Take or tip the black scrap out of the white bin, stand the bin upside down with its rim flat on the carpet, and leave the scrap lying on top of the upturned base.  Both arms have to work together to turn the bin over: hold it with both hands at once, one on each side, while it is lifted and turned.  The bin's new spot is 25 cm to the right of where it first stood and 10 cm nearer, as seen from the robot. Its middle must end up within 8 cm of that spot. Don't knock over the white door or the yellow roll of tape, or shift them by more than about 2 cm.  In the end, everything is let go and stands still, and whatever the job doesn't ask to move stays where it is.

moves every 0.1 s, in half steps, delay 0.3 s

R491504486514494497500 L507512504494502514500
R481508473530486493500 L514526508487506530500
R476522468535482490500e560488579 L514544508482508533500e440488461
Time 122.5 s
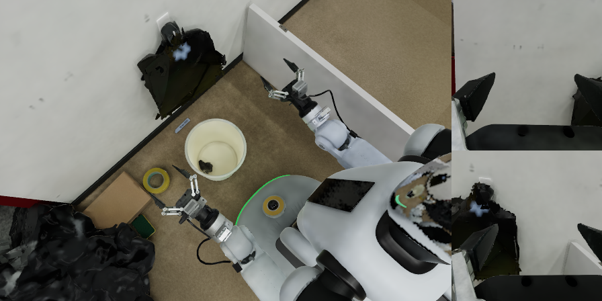C576 R540700373436485576577492563096e658719256 L455689277425471560564495577095e569715161

R477524466535484490500e558488589 L511546506482506533500e435488461
R473524462537482489500 L514542508482508535500
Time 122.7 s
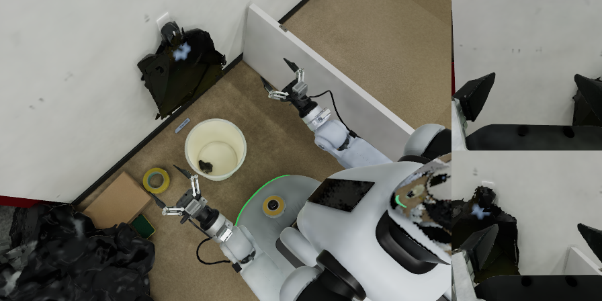C576 R539699371434480573575487564096e660719258 L456689277428466561565501576095e567715160

R474522463535482490500 L514544508483508534500
R479522470534484491500 L510544504483506534500
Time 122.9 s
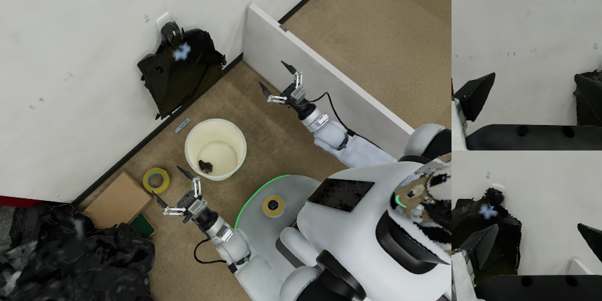C576 R538700368430472566572476566096e665718265 L458693278434462565565514574095e562714157

R479520470534484491500e510498558 L507544504483506534500
R479520470534484491500e510498564 L506544503485506533500e453500493
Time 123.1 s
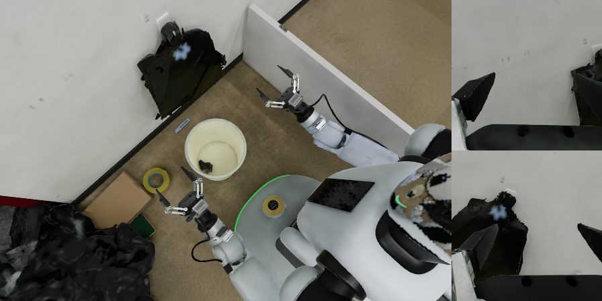C576 R535701363425466557566465566096e668717271 L460696279442457569565526571095e558713155

R477520469537482491500 L506542500485506533500e446498492
R477520469537482491500 L511544503483510534500
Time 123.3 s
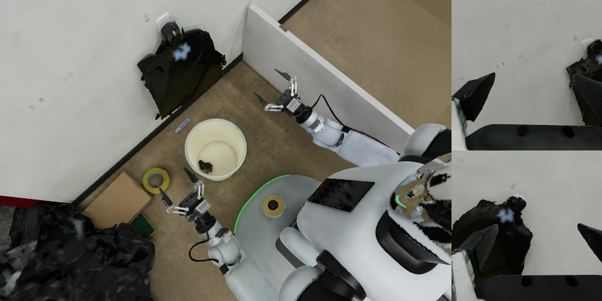C576 R533703360421462548562455565096e669717276 L462700280449455573563539567095e555714156

R480520472535484490500 L510544501485508535500
R483520472535484493500e507486578 L507546501485508535500e384464469
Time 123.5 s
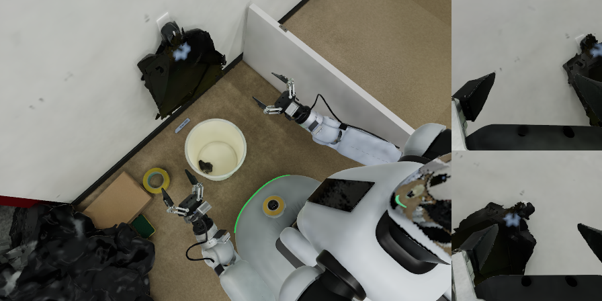C576 R531704357418458538556445562096e669717282 L463704280457453577559549564095e551714155

R484518473535484493500e509480590 L511548506483512534500e391466479
R480524469535480490500 L513550504485512533500
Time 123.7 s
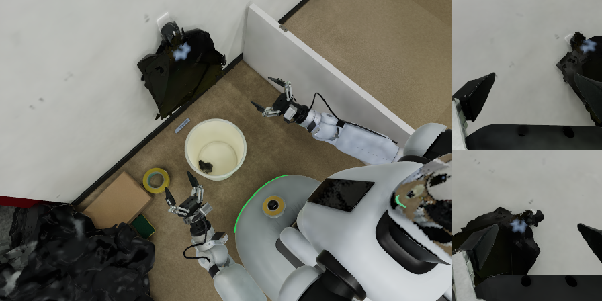C576 R529706353414457527551435557096e669717286 L464707280465452580553560560095e544713154

R481522468535482493500 L510548501486512534500
R486520475535484493500e496480575 L506548500486510534500e435484509
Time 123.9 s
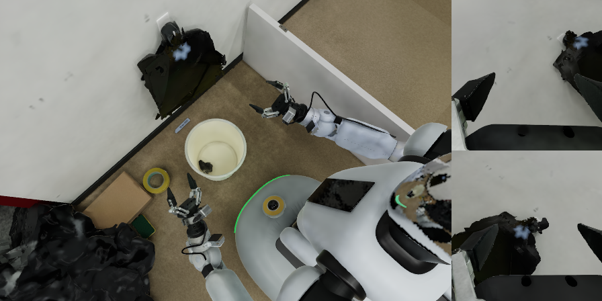C576 R527707350412456517547427550096e669716293 L466711280474452584547569555095e534710151

R487520476535484493500e500470588 L503548500486510534500
R487524473538482490500 L506548500486512534500
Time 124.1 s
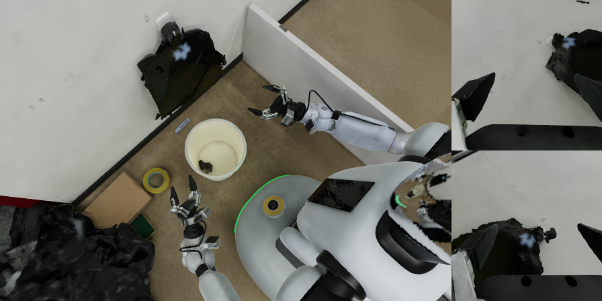C576 R525709346410457505541420543096e669715300 L468716281483453587540577549095e527708151

R486526475537482491500 L503548497487510535500e436480513
R490524479535482493500e490470572 L499546496487510535500e427472512
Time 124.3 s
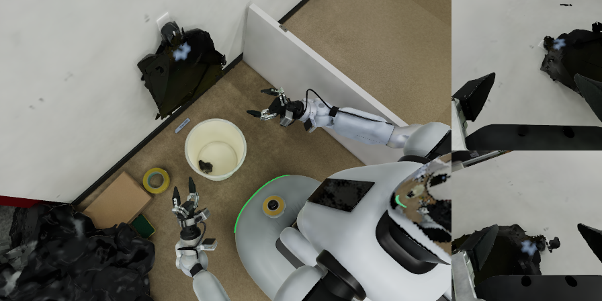C576 R524711344409459495537414535096e668713306 L469720280492456590531584544095e521706151

R491524480535482493500e490460581 L506552500485514535500
R493530479537482491500 L504552499487514535500
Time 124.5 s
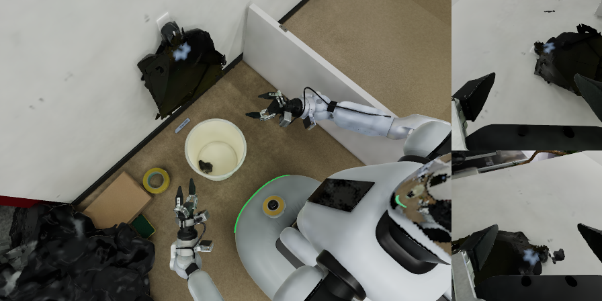C576 R523713341408463484532409525096e668711314 L470725280501460591522589539095e516705153

R494530480535482493500 L500548497489512534500e446482520
R497530486535484493500e485462564 L497550497489510534500e445476519
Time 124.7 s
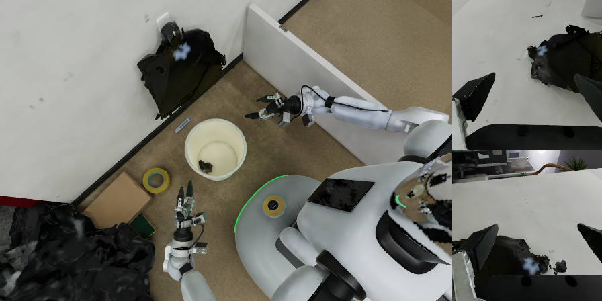C576 R522715338409468474529406515096e667709320 L471729280510465593512593534095e510703154

R501532490535484493500e486452568 L501552499487512535500
R506540489538480493500 L501554499487514535500
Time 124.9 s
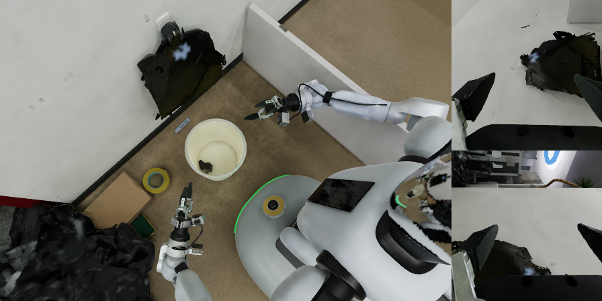C576 R521719336410474464526403504096e665705326 L471734280518470594501595530095e505702156

R506542491538480493500 L497550497487514535500
R507542499537484494500e480464548 L493550496487512535500
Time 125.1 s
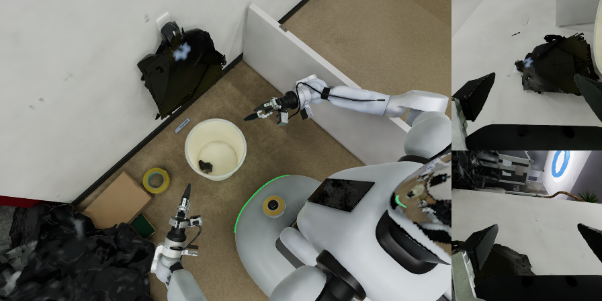C576 R521721334412481456524403494096e664702331 L472739280526477594490596526095e500700158

R508542500534484494500e482460550 L494552497490512535500
R513552499535482493500 L494554497490514535500
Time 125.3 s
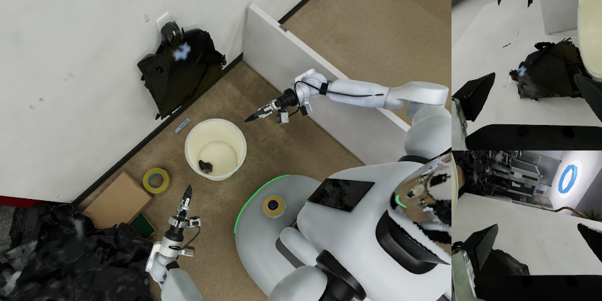C576 R522726333415490448522404482096e662699337 L473745279533485593480595523095e498699160

R511552503537482494500 L493554499490514533500e466490528
R514554508537482494500 L490554501492514534500e468490530
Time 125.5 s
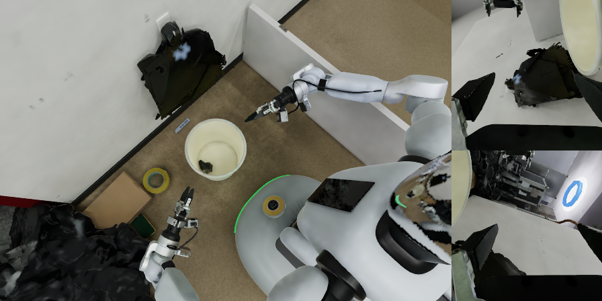C576 R523730333418498443522407471096e660696341 L472750279539493592468593520095e495699162

R516556513535482496500e478474531 L493560499490516535500
R516560515537482497500e476476530 L490558501492516534500
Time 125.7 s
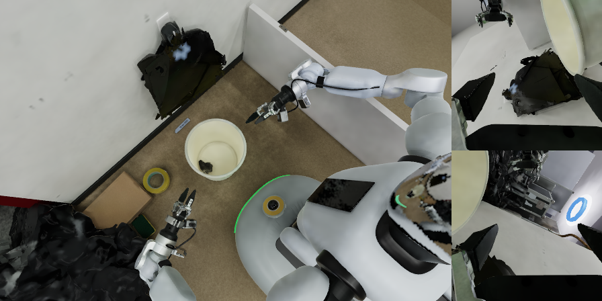C576 R524735332422508437522411461096e658693344 L472756279543502590458589519095e493698164

R518568515537482497500 L490560504492518534500
R514568517534484497500 L487558507492516531500
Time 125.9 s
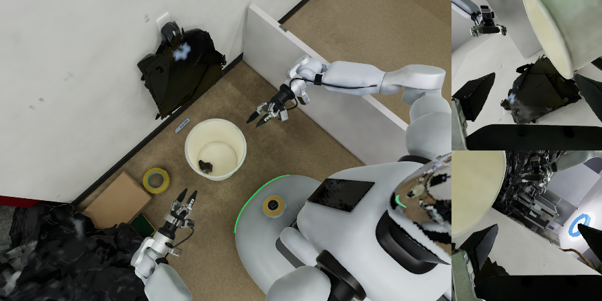C576 R526741333427518434524416451096e656692347 L472762278548510587448583518095e490697167

R511572517531484497500 L487554510493516530500
R507548510521488498500 L493538507496510521500
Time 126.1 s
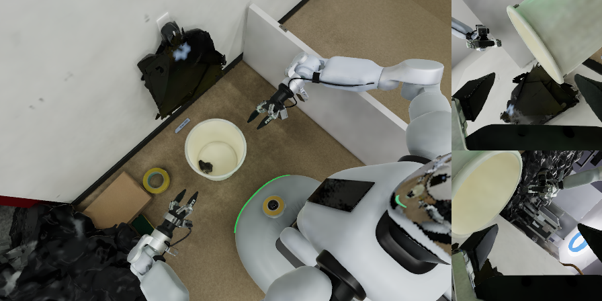C576 R527747334431528433526423442096e654689349 L471769278551519584439577519095e488698170

R504548513520490500500 L493534510496510518500
R504562516523488500500 L493546507494512523500e480494528
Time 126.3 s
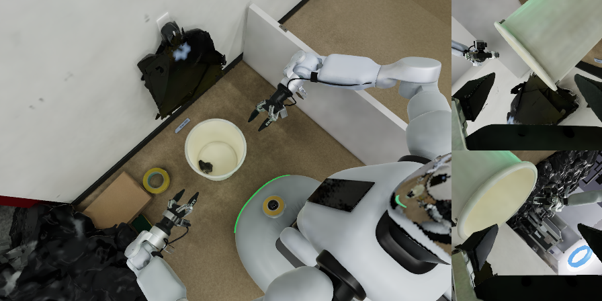C576 R529755336436537433529430434096e652689351 L470775279553528580432570521095e486698174

R504564513521488498500 L492542514496510521500e480494528
R500564514520490500500 L494542511494512520500
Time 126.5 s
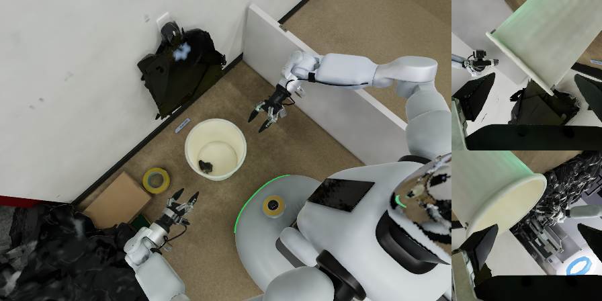C576 R530760337439542433532436430096e650689352 L470778279554533578428565523095e485698176

R496568518521490501500 L496544513493512521500
R493576518523490500500 L494544517494512523500
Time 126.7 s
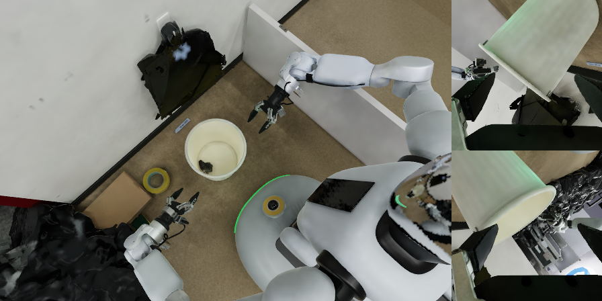C576 R530766339442547434535442427096e647690352 L469783280554538575424560525095e483698179

R494548511514494500500 L497526511497508514500
R492546509513494501500 L497526511497508511500
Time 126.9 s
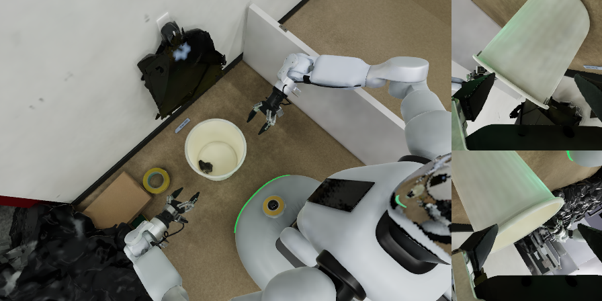C576 R530772340444552436538447424096e645691352 L468787281554544572421555527095e482698181

R489562514517492503500 L494538514496510518500
R485574513517490503500 L496544521496512521500
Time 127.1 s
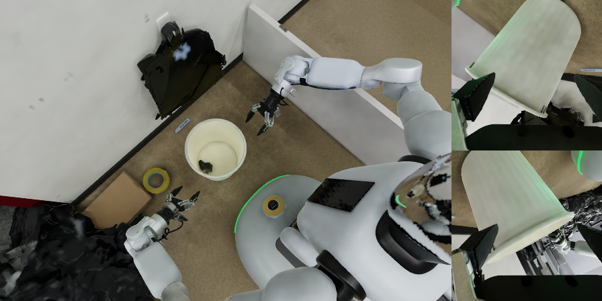C576 R529779342446557438541453422096e642693352 L468791282554549569418549529095e481698184

R489550509511494500500 L499528516497508514500
R486550509510496499500 L497528514496508513500
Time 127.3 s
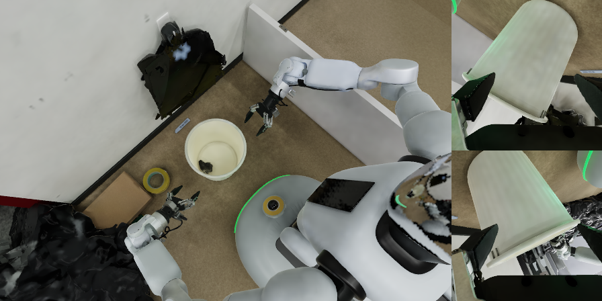C576 R529783343447559439543458420096e639694352 L467794283553552567416546531095e481699186

R482560510513494501500 L494538514496510518500
R479570507514494503500 L497540523496510518500
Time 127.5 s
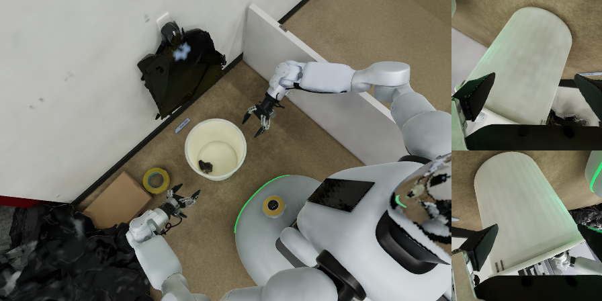C576 R527790344448562441546462420096e635696351 L467798285552557564415540533095e481699188

R486550506510496501500 L499528516496508513500
R487540507508496500500e465502502 L497522511497506511500
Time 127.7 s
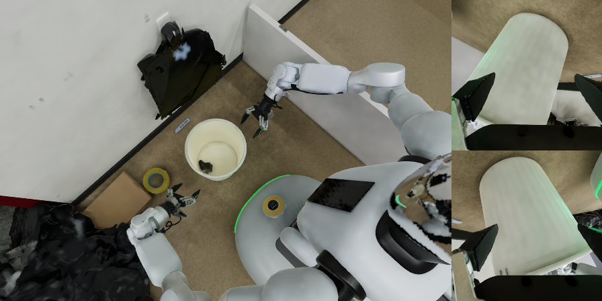C576 R525795345449564443548466419096e631698351 L466801286550561562414536535095e480700190

R484536510508496500500e463498503 L494522511499506513500
R487536507508496500500 L500522511497506511500
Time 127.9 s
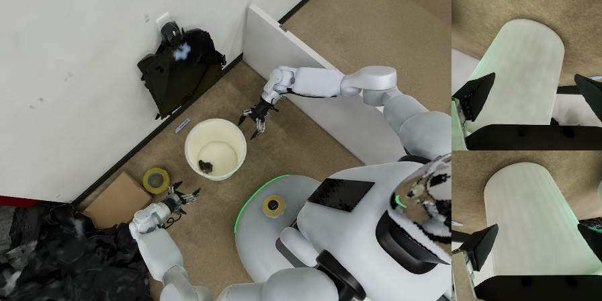C576 R523801345450566444550470419096e627700350 L466805288549564559413532538095e480700193

R490530507508498500500 L500518511497506508500e490494518
R494524506506498500500 L500514508497504506500e489492517
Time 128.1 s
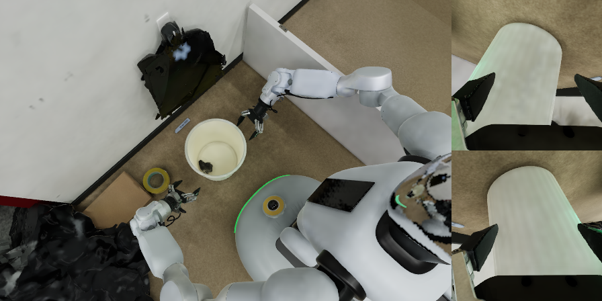C576 R522804346450567446551472419096e624700350 L466807289547567558412528539095e480700195

R493518504504498501500 L499512504497504506500
R494516503503498500500e479494504 L500510503499504504500
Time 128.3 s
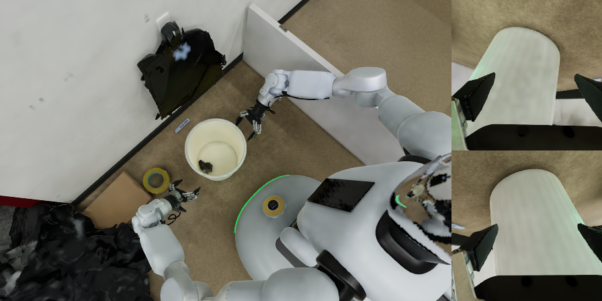C576 R520807347450569447552475418096e620700349 L466809290546569556412525540095e480700196

R494516503504498499500e480492506 L499510504499504504500
R496518504506496500500 L499510504499502504500
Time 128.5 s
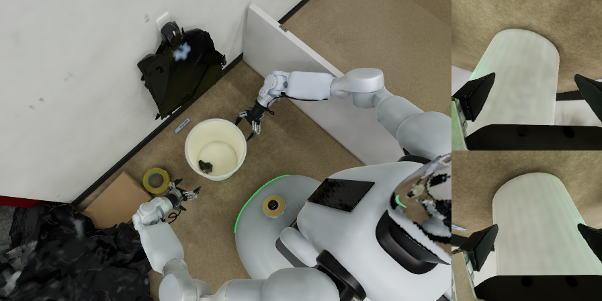C576 R520809347451570448553476418096e619701349 L466811291545570555412524541095e479700197

R494516503 L499510504500502506500
R499512501 L500506503
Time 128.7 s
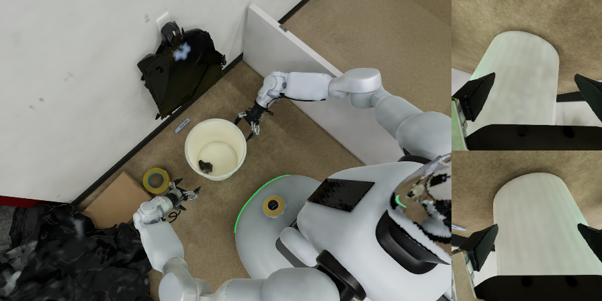C576 R519810347450569448553477418096e617701349 L466811291545571554412523542095e479700198

R501506501 L504502504
L504500501e494492506
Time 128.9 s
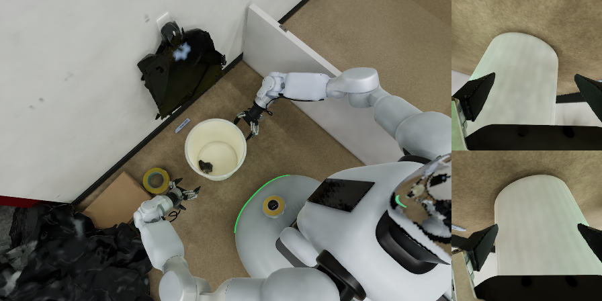C576 R518812348451570449554479419096e615701349 L465813291544572554412521543095e479700199

Le493492504
hold
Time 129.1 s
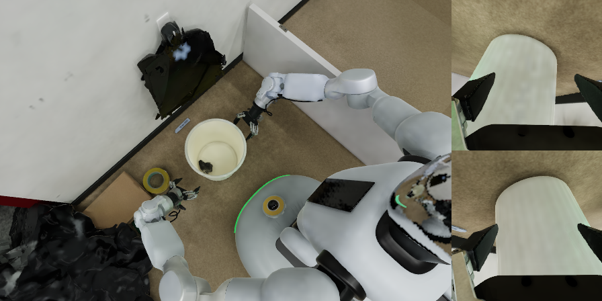C576 R518813348451571449554479419096e614701349 L465813291543573554412521543095e479700199

hold
hold
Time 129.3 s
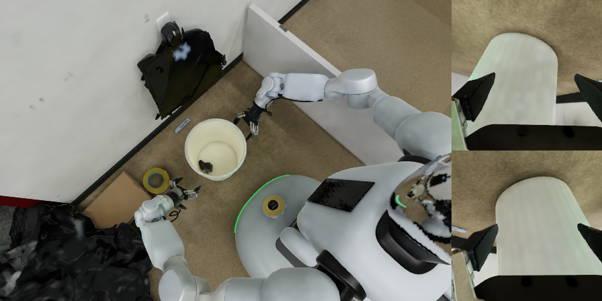C576 R518813348451571449554479418096e614701349 L465813292543572554412521543095e478699199

hold
hold
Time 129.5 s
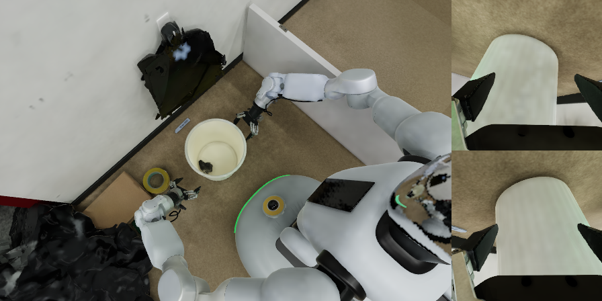C576 R518813348451571449554479419096e614701349 L465813292543573553412520544095e478699199

hold
hold
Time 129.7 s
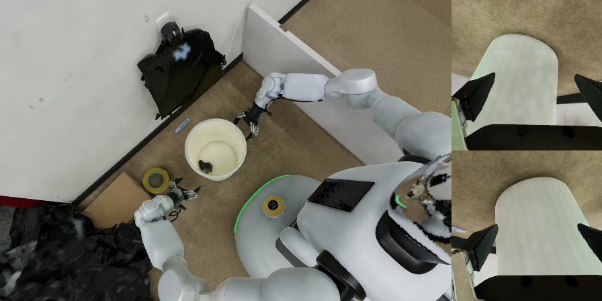C576 R518813348451571449554479419096e614701349 L465813291543573553412520544095e478699199

R491510492508492503500 L513510518504512507500
R482518485516484507500 L526518534507524513500
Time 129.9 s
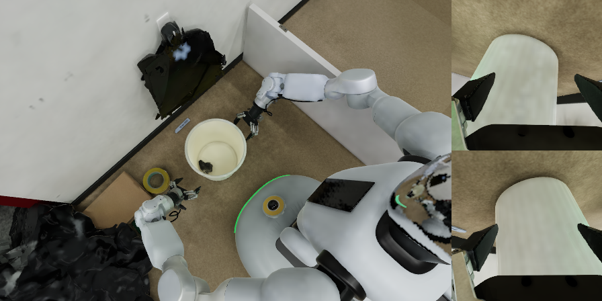C576 R518813348451571449554479419096e614701349 L465813291543573553412521544095e478699199

R473520476517480511500 L537522545507528516500
R473520476516480510500 L533522544509528517500
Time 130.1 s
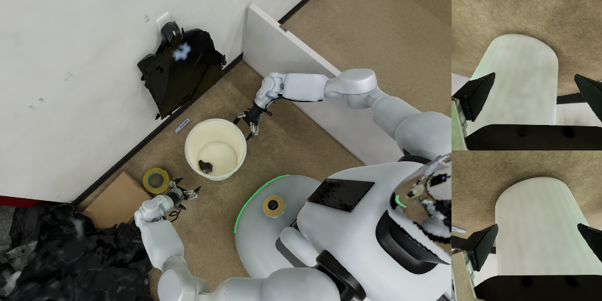C576 R518814348451571450555480419096e614701348 L465813292543573553413519545095e478699200

R477524480517480508500e463488503 L533524541509528517500e496496555
R476522482518480510500e460484506 L533526541509528517500e496492561
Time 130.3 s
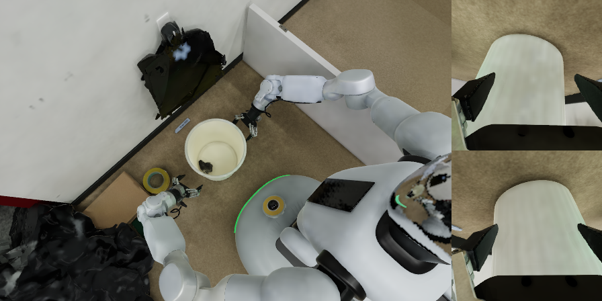C576 R516816346452573451561487422096e612701348 L469815295545573551417514553095e478700204

R482514479511486503500 L530516530503520511500
R480504475 L527504524499506504500
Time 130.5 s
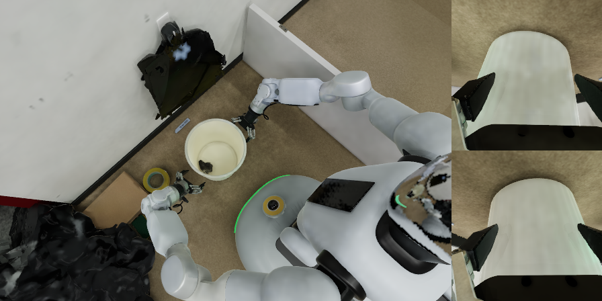C576 R513818344453574452566494425096e609701347 L472817300545574550421506562095e479700209

R479494479 L518496518
R482490479 L521490521e489484511
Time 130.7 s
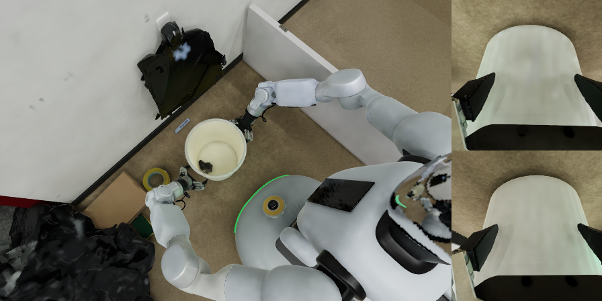C576 R510819342454575453571500430096e605700348 L475819304545575548427501568095e478700213

R484486476e492484511 L517486520e489482514
R487484476496498504500e492482511 L516484518503504497500
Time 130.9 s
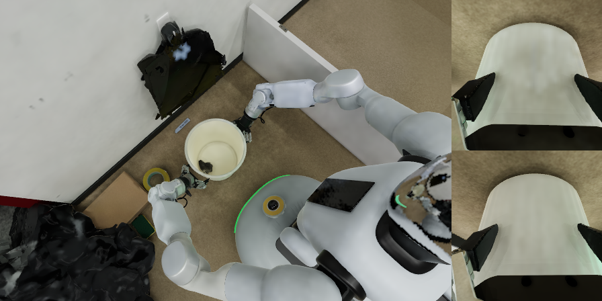C576 R509820341455576454571500430096e604700348 L476820305545577546427501569095e478699215

R490466476493496507500 L516464518508502491500
R489448477489496509500 L517446520511500489500
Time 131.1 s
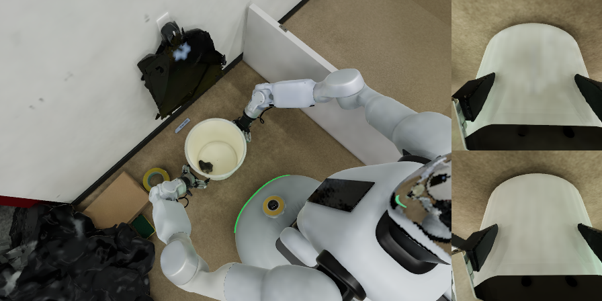C576 R509820341455577455570500429096e604699348 L477820305544577546427501568095e477698215

R484422479483496509500 L514422520511500483500
R483408480479496507500 L514406520508500480500
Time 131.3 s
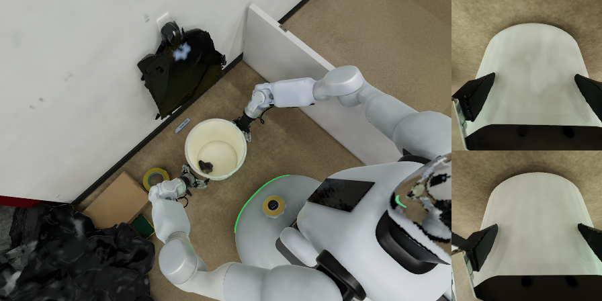C576 R509819341454576454570500429096e604697350 L477819305545577546427501569095e476697215

R483394480475498506500 L513392524507498476500
R484390479473498502500 L516388521506498475500
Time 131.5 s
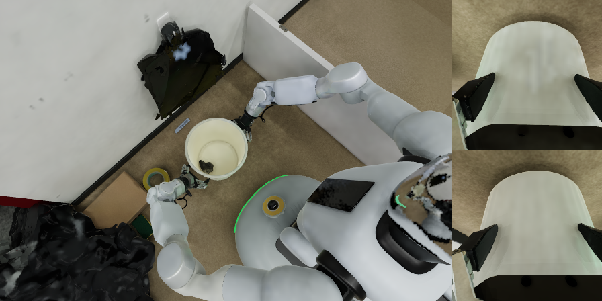C576 R509814341454574451571498430096e606695352 L478814305548574547427503569095e475695212

R484428482483498503500 L511424523506498483500
R480466483493498504500 L510464524506500494500
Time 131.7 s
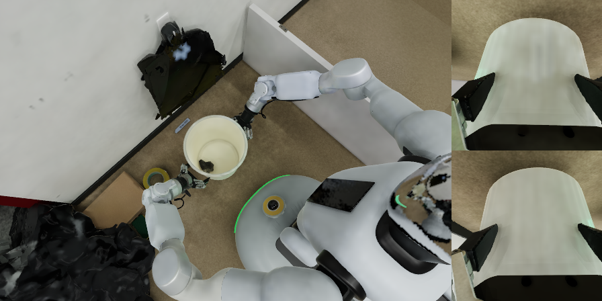C576 R509806340453570446571494430096e608693354 L478806304553570548427508568095e473693209

R487488479 L514486520
R489490477 L514488520
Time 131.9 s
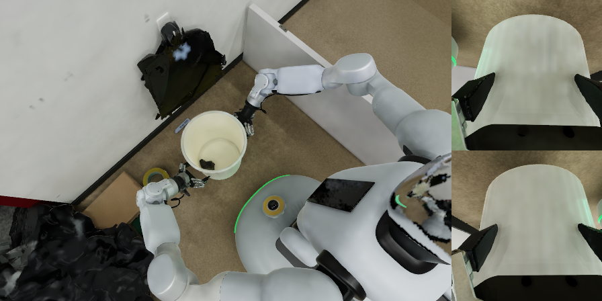C576 R509797340454566441571488431096e610690356 L478797304557566549427513567095e471690207

R489490477 L514488520
R489490477 L514488520
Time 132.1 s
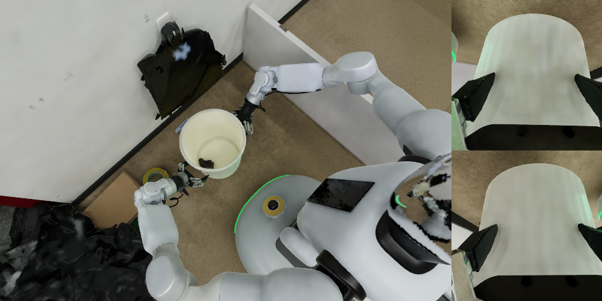C576 R509796340453566441571488431097e610690356 L478796305557565550427513567095e471690206

R489490477 L514488520
R489490477 L514488520
R489490477 L514488520
R489490477 L514486520
R489490477 L514486520
R489490477 L514488520
R489490477 L514488520
R497454469484498501500 L524454510503500486500
R508420460473500499500 L535420501501498473500
R517398452466500497500 L544396493501494465500
R522396443463500495500 L552392484500492463500
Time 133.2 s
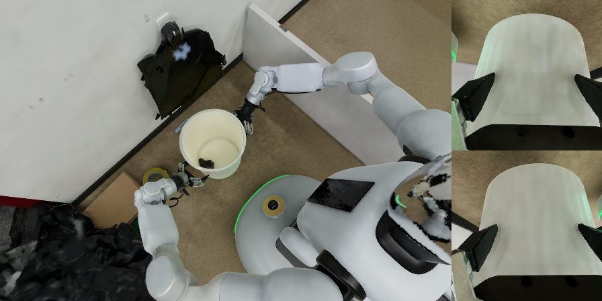C576 R509796340453566441571488431097e610690356 L478796305557565550427513567095e471690206

R532400436460502492500 L559400474498492462500
R536404435459502493500 L562408469497492460500
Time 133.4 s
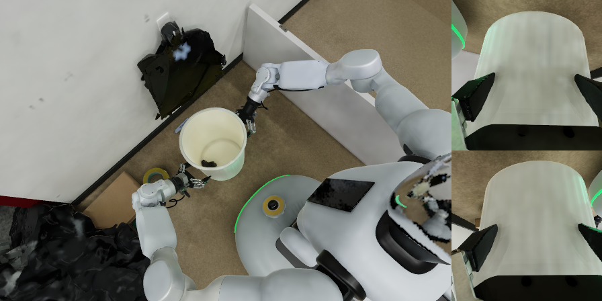C576 R512788338455560434570478432097e613688358 L481788302564559549428523565095e470687202

R539414435459504493500 L563416467497490460500
R541422433460504492500 L562422463497488460500
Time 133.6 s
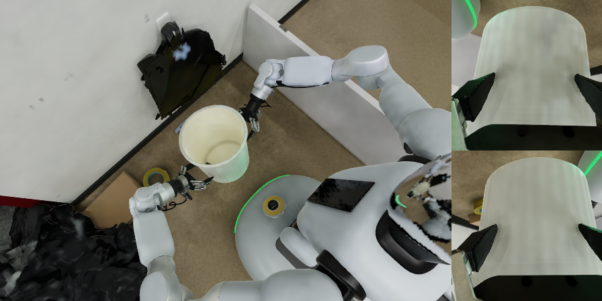C576 R516779334455553428568468434097e618686359 L486778298569552551429533562095e469685197

R542426432462506490500 L561430462496488459500
R539428435462506490500 L559436460494488460500
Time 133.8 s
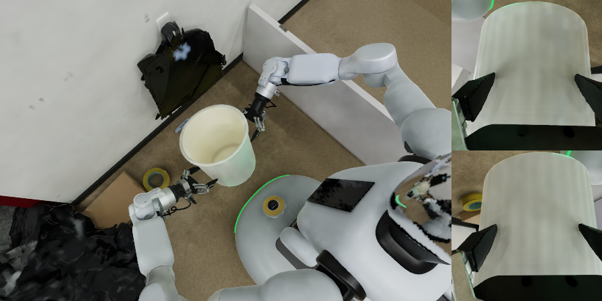C576 R519772331455547424566459436097e622685360 L489772295573545552431542560095e469683192

R536436438462506487500 L556444463493486462500
R534442440462508487500 L554450463493486462500
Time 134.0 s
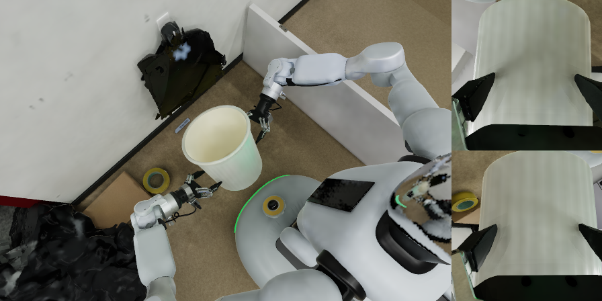C576 R525765325455537419561446441097e628684360 L495763290576534555436554554095e470681184

R529448445465510487500 L549460464491486463500
R528454446465510487500 L545464466491484463500
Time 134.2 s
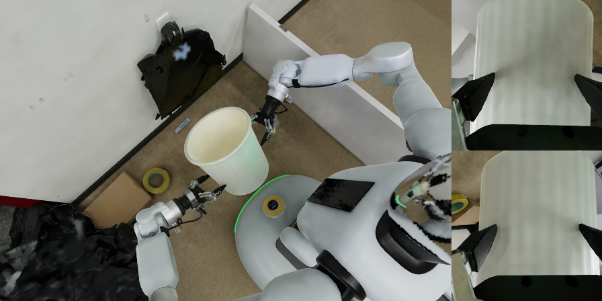C576 R529759320453530417556437446097e634683360 L500757286577526559441564549095e471680178

R521466453466510486500 L538474470490482465500
R517476457467510485500 L535486473489482466500
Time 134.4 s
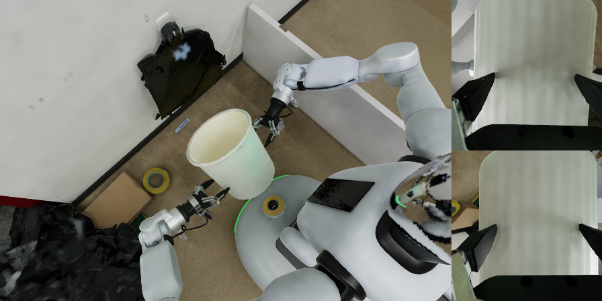C576 R532755316451522416550428452097e638683359 L503753282576518562447573544095e473678173

R510482462466512483500 L530494476487482465500
R507484465467512482500 L527498476487484465500
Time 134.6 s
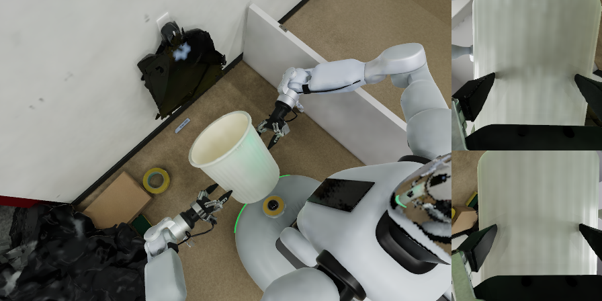C576 R535752313448516416543420459097e642683358 L506749278573511567453580538095e475677169

R503492466469512480500 L521502482486484466500
R496494470469512480500 L515504487484482468500
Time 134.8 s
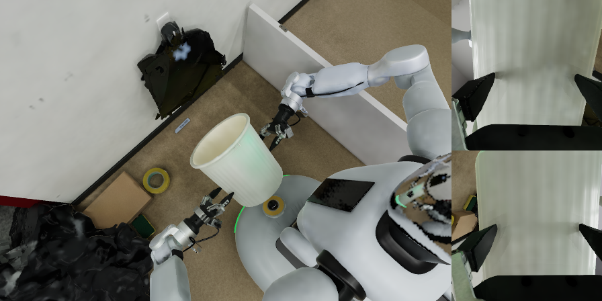C576 R537751311446512416538415464097e644683357 L507748277570507571458585533095e476676166

R494506472470514479500 L511514489483482466500
R491512472472514478500 L511522489483482466500
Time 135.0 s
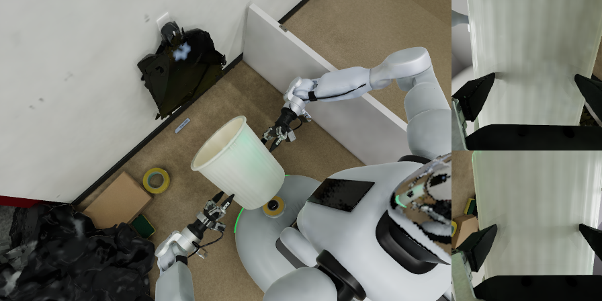C576 R537751308441506419528408473098e647684356 L509748274565502576469592524095e477676163

R490520473472514478500 L507530493481484468500
R486524477473516476500 L503532497480484469500
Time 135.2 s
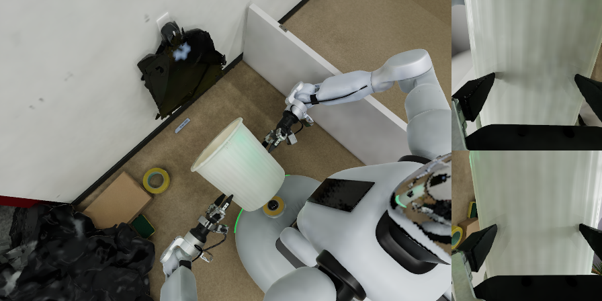C576 R537752307437503422519404481098e648685355 L508749273559500581478596516095e478675162

R482530479473516476500 L500538503479484470500
R482530482473516476500 L500540506479484470500
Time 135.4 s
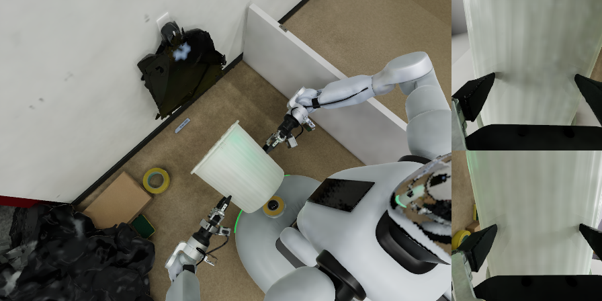C576 R536754306433502426510401488097e649687353 L508752272553499585488599509095e479676161

R480534486474518475500 L499544510479484470500
R480536489476518473500e494510494 L500546514479486473500
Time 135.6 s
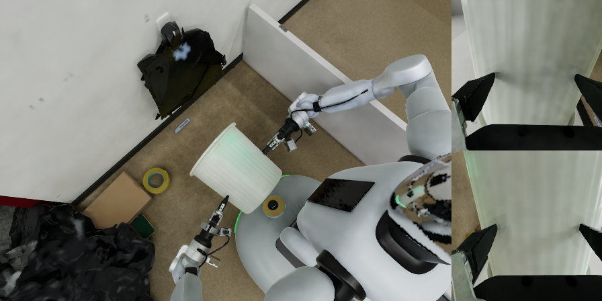C576 R535758305428503430500400496097e650688352 L506756271547501588497600500095e480677160

R482536490477518475500e494508497 L502546518477488475500
R483536489479518476500 L500546523477488475500
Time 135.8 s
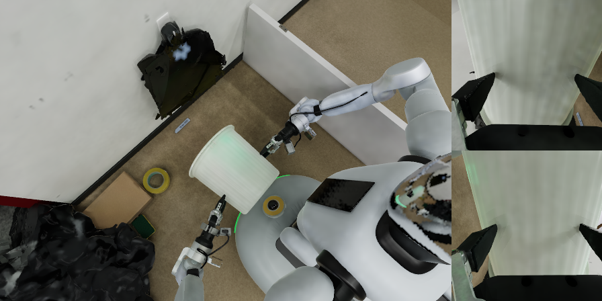C576 R534763305424504435490401505097e650690351 L504760272541504591507599492095e481678160

R483534492479520476500 L503542525476490476500
R483530492477520475500 L504540527474492477500
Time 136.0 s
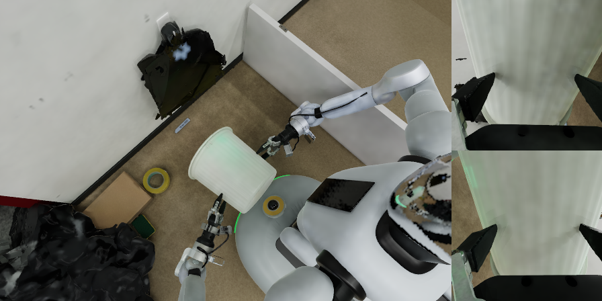C576 R532768307419508441481403513097e650691350 L502766273536509593517597484095e481679160

R483522494479520473500 L504528533476494479500
R483514500480520475500 L509522537477494480500
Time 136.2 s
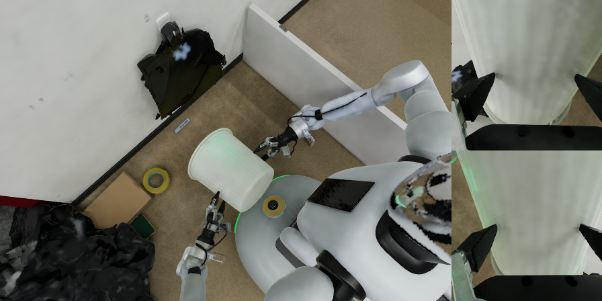C576 R531773308416513447472406521097e651692350 L500771275532515594525594476095e481680161

R489496500482520476500 L514504540476498482500
R492482500482520476500 L516490541476500482500
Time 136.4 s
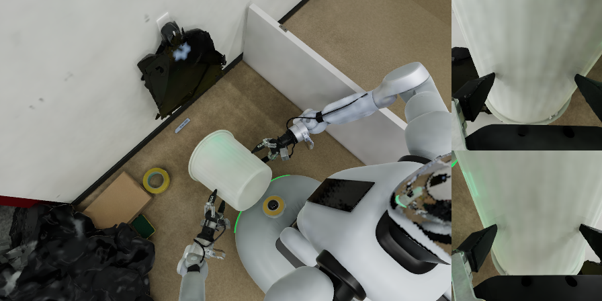C576 R530778309414519453464411530097e652692349 L498776276529523593533589468095e481680161

R493470499482520479500 L517476542477502483500
R496466499483518483500 L520476542480504486500
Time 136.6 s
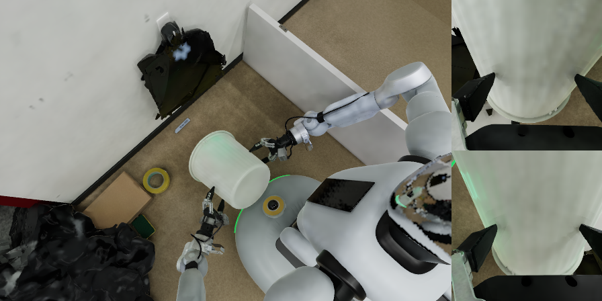C576 R530781310413526459458418538097e653691349 L497780279528531591539583460095e480680162

R494468494487512490500 L521474535489504489500
R494472492490508493500 L524478530494504492500
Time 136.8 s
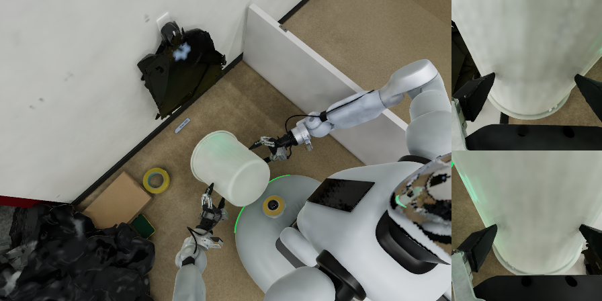C576 R530782312412533465453425546097e656688349 L497780281529539588545576452095e479678162

R494476492491506494500 L526484528496506493500
R494476494493506496500 L526484528496506493500
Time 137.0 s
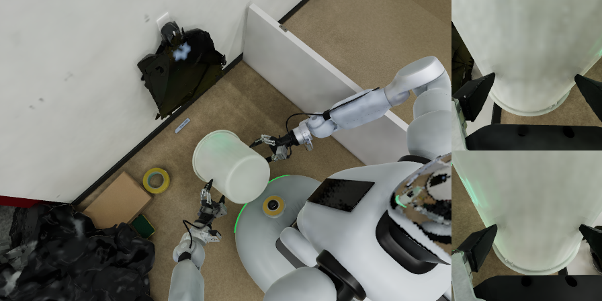C576 R531781314413538469451430552097e658686350 L496780284530544584547570446095e478676163

R496478496493506496500 L527484530496506493500
R496478496493506496500 L527484530496506493500
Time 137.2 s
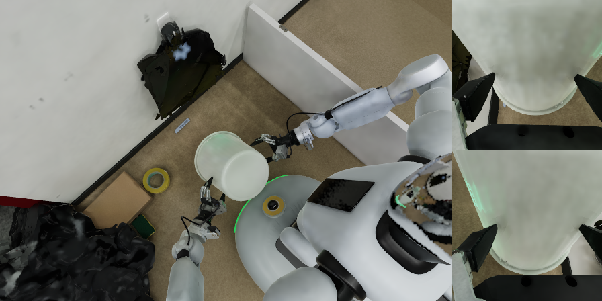C576 R532780314413541471450433555097e660684350 L497779286531547583548567444095e477675164

R494480497493506496500 L527484530496506493500
R490478493494504500500 L524484524499504496500
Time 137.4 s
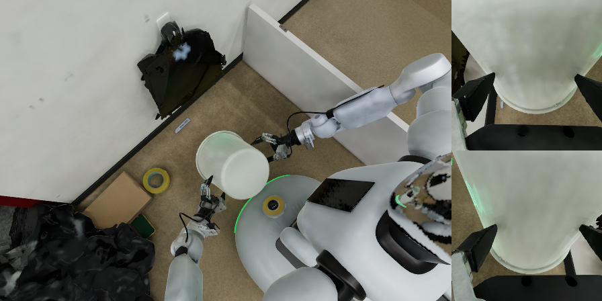C576 R533780315414543473450436558097e661683350 L497779287533549581549565441095e476675165

R489478489 L524484518
R489480486497498506500 L524486513504504496500
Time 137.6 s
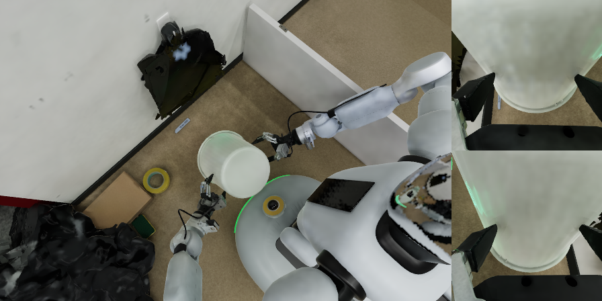C576 R534780316415546475449438560097e662681350 L497779288534551579549562439095e476675165

R486482486497498506500 L524486513504504496500
R486482486497498506500 L523486511504504496500
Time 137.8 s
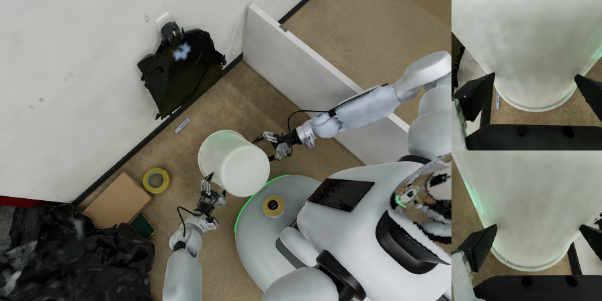C576 R534780317415547476449439561097e662681350 L497779289534552578549561438095e476675166

R487482485496498504500 L523488511504502496500
R487482485496498504500 L523488511504502496500
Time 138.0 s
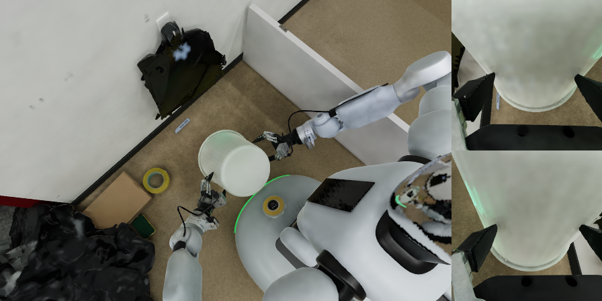C576 R534780317415547476450439561097e662681350 L497779290534552578549561438095e476675166

R487482485496498504500 L523488511504502496500
R487482485497498506500 L523488511504504496500
R487482485497498506500 L523488511504504496500
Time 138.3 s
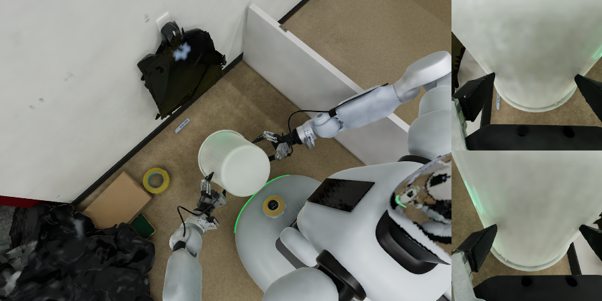C576 R534780317415547476450439561097e662681350 L497779290534552578549561438095e476675166

R487482485496498504500 L523488511
R487482485496498504500 L523488511
R486482486497498506500 L523488511
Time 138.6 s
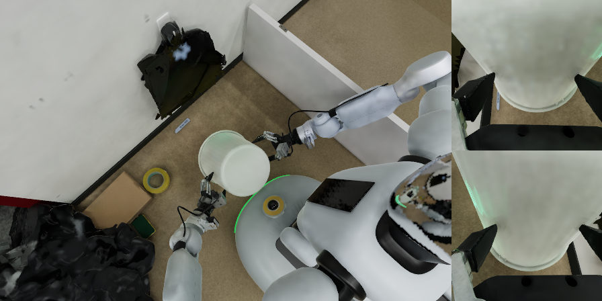C576 R534780317415547476450439561097e662681350 L498779290534552578549561438095e476675166

R486482486497498506500 L521488513
R506470503493504499500 L538474532496506493500
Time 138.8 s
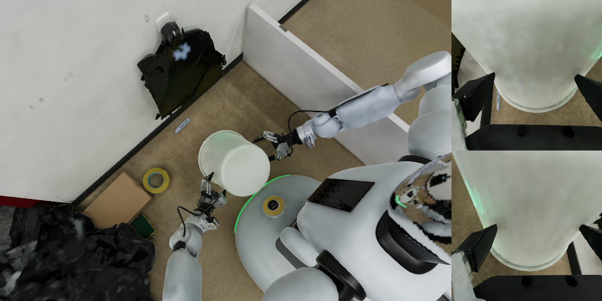C576 R534780317415547476450439562097e662681350 L498779289534552578549561438095e476675166

R526458520489512489500 L555462552490508490500
R517460520493510493500 L551458551496508493500
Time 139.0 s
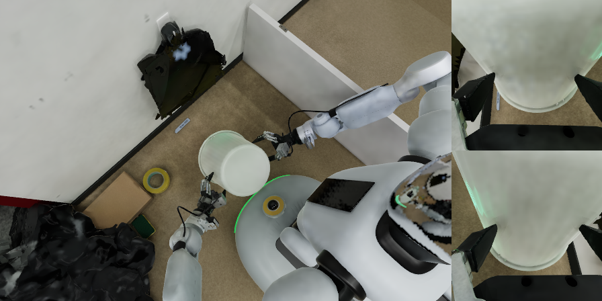C576 R534780317415547476450439562097e662680350 L498779289534552578549561438095e476675166

R514458520491510494500 L546460554493510493500
R523458523487514490500 L551464559487512490500
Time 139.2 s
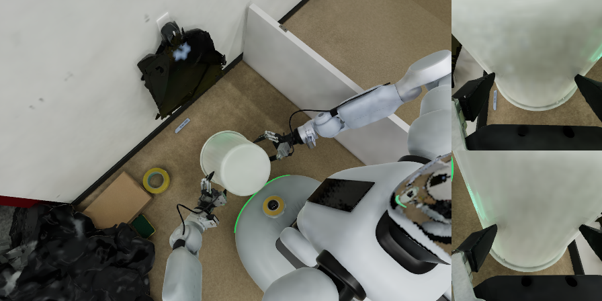C576 R537779318416549477449443565097e664678350 L500778291536555576550557435095e475675167

R523458531490514490500 L553458566491512492500
R521458530491512489500 L551464565489512492500
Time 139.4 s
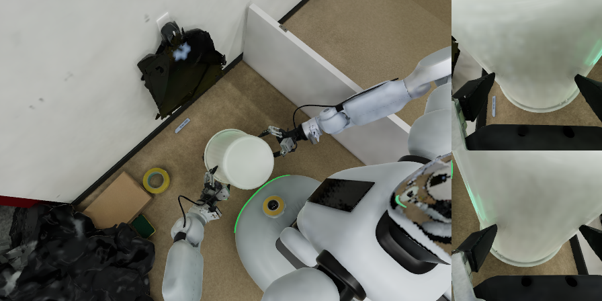C576 R540777321417552480450446568097e667673350 L502775295538557573550554432095e474676170

R527460530489514486500 L554468568484512490500
R519462527490512490500 L548470562490510493500
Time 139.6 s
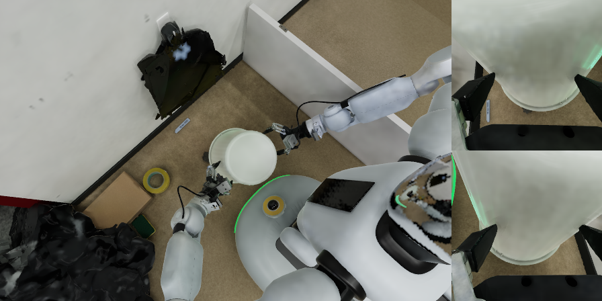C576 R544775325419556483451452573097e670669350 L506773300542560568549548427095e472677174

R517472525489512492500 L547480563490512496500e496532566
R524480527487514487500 L553490566484512493500e498538585
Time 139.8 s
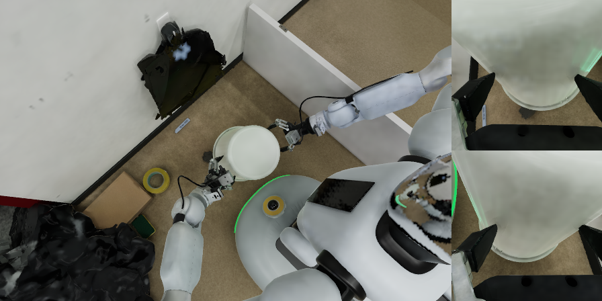C576 R548773329422561485452458577097e673664350 L509772305545563563548542423095e471679179

R519482530493512490500 L551486562490512493500
R516484527491512492500 L548492562489512494500
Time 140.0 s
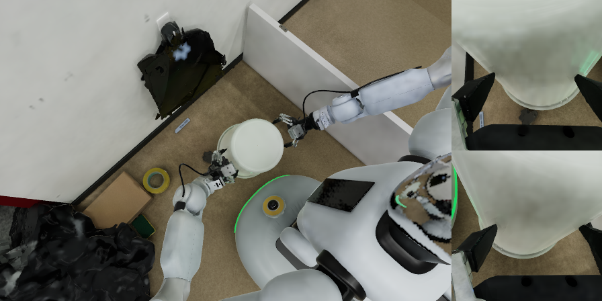C576 R552772332425565487454463581097e675660349 L512770310547566558546538420095e470681185

R523492525489514489500 L553502563484512496500
R520492528491512489500 L551498562487512496500
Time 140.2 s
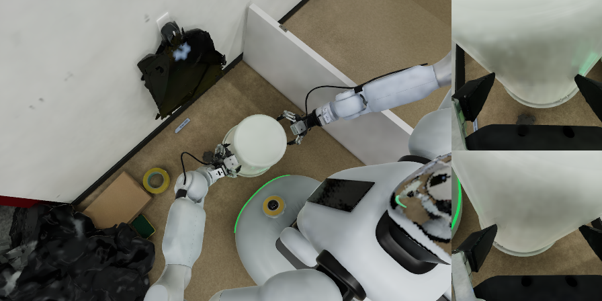C576 R557772336429569489456469584097e677657349 L515770316550569552544532416095e470684193

R516500527493512490500 L548504559489512497500
R517510525491514489500 L550516561487512499500
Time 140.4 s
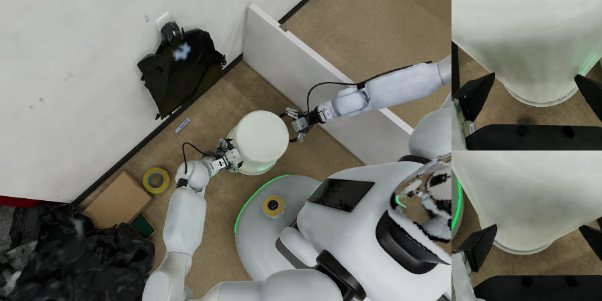C576 R560772339432573490459474588097e678654348 L518771321552572547541527413095e469686201

R520514525491512489500 L553518561490514499500
R514520523493512490500 L548528556490514499500
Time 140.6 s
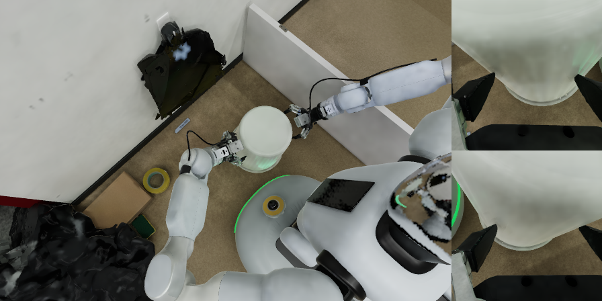C576 R564773343436576492463478590097e679652348 L521772326554574541539522410095e470688210

R513530521494512489500 L546538556490512501500
R511534520494512489500 L545540551489512503500
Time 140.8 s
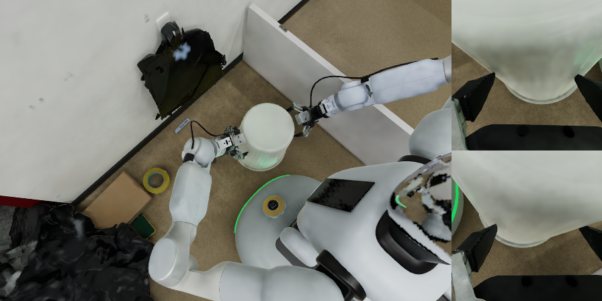C576 R569776346440580493467483593097e679652347 L525775331555576535535517408095e472689219

R501544507496510490500 L534550537494512503500
R492550500500508492500 L523554525499510501500e541526549
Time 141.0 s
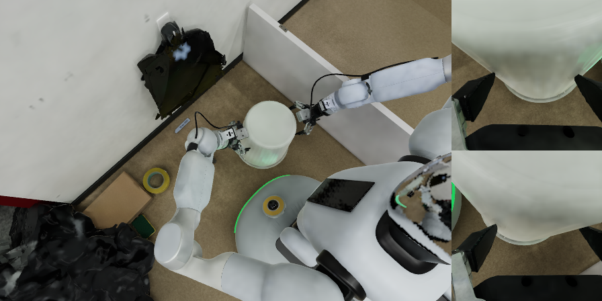C576 R572780349445583495470486595097e679652348 L527778336555578530531514406095e474690229

R487546490500506494500e486548503 L517554511499506501500e537526534
R489538492e492540497 L517544506
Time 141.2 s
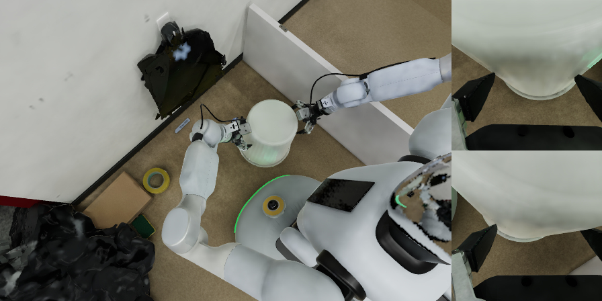C576 R575784352449586496474489596097e677655348 L530783340555580525528511405095e478691237

R489528494499500501500 L511532506500502500500
R487522496 L510528504
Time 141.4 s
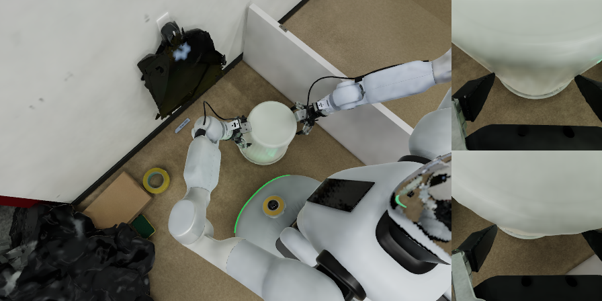C576 R576790352453588498476490597097e676658349 L530789342554581523525511404095e481693241

R490514496500500500500 L510520504
R493510496 L506518500
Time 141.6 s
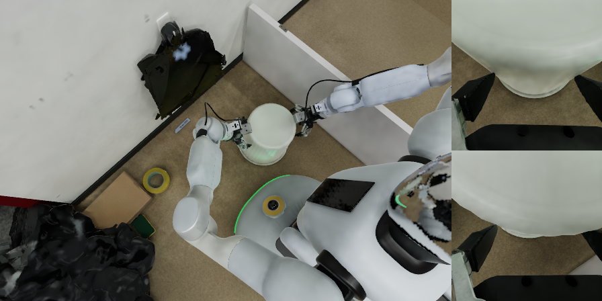C576 R576794352454589499477490597097e675662349 L530793342554581522524510404095e484695243

R496508496 L504514499
R496506496 L504512499
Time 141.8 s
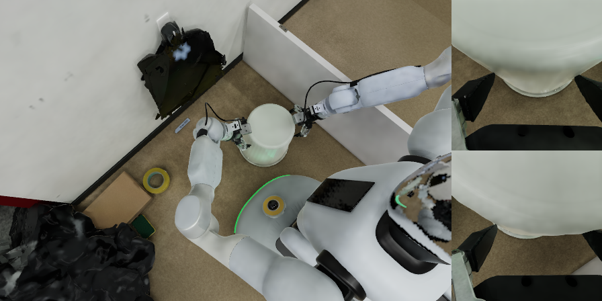C576 R576796353454589499477490597097e674664349 L530795343553582522524510403095e485695244

R503504497 L500508497
R507502499 L493506496
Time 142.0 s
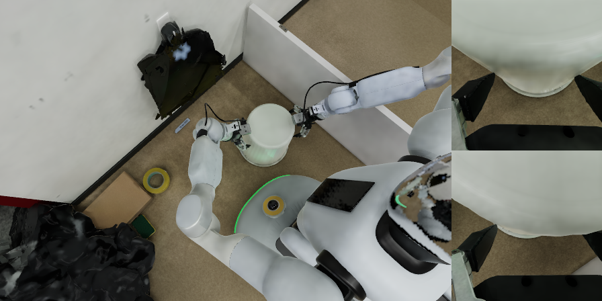C576 R576797353455589499477490597097e674664349 L530796343554581522524511403095e485696245

R513500501 L489506494
R511500500 L490504496
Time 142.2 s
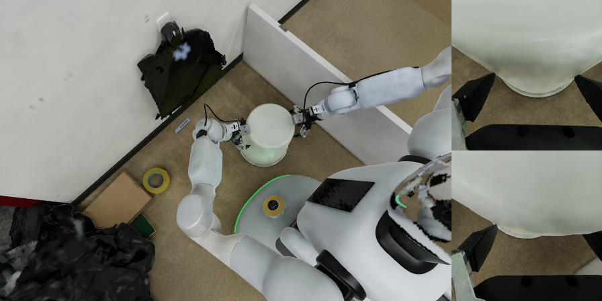C576 R576798353454589499477490597097e674665349 L530797343554581522524511403095e486696245

R507502501 L496504499
R503500497
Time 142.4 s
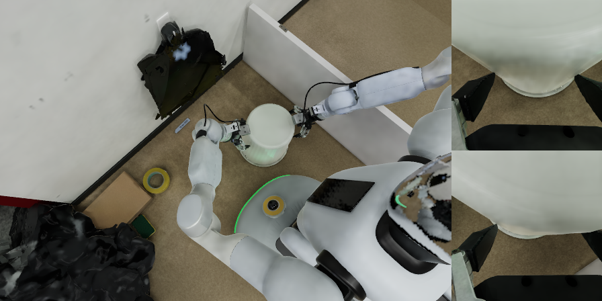C576 R576798353454589499477490597096e674665349 L529797342554581522523511403095e486696245

hold
hold
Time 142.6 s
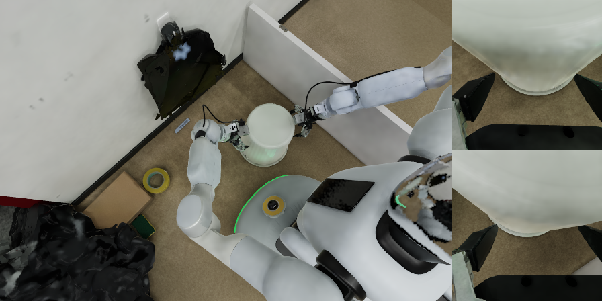C576 R577798353454589499477490597096e674664349 L528798342554581522523511403095e485696245

hold
hold
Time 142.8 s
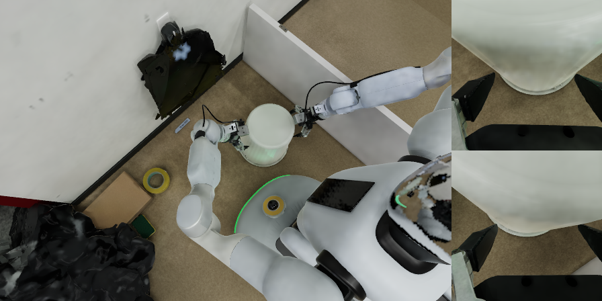C576 R577798353454589499477490597096e674664349 L528798342554581522524511403095e485696245

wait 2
R508494503 L484492496
R518488504 L469482492500496500500
R521472510 L449482489499480499500
R517460508 L443486489500468497500
R509448511 L446498483501464496500
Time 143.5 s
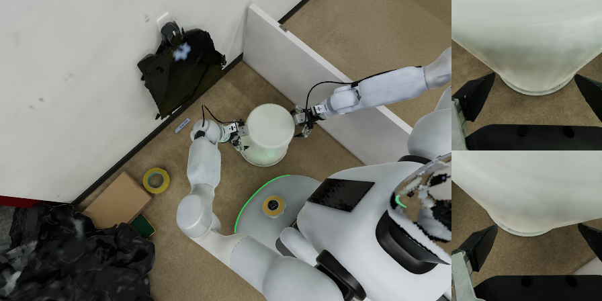C576 R578797353454589498477490597096e675663349 L527797341554581522524510403095e485696244

R504444513 L455504478499464496500
R504444516 L459510476499466496500
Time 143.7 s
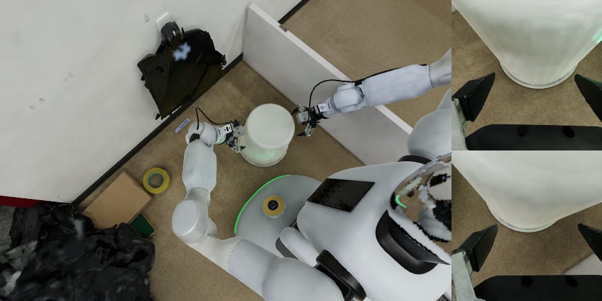C576 R581795353454589498477490597096e676660348 L521795341553581526532510406095e482695239

R506444514 L462512476501466496500
R504444516 L462518473500464497500
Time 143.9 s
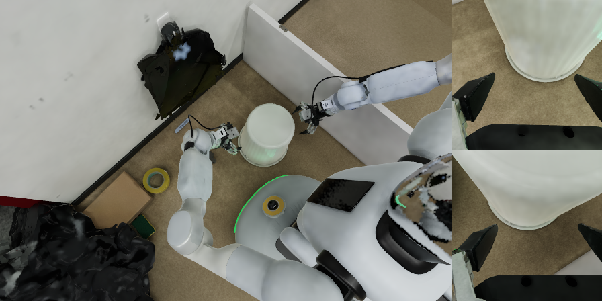C576 R582790354454589498477490597096e678655347 L516796339550580533545509411095e480696233

R506444514 L462520470499464496500
R504444516 L466518472499464496500
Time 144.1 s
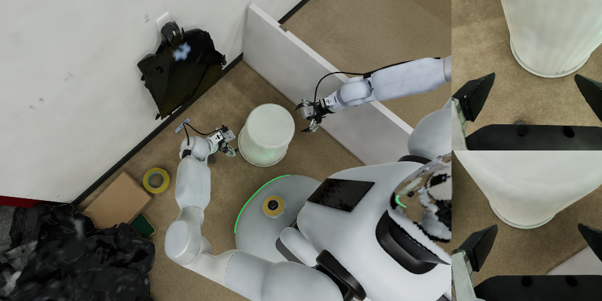C576 R583785355454589498477490597096e680651347 L511797337546580539555508417095e479697226

R504446516 L465520470499464496500
R504446516 L467522470499464496500
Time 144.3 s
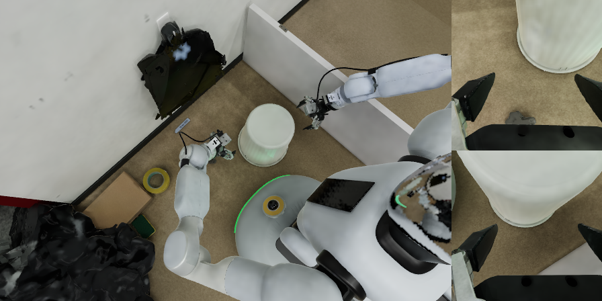C576 R584779356454589498477490597096e681647345 L507799335542579545566507425095e478699220

R506444514 L466524469499464496500
R503464511 L466524469500464497500
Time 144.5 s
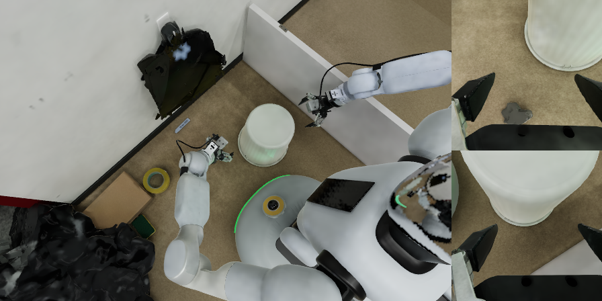C576 R585774357454589498477491597096e683643344 L503801332536579549575506434095e479700214

R499486507 L466524469500464497500e528526446
R496498501 L469524466499464496500e531526449
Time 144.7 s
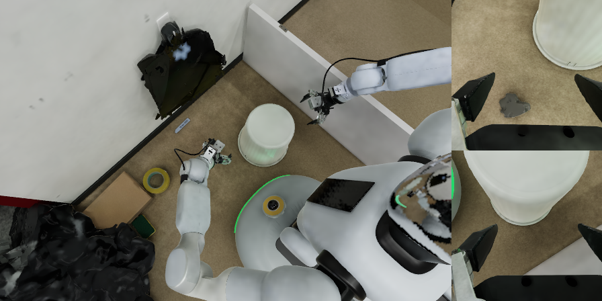C576 R586769358454589498477491597096e684639342 L499803330531579553583505445095e480702209

L467524468499464496500
L482514479499478499500
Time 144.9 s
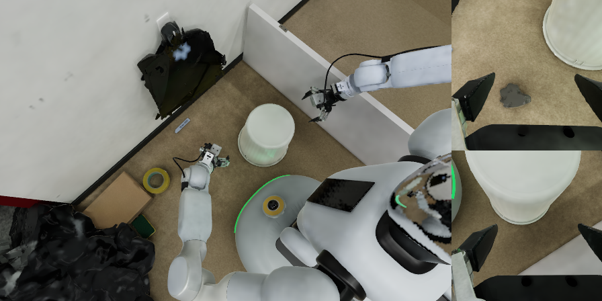C576 R586766359454589498477490597096e685637341 L495806327524579557590504456095e482704203

R497498503 L484512482499482499500
L480510486500478497500
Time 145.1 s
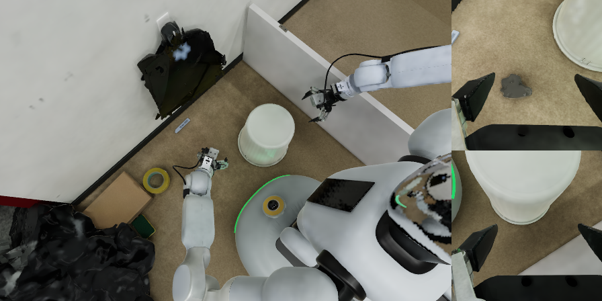C576 R586766359454589498477490597096e685637341 L491808324518579559595503468095e485706199

L477514480500478497500
L487510485499488499500
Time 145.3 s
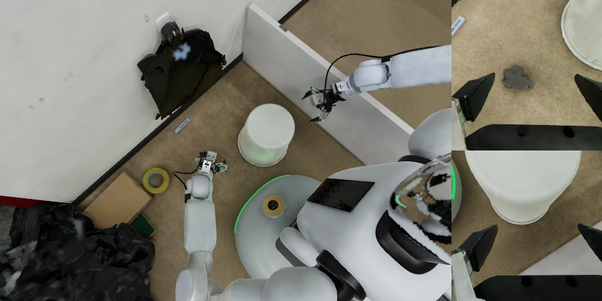C576 R586766359454589498477490597096e685637341 L489810322514579560597502475095e487708196

L489506489500490500500
L487504493500488500500
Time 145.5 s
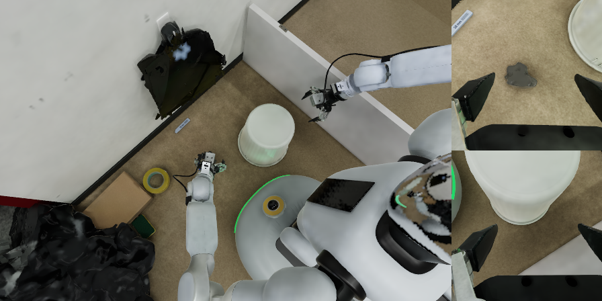C576 R586766359454589498477490597096e685637341 L487811320510579561599501483095e488709194

L489506489500488500500
L490506490500490500500
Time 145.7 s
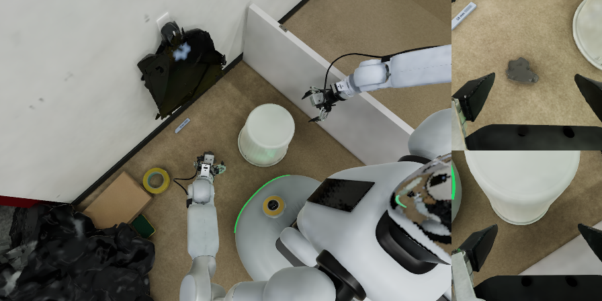C576 R586766359454589498477490597096e685637341 L486812319507579561599501487095e489709193

L490506490499490499500
L489506492499488499500
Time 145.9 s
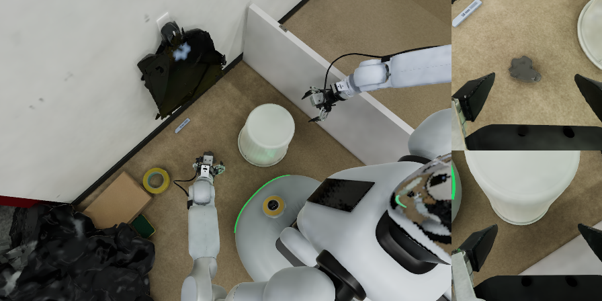C576 R586766359454589498477490597096e685637341 L485813318505579561600501490095e490710192

L491502494500492500500
Le496496499
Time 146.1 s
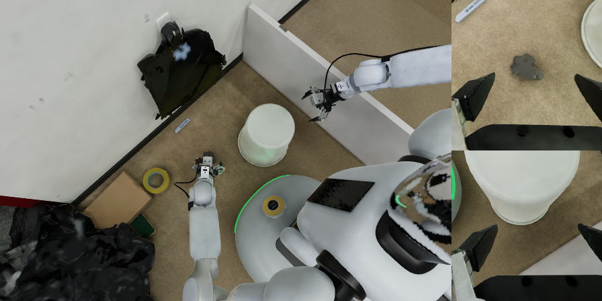C576 R586766359454589498477490597096e685637341 L484814317503579561600500495095e491711191

hold
L496498501
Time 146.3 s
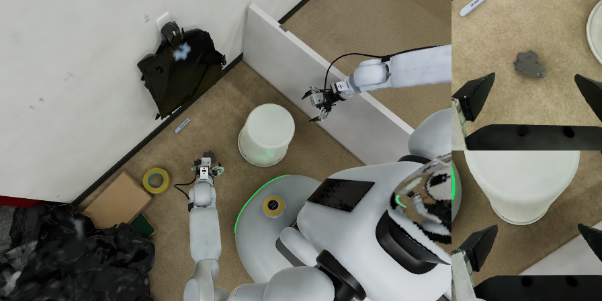C576 R586766359454589498477490597096e685637341 L482814316501580561600500499095e492711190

L494496503
L496496501
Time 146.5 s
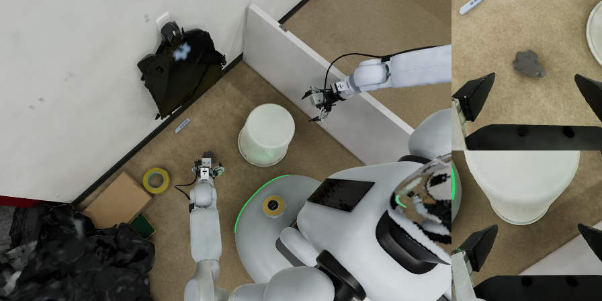C576 R586766359454589498477490597096e685637341 L483815316501579561600499500095e492711190

L497498500
hold
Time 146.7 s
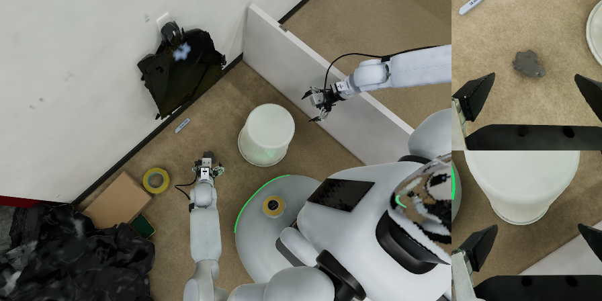C576 R586766359454589498477490597096e685637341 L483815316501579561600500499095e491711190

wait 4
L501512504500490500500
L501524507500482500500
L514542508500474497500
L514552508500468497500
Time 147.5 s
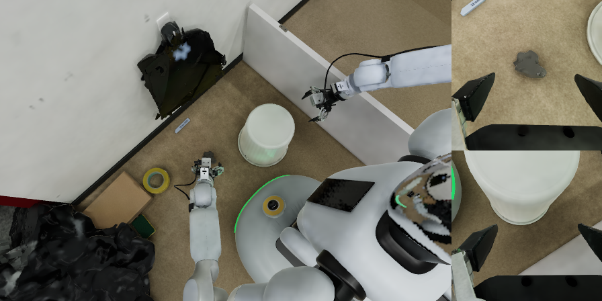C576 R586766359454589498477490597096e685637341 L482814316499579561600501501095e492711191

L516556510500464497500
L514556508500464497500
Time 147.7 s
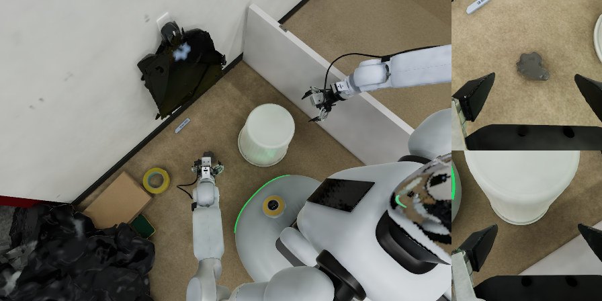C576 R586766359454589498477490597096e685637341 L482816317494579561600501508095e495713192

L510552510500464497500
L504550510499464499500
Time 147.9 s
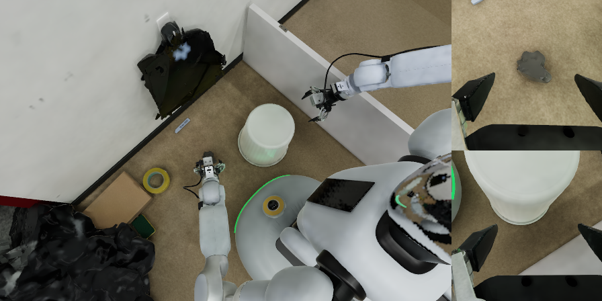C576 R586766359454589498477490597096e685637341 L482821319487579560598501520095e500717194

L500548514499470499500
L494546517499476496500
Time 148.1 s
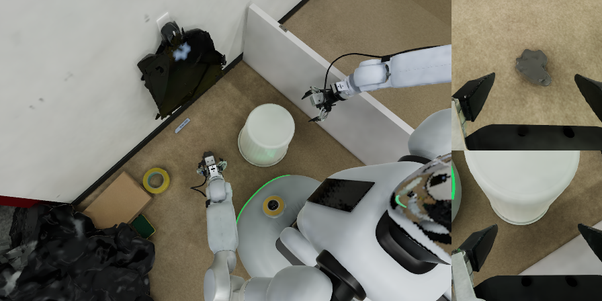C576 R586766359454589498477490597096e685637341 L483826320480579559595501532095e506722197

L493530507497486497500
L487522510
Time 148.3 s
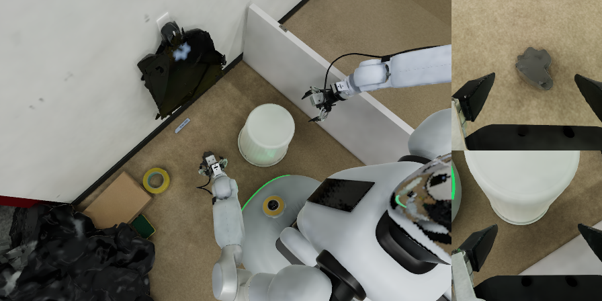C576 R586766359454589498477490597096e685637341 L483830322473578556590501543095e512725201

L490524513
L492526514
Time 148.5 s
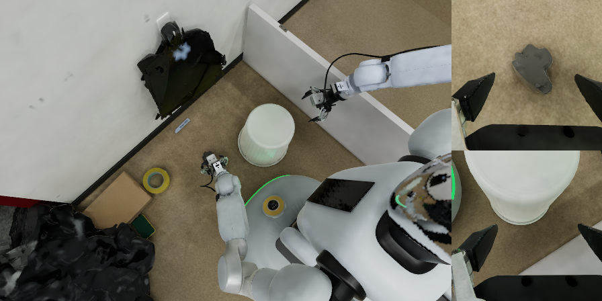C576 R586766359454589498477490597096e685637341 L483834323470579553587500549095e515726205

L494522511e489494528
L496514507e486494520
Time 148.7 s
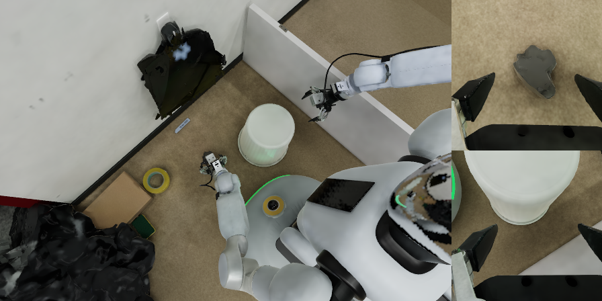C576 R586766359454589498477490597096e685637341 L481836324469579553587500550095e516727208

L496512504
L497514506
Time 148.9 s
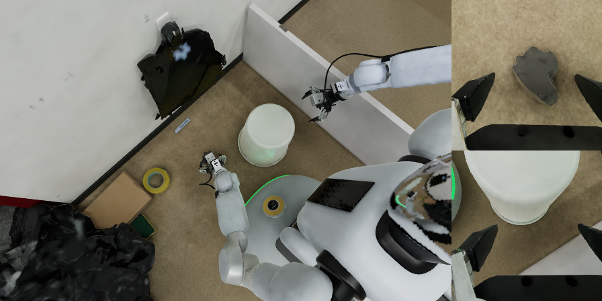C576 R586766359454589498477490597096e685637341 L481838325469579553586500550095e515726211

L500516508
L499514510
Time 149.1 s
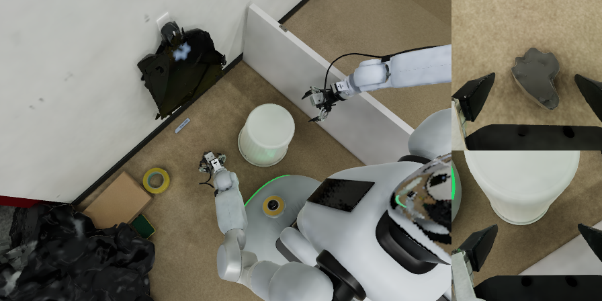C576 R586766359454589498477490597096e685637341 L480839326469579553587500550095e514726213

L497510506
L499506501500500500460
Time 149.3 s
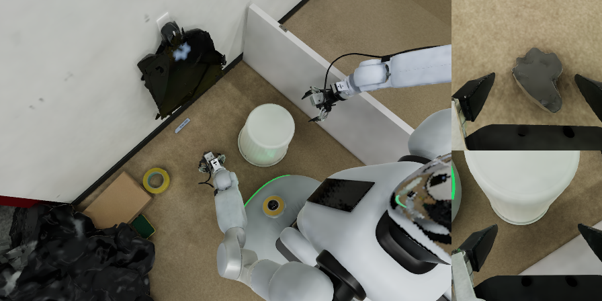C576 R586766359454589498477490597096e685637341 L480840327469579553587500550095e514726215

L501504501501500499460
L504502501501500499460e492496503
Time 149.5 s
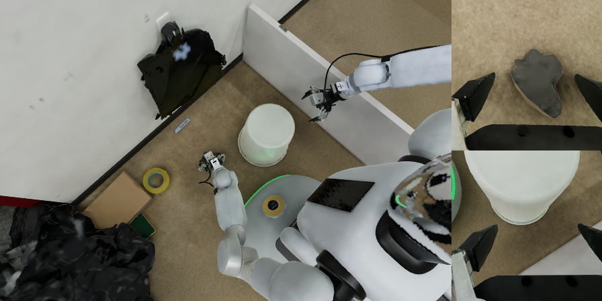C576 R586766359454589498477490597096e685637341 L479841328469579553586500550095e515726217

L503502500500500500460
L500502500499502501460
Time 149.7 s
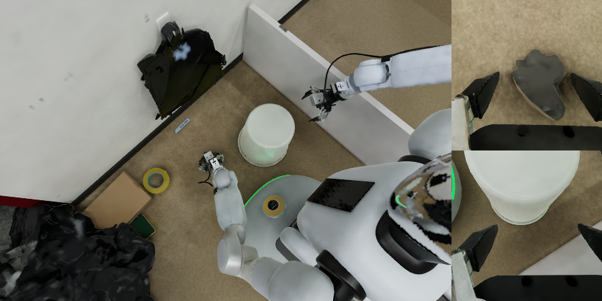C576 R586766359454589498477490597096e685637341 L479842328469579553586500550076e514726217

L500502500500500500460
L501502499501500499460
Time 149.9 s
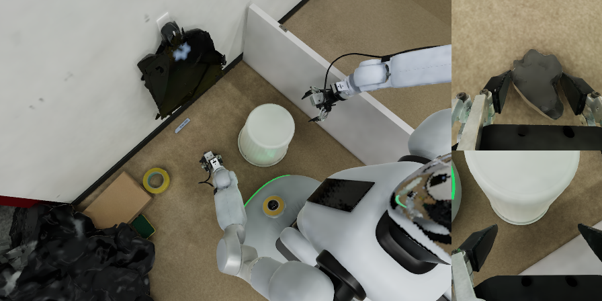C576 R586766359454589498477490597096e685637341 L479842328470579553586500550060e514725217

hold
hold
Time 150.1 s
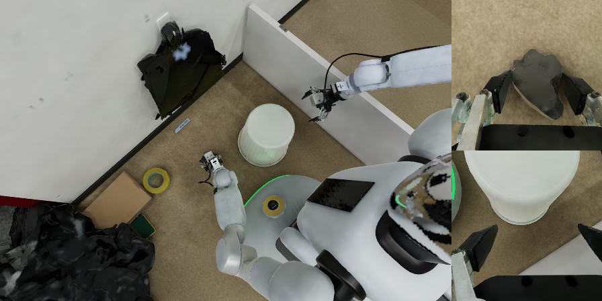C576 R586766359454589498477490597096e685637341 L479842328469579553587500550060e514725217

hold
hold
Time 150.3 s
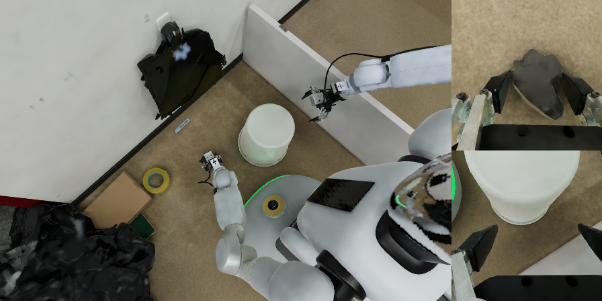C576 R586766359454589498477490597096e685637341 L479842328470579553587500550060e514725218

L500474500
L500448500
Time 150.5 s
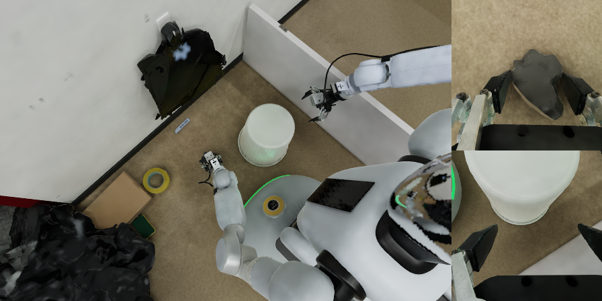C576 R586766359454589498477490597096e685637341 L479842328470579553587500550060e513725217

L506410508503506500490
L513390513503510500490
L521380518506512500490
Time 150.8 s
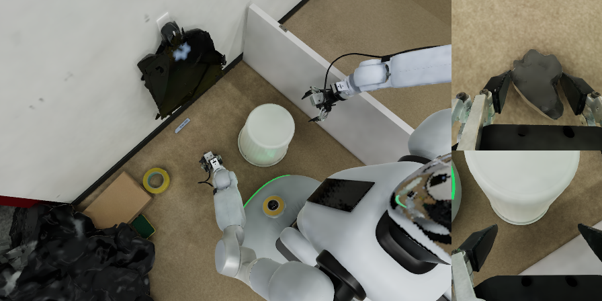C576 R586766359454589498477490597096e685637341 L479839327470580552587500550060e512725215

L533380524506512500490
L541386524506514500490
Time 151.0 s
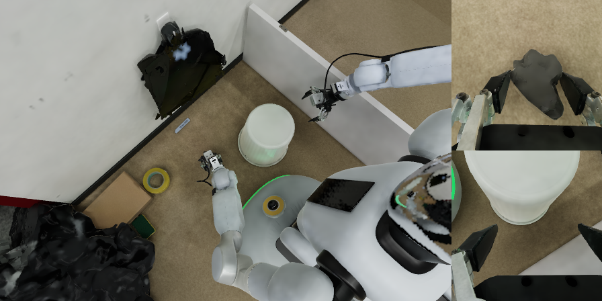C576 R586766359454589498477490597096e685637341 L479831327471580552588501548060e509724210

L545386525506514500490
L548390522504512501490
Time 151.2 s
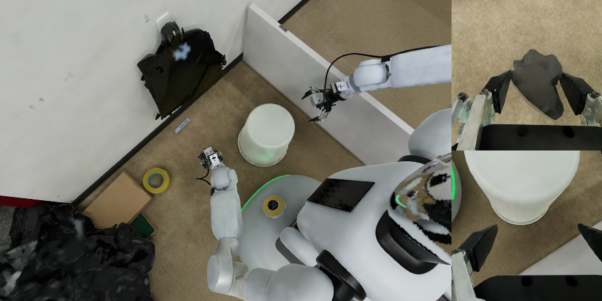C576 R586766359454589498477490597096e685637341 L481820328473580554590501544060e506722204

L551390525506512500490e465478493
L557394525504512499490e459476502
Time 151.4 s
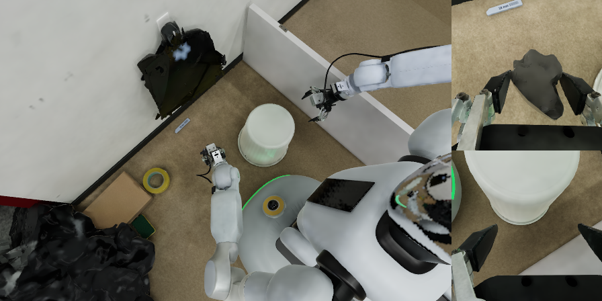C576 R586766359454589498477490597096e685637341 L485810330475579556592500540060e504721201

L552394524503514503490
L562394528504514501490
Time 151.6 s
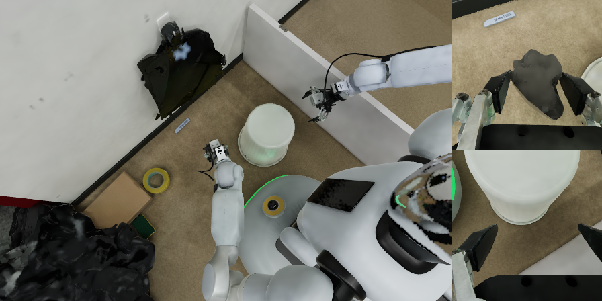C576 R586766359454589498477490597096e685637341 L490800331478579557593500537060e502720200

L567400527504514499490
L575406529504514499490e448464538
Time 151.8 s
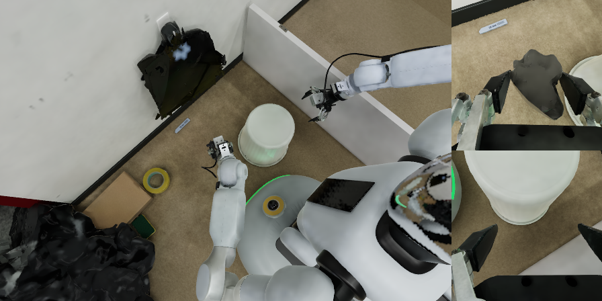C576 R586766359454589498477490597096e685637341 L494793332479579558594500534060e499718199

L578412529503516503490e446462551
L578436527503514503490
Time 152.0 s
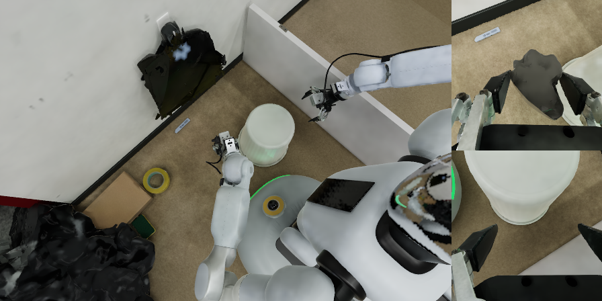C576 R586766359454589498477490597096e685637341 L501781335483579559596499529060e497717201

L575456527503512503490
L575470521503510500490e492492545
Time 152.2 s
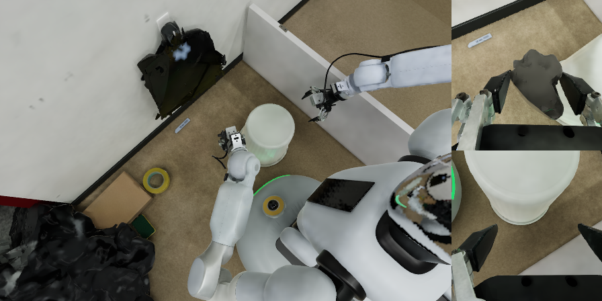C576 R586766359454589498477490597096e685637341 L509773337486579560597498525060e493714205

L575476521503512500490e492488548
L574482519501512501490
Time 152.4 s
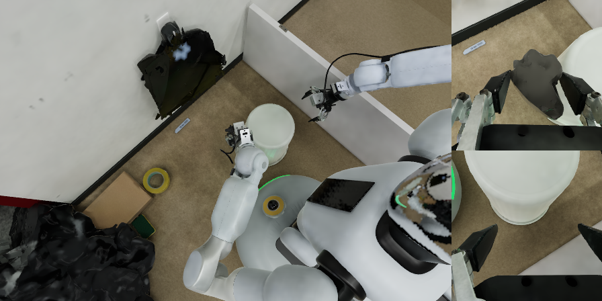C576 R586766359454589498477490597096e685637341 L514768339487578561598500521060e490712208

L576486519500510500490
L579494519499510499490e502492555
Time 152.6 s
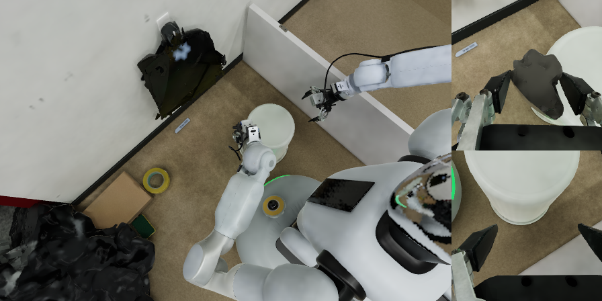C576 R586766359454589498477490597096e685637341 L523766341490578562598499517060e490712213

L576502519499512499490e495484559
L565506519500512503490
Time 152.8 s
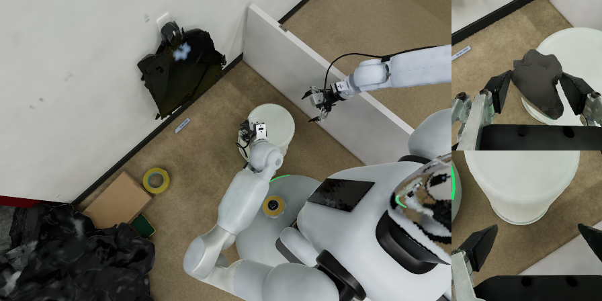C576 R586766359454589498477490597096e685637341 L530764343492578562599500514060e490711217

L540504511500506503490
L530516507499506501490e487478535
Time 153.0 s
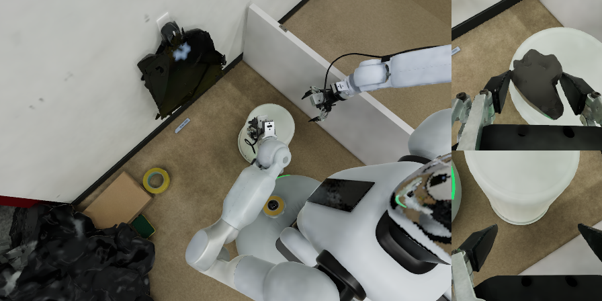C576 R586766359454589498477490597096e685637341 L538764344495578562599498510060e491711222

L525528508499508501490e476468538
L523528511500510503490
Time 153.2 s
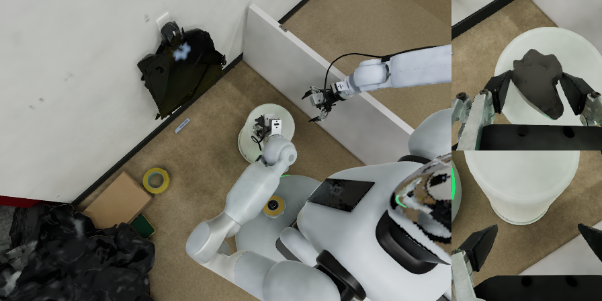C576 R586766359454589498477490597096e685637341 L544765346496579562600499506060e491710227

L518524507499508501490
L516518504e486474531
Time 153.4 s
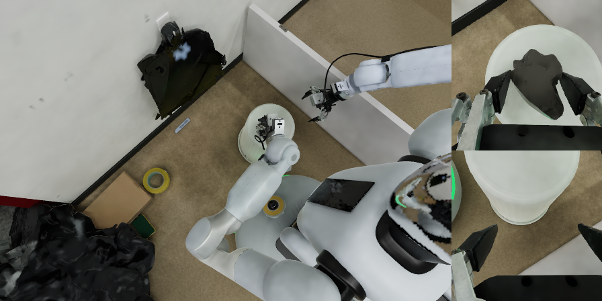C576 R586766359454589498477490597096e685637341 L547767346498579561600499505060e491709230

L509510506e479464535
L500508506
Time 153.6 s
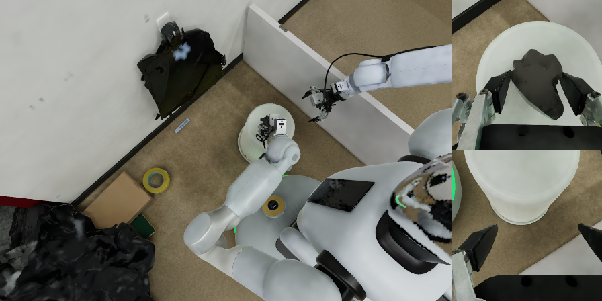C576 R586766359454589498477490597096e685637341 L549770347499579561600500501060e489707233

L499510504
L501514501e490480516
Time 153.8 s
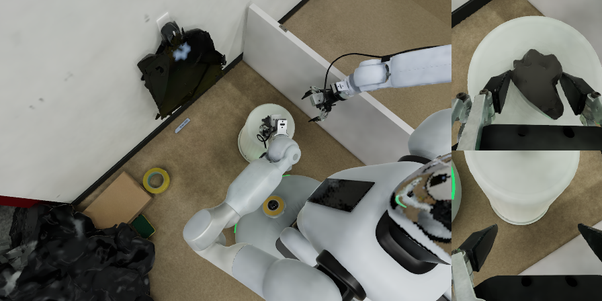C576 R586766359454589498477490597096e685637341 L551772347500580561600499501060e489705235

L503514503e489476520
L497512503
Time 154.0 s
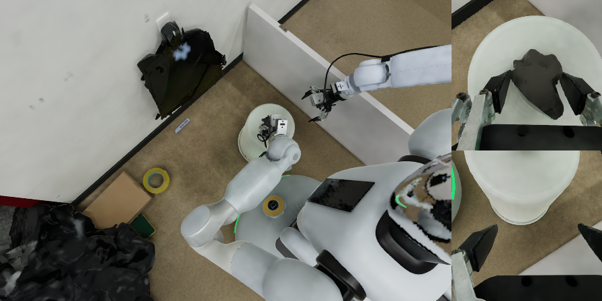C576 R586766359454589498477490597096e685637341 L550773347500580561600500500060e487702237

L500508503
L501504501
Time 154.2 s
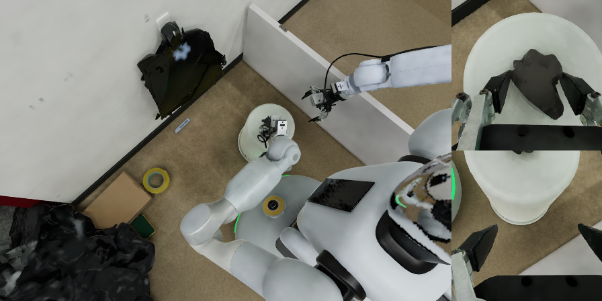C576 R586766359454589498477490597096e685637341 L551774347500579561600499501060e487701238

Le496492507
Le496492507
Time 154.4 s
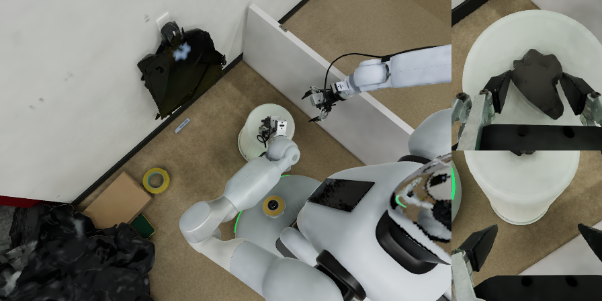C576 R586766359454589498477490597096e685637341 L550775347500580561600500500060e486700239

hold
hold
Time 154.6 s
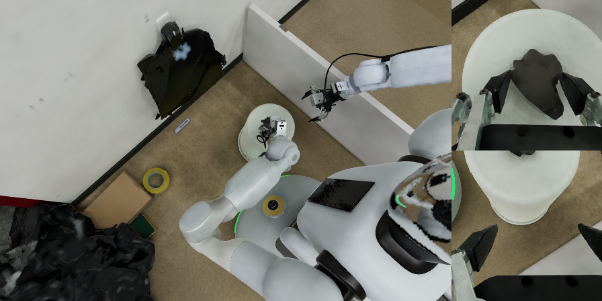C576 R586766359454589498477490597096e685637341 L550776347500579561600500501060e486700240

hold
L501500501500502500526
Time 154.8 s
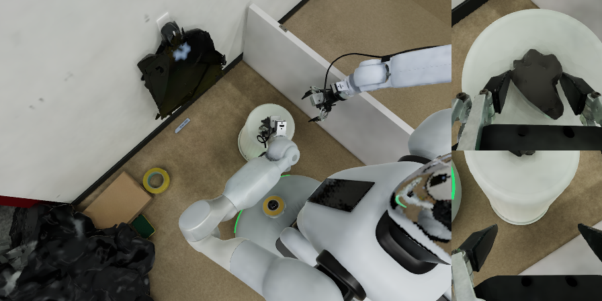C576 R586766359454589498477490597096e685637341 L550776347500579561600500500060e486699240

L501500501500502500526
L499500501500500500523
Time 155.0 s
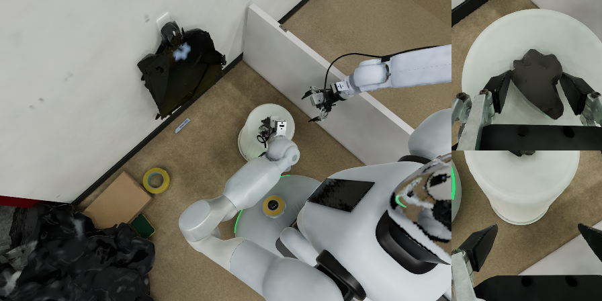C576 R586766359454589498477490597096e685637341 L550776347500579561600500500060e486699240

L500498503500500500507
hold
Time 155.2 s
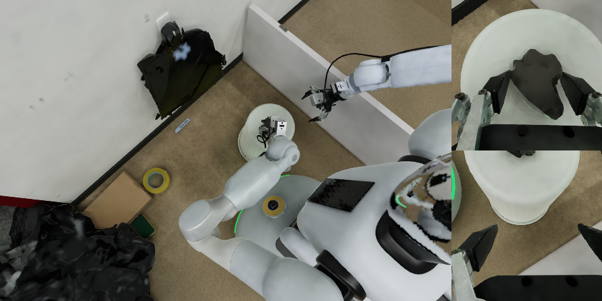C576 R586766359454589498477490597096e685637341 L551776347500579561600500500069e485699240

hold
hold
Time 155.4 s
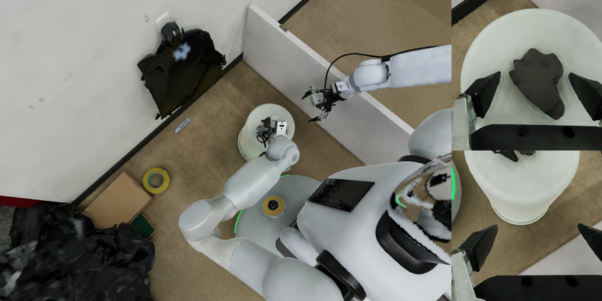C576 R586766359454589498477490597096e685637341 L551776347500579561600500500084e485699240

L499480493
L499462484
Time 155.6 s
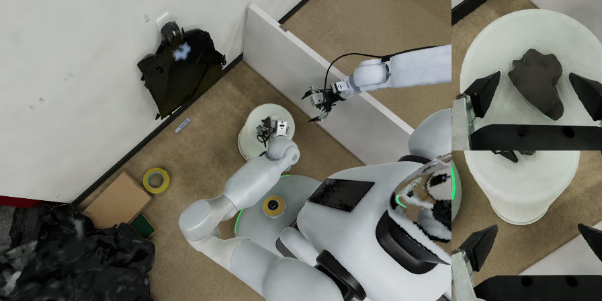C576 R586766359454589498477490597096e685637341 L551776348500579561600500500084e485699241

L501446482
L504444482
L491442469e466464489
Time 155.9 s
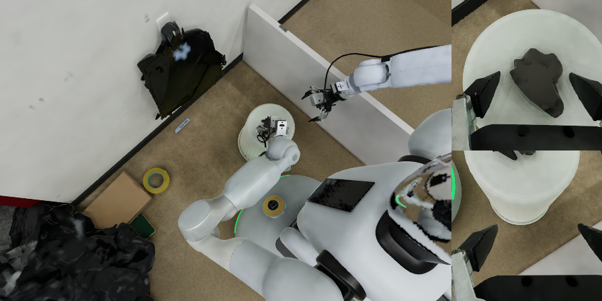C576 R586766359454589498477490597096e685637341 L551775347500580560600500500084e485698240

L477440458e455452478
L467438451
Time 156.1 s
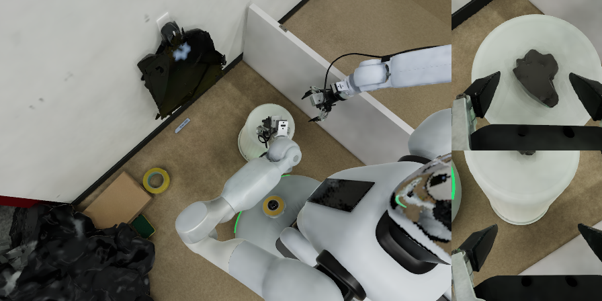C576 R586766359454589498477490597096e685637341 L550769345500580560600500500084e483697239

L471438449
L486460469
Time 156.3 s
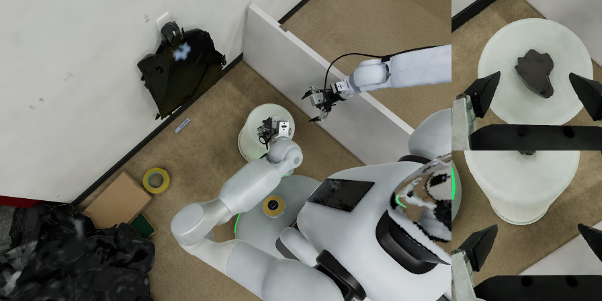C576 R586766359454589498477490597096e685637341 L549764341500580560600500500084e480694238

L496482490e487480496
Le494488506
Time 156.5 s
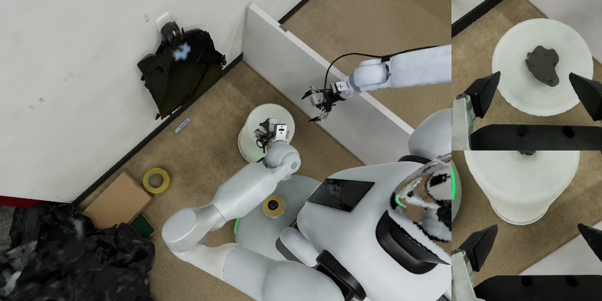C576 R586766359454589498477490597096e685637341 L546758336500580560600500500084e476690234

hold
L504500499
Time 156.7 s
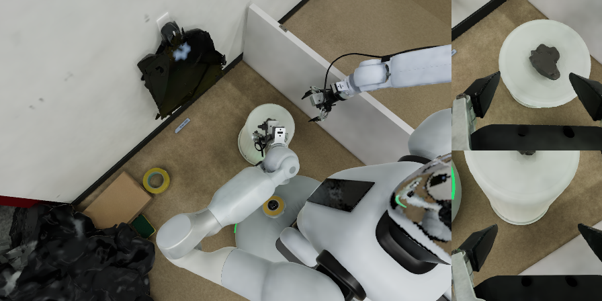C576 R586766359454589498477490597096e685637341 L544755334500579561600500500084e473687232

L504500499
hold
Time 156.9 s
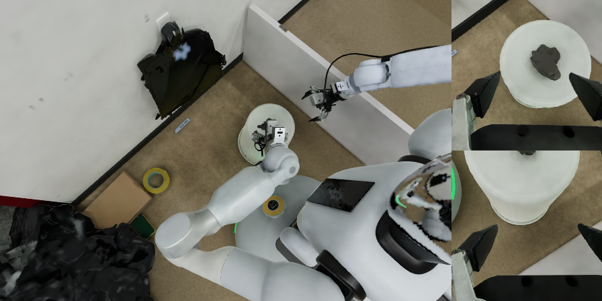C576 R586766359454589498477490597096e685637341 L544755334500579561600500500084e473686232

hold
hold
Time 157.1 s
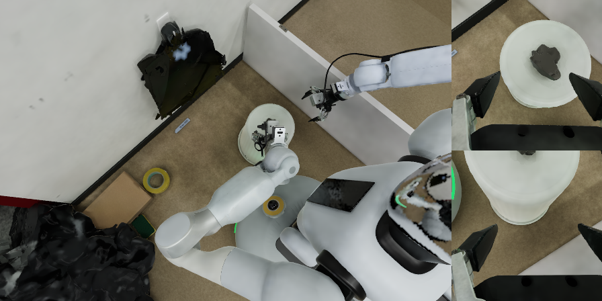C576 R586766359454589498477490597096e685637341 L544754334500579561600500500084e473686232

hold
hold
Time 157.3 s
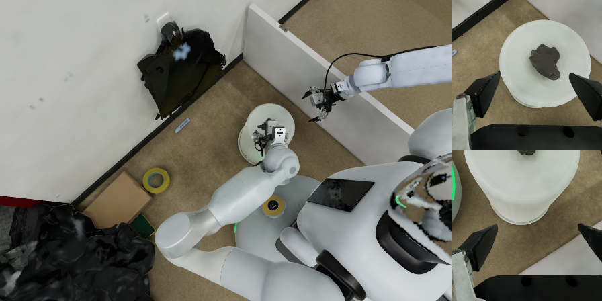C576 R586766359454589498477490597096e685637341 L544754334500579561600500500084e473686232

hold
hold
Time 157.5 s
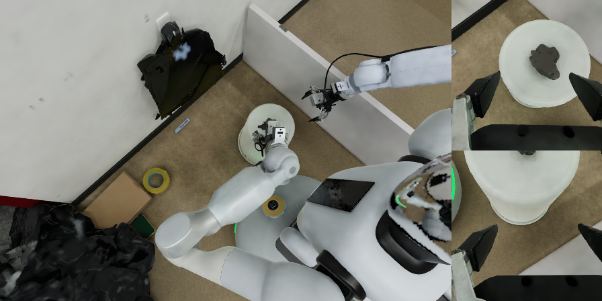C576 R586766359454589498477490597096e685637341 L544755334500579561600500500084e473686232

hold
hold
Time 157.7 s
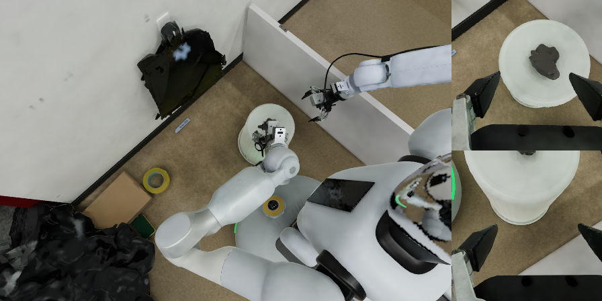C576 R586766359454589498477490597096e685637341 L544755334500579561600500500084e473686232

hold
hold
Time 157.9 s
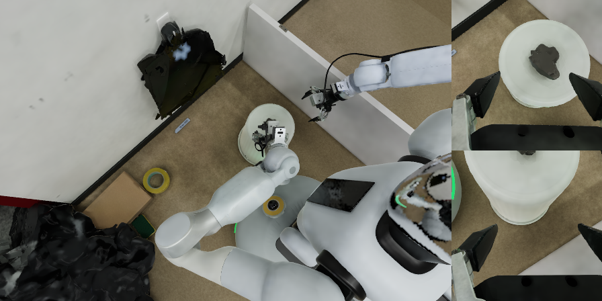C576 R586766359454589498477490597096e685637341 L544755334500579561600500500084e473686232

hold
hold
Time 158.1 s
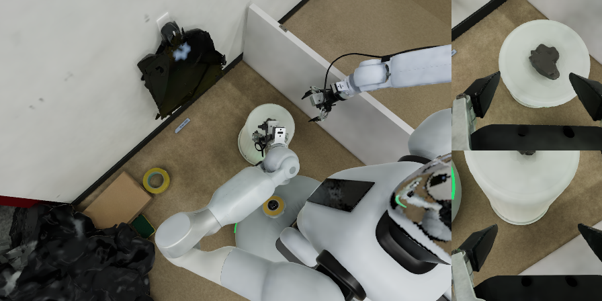C576 R586766359454589498477490597096e685637341 L544755334500579561600500500084e473686232

done
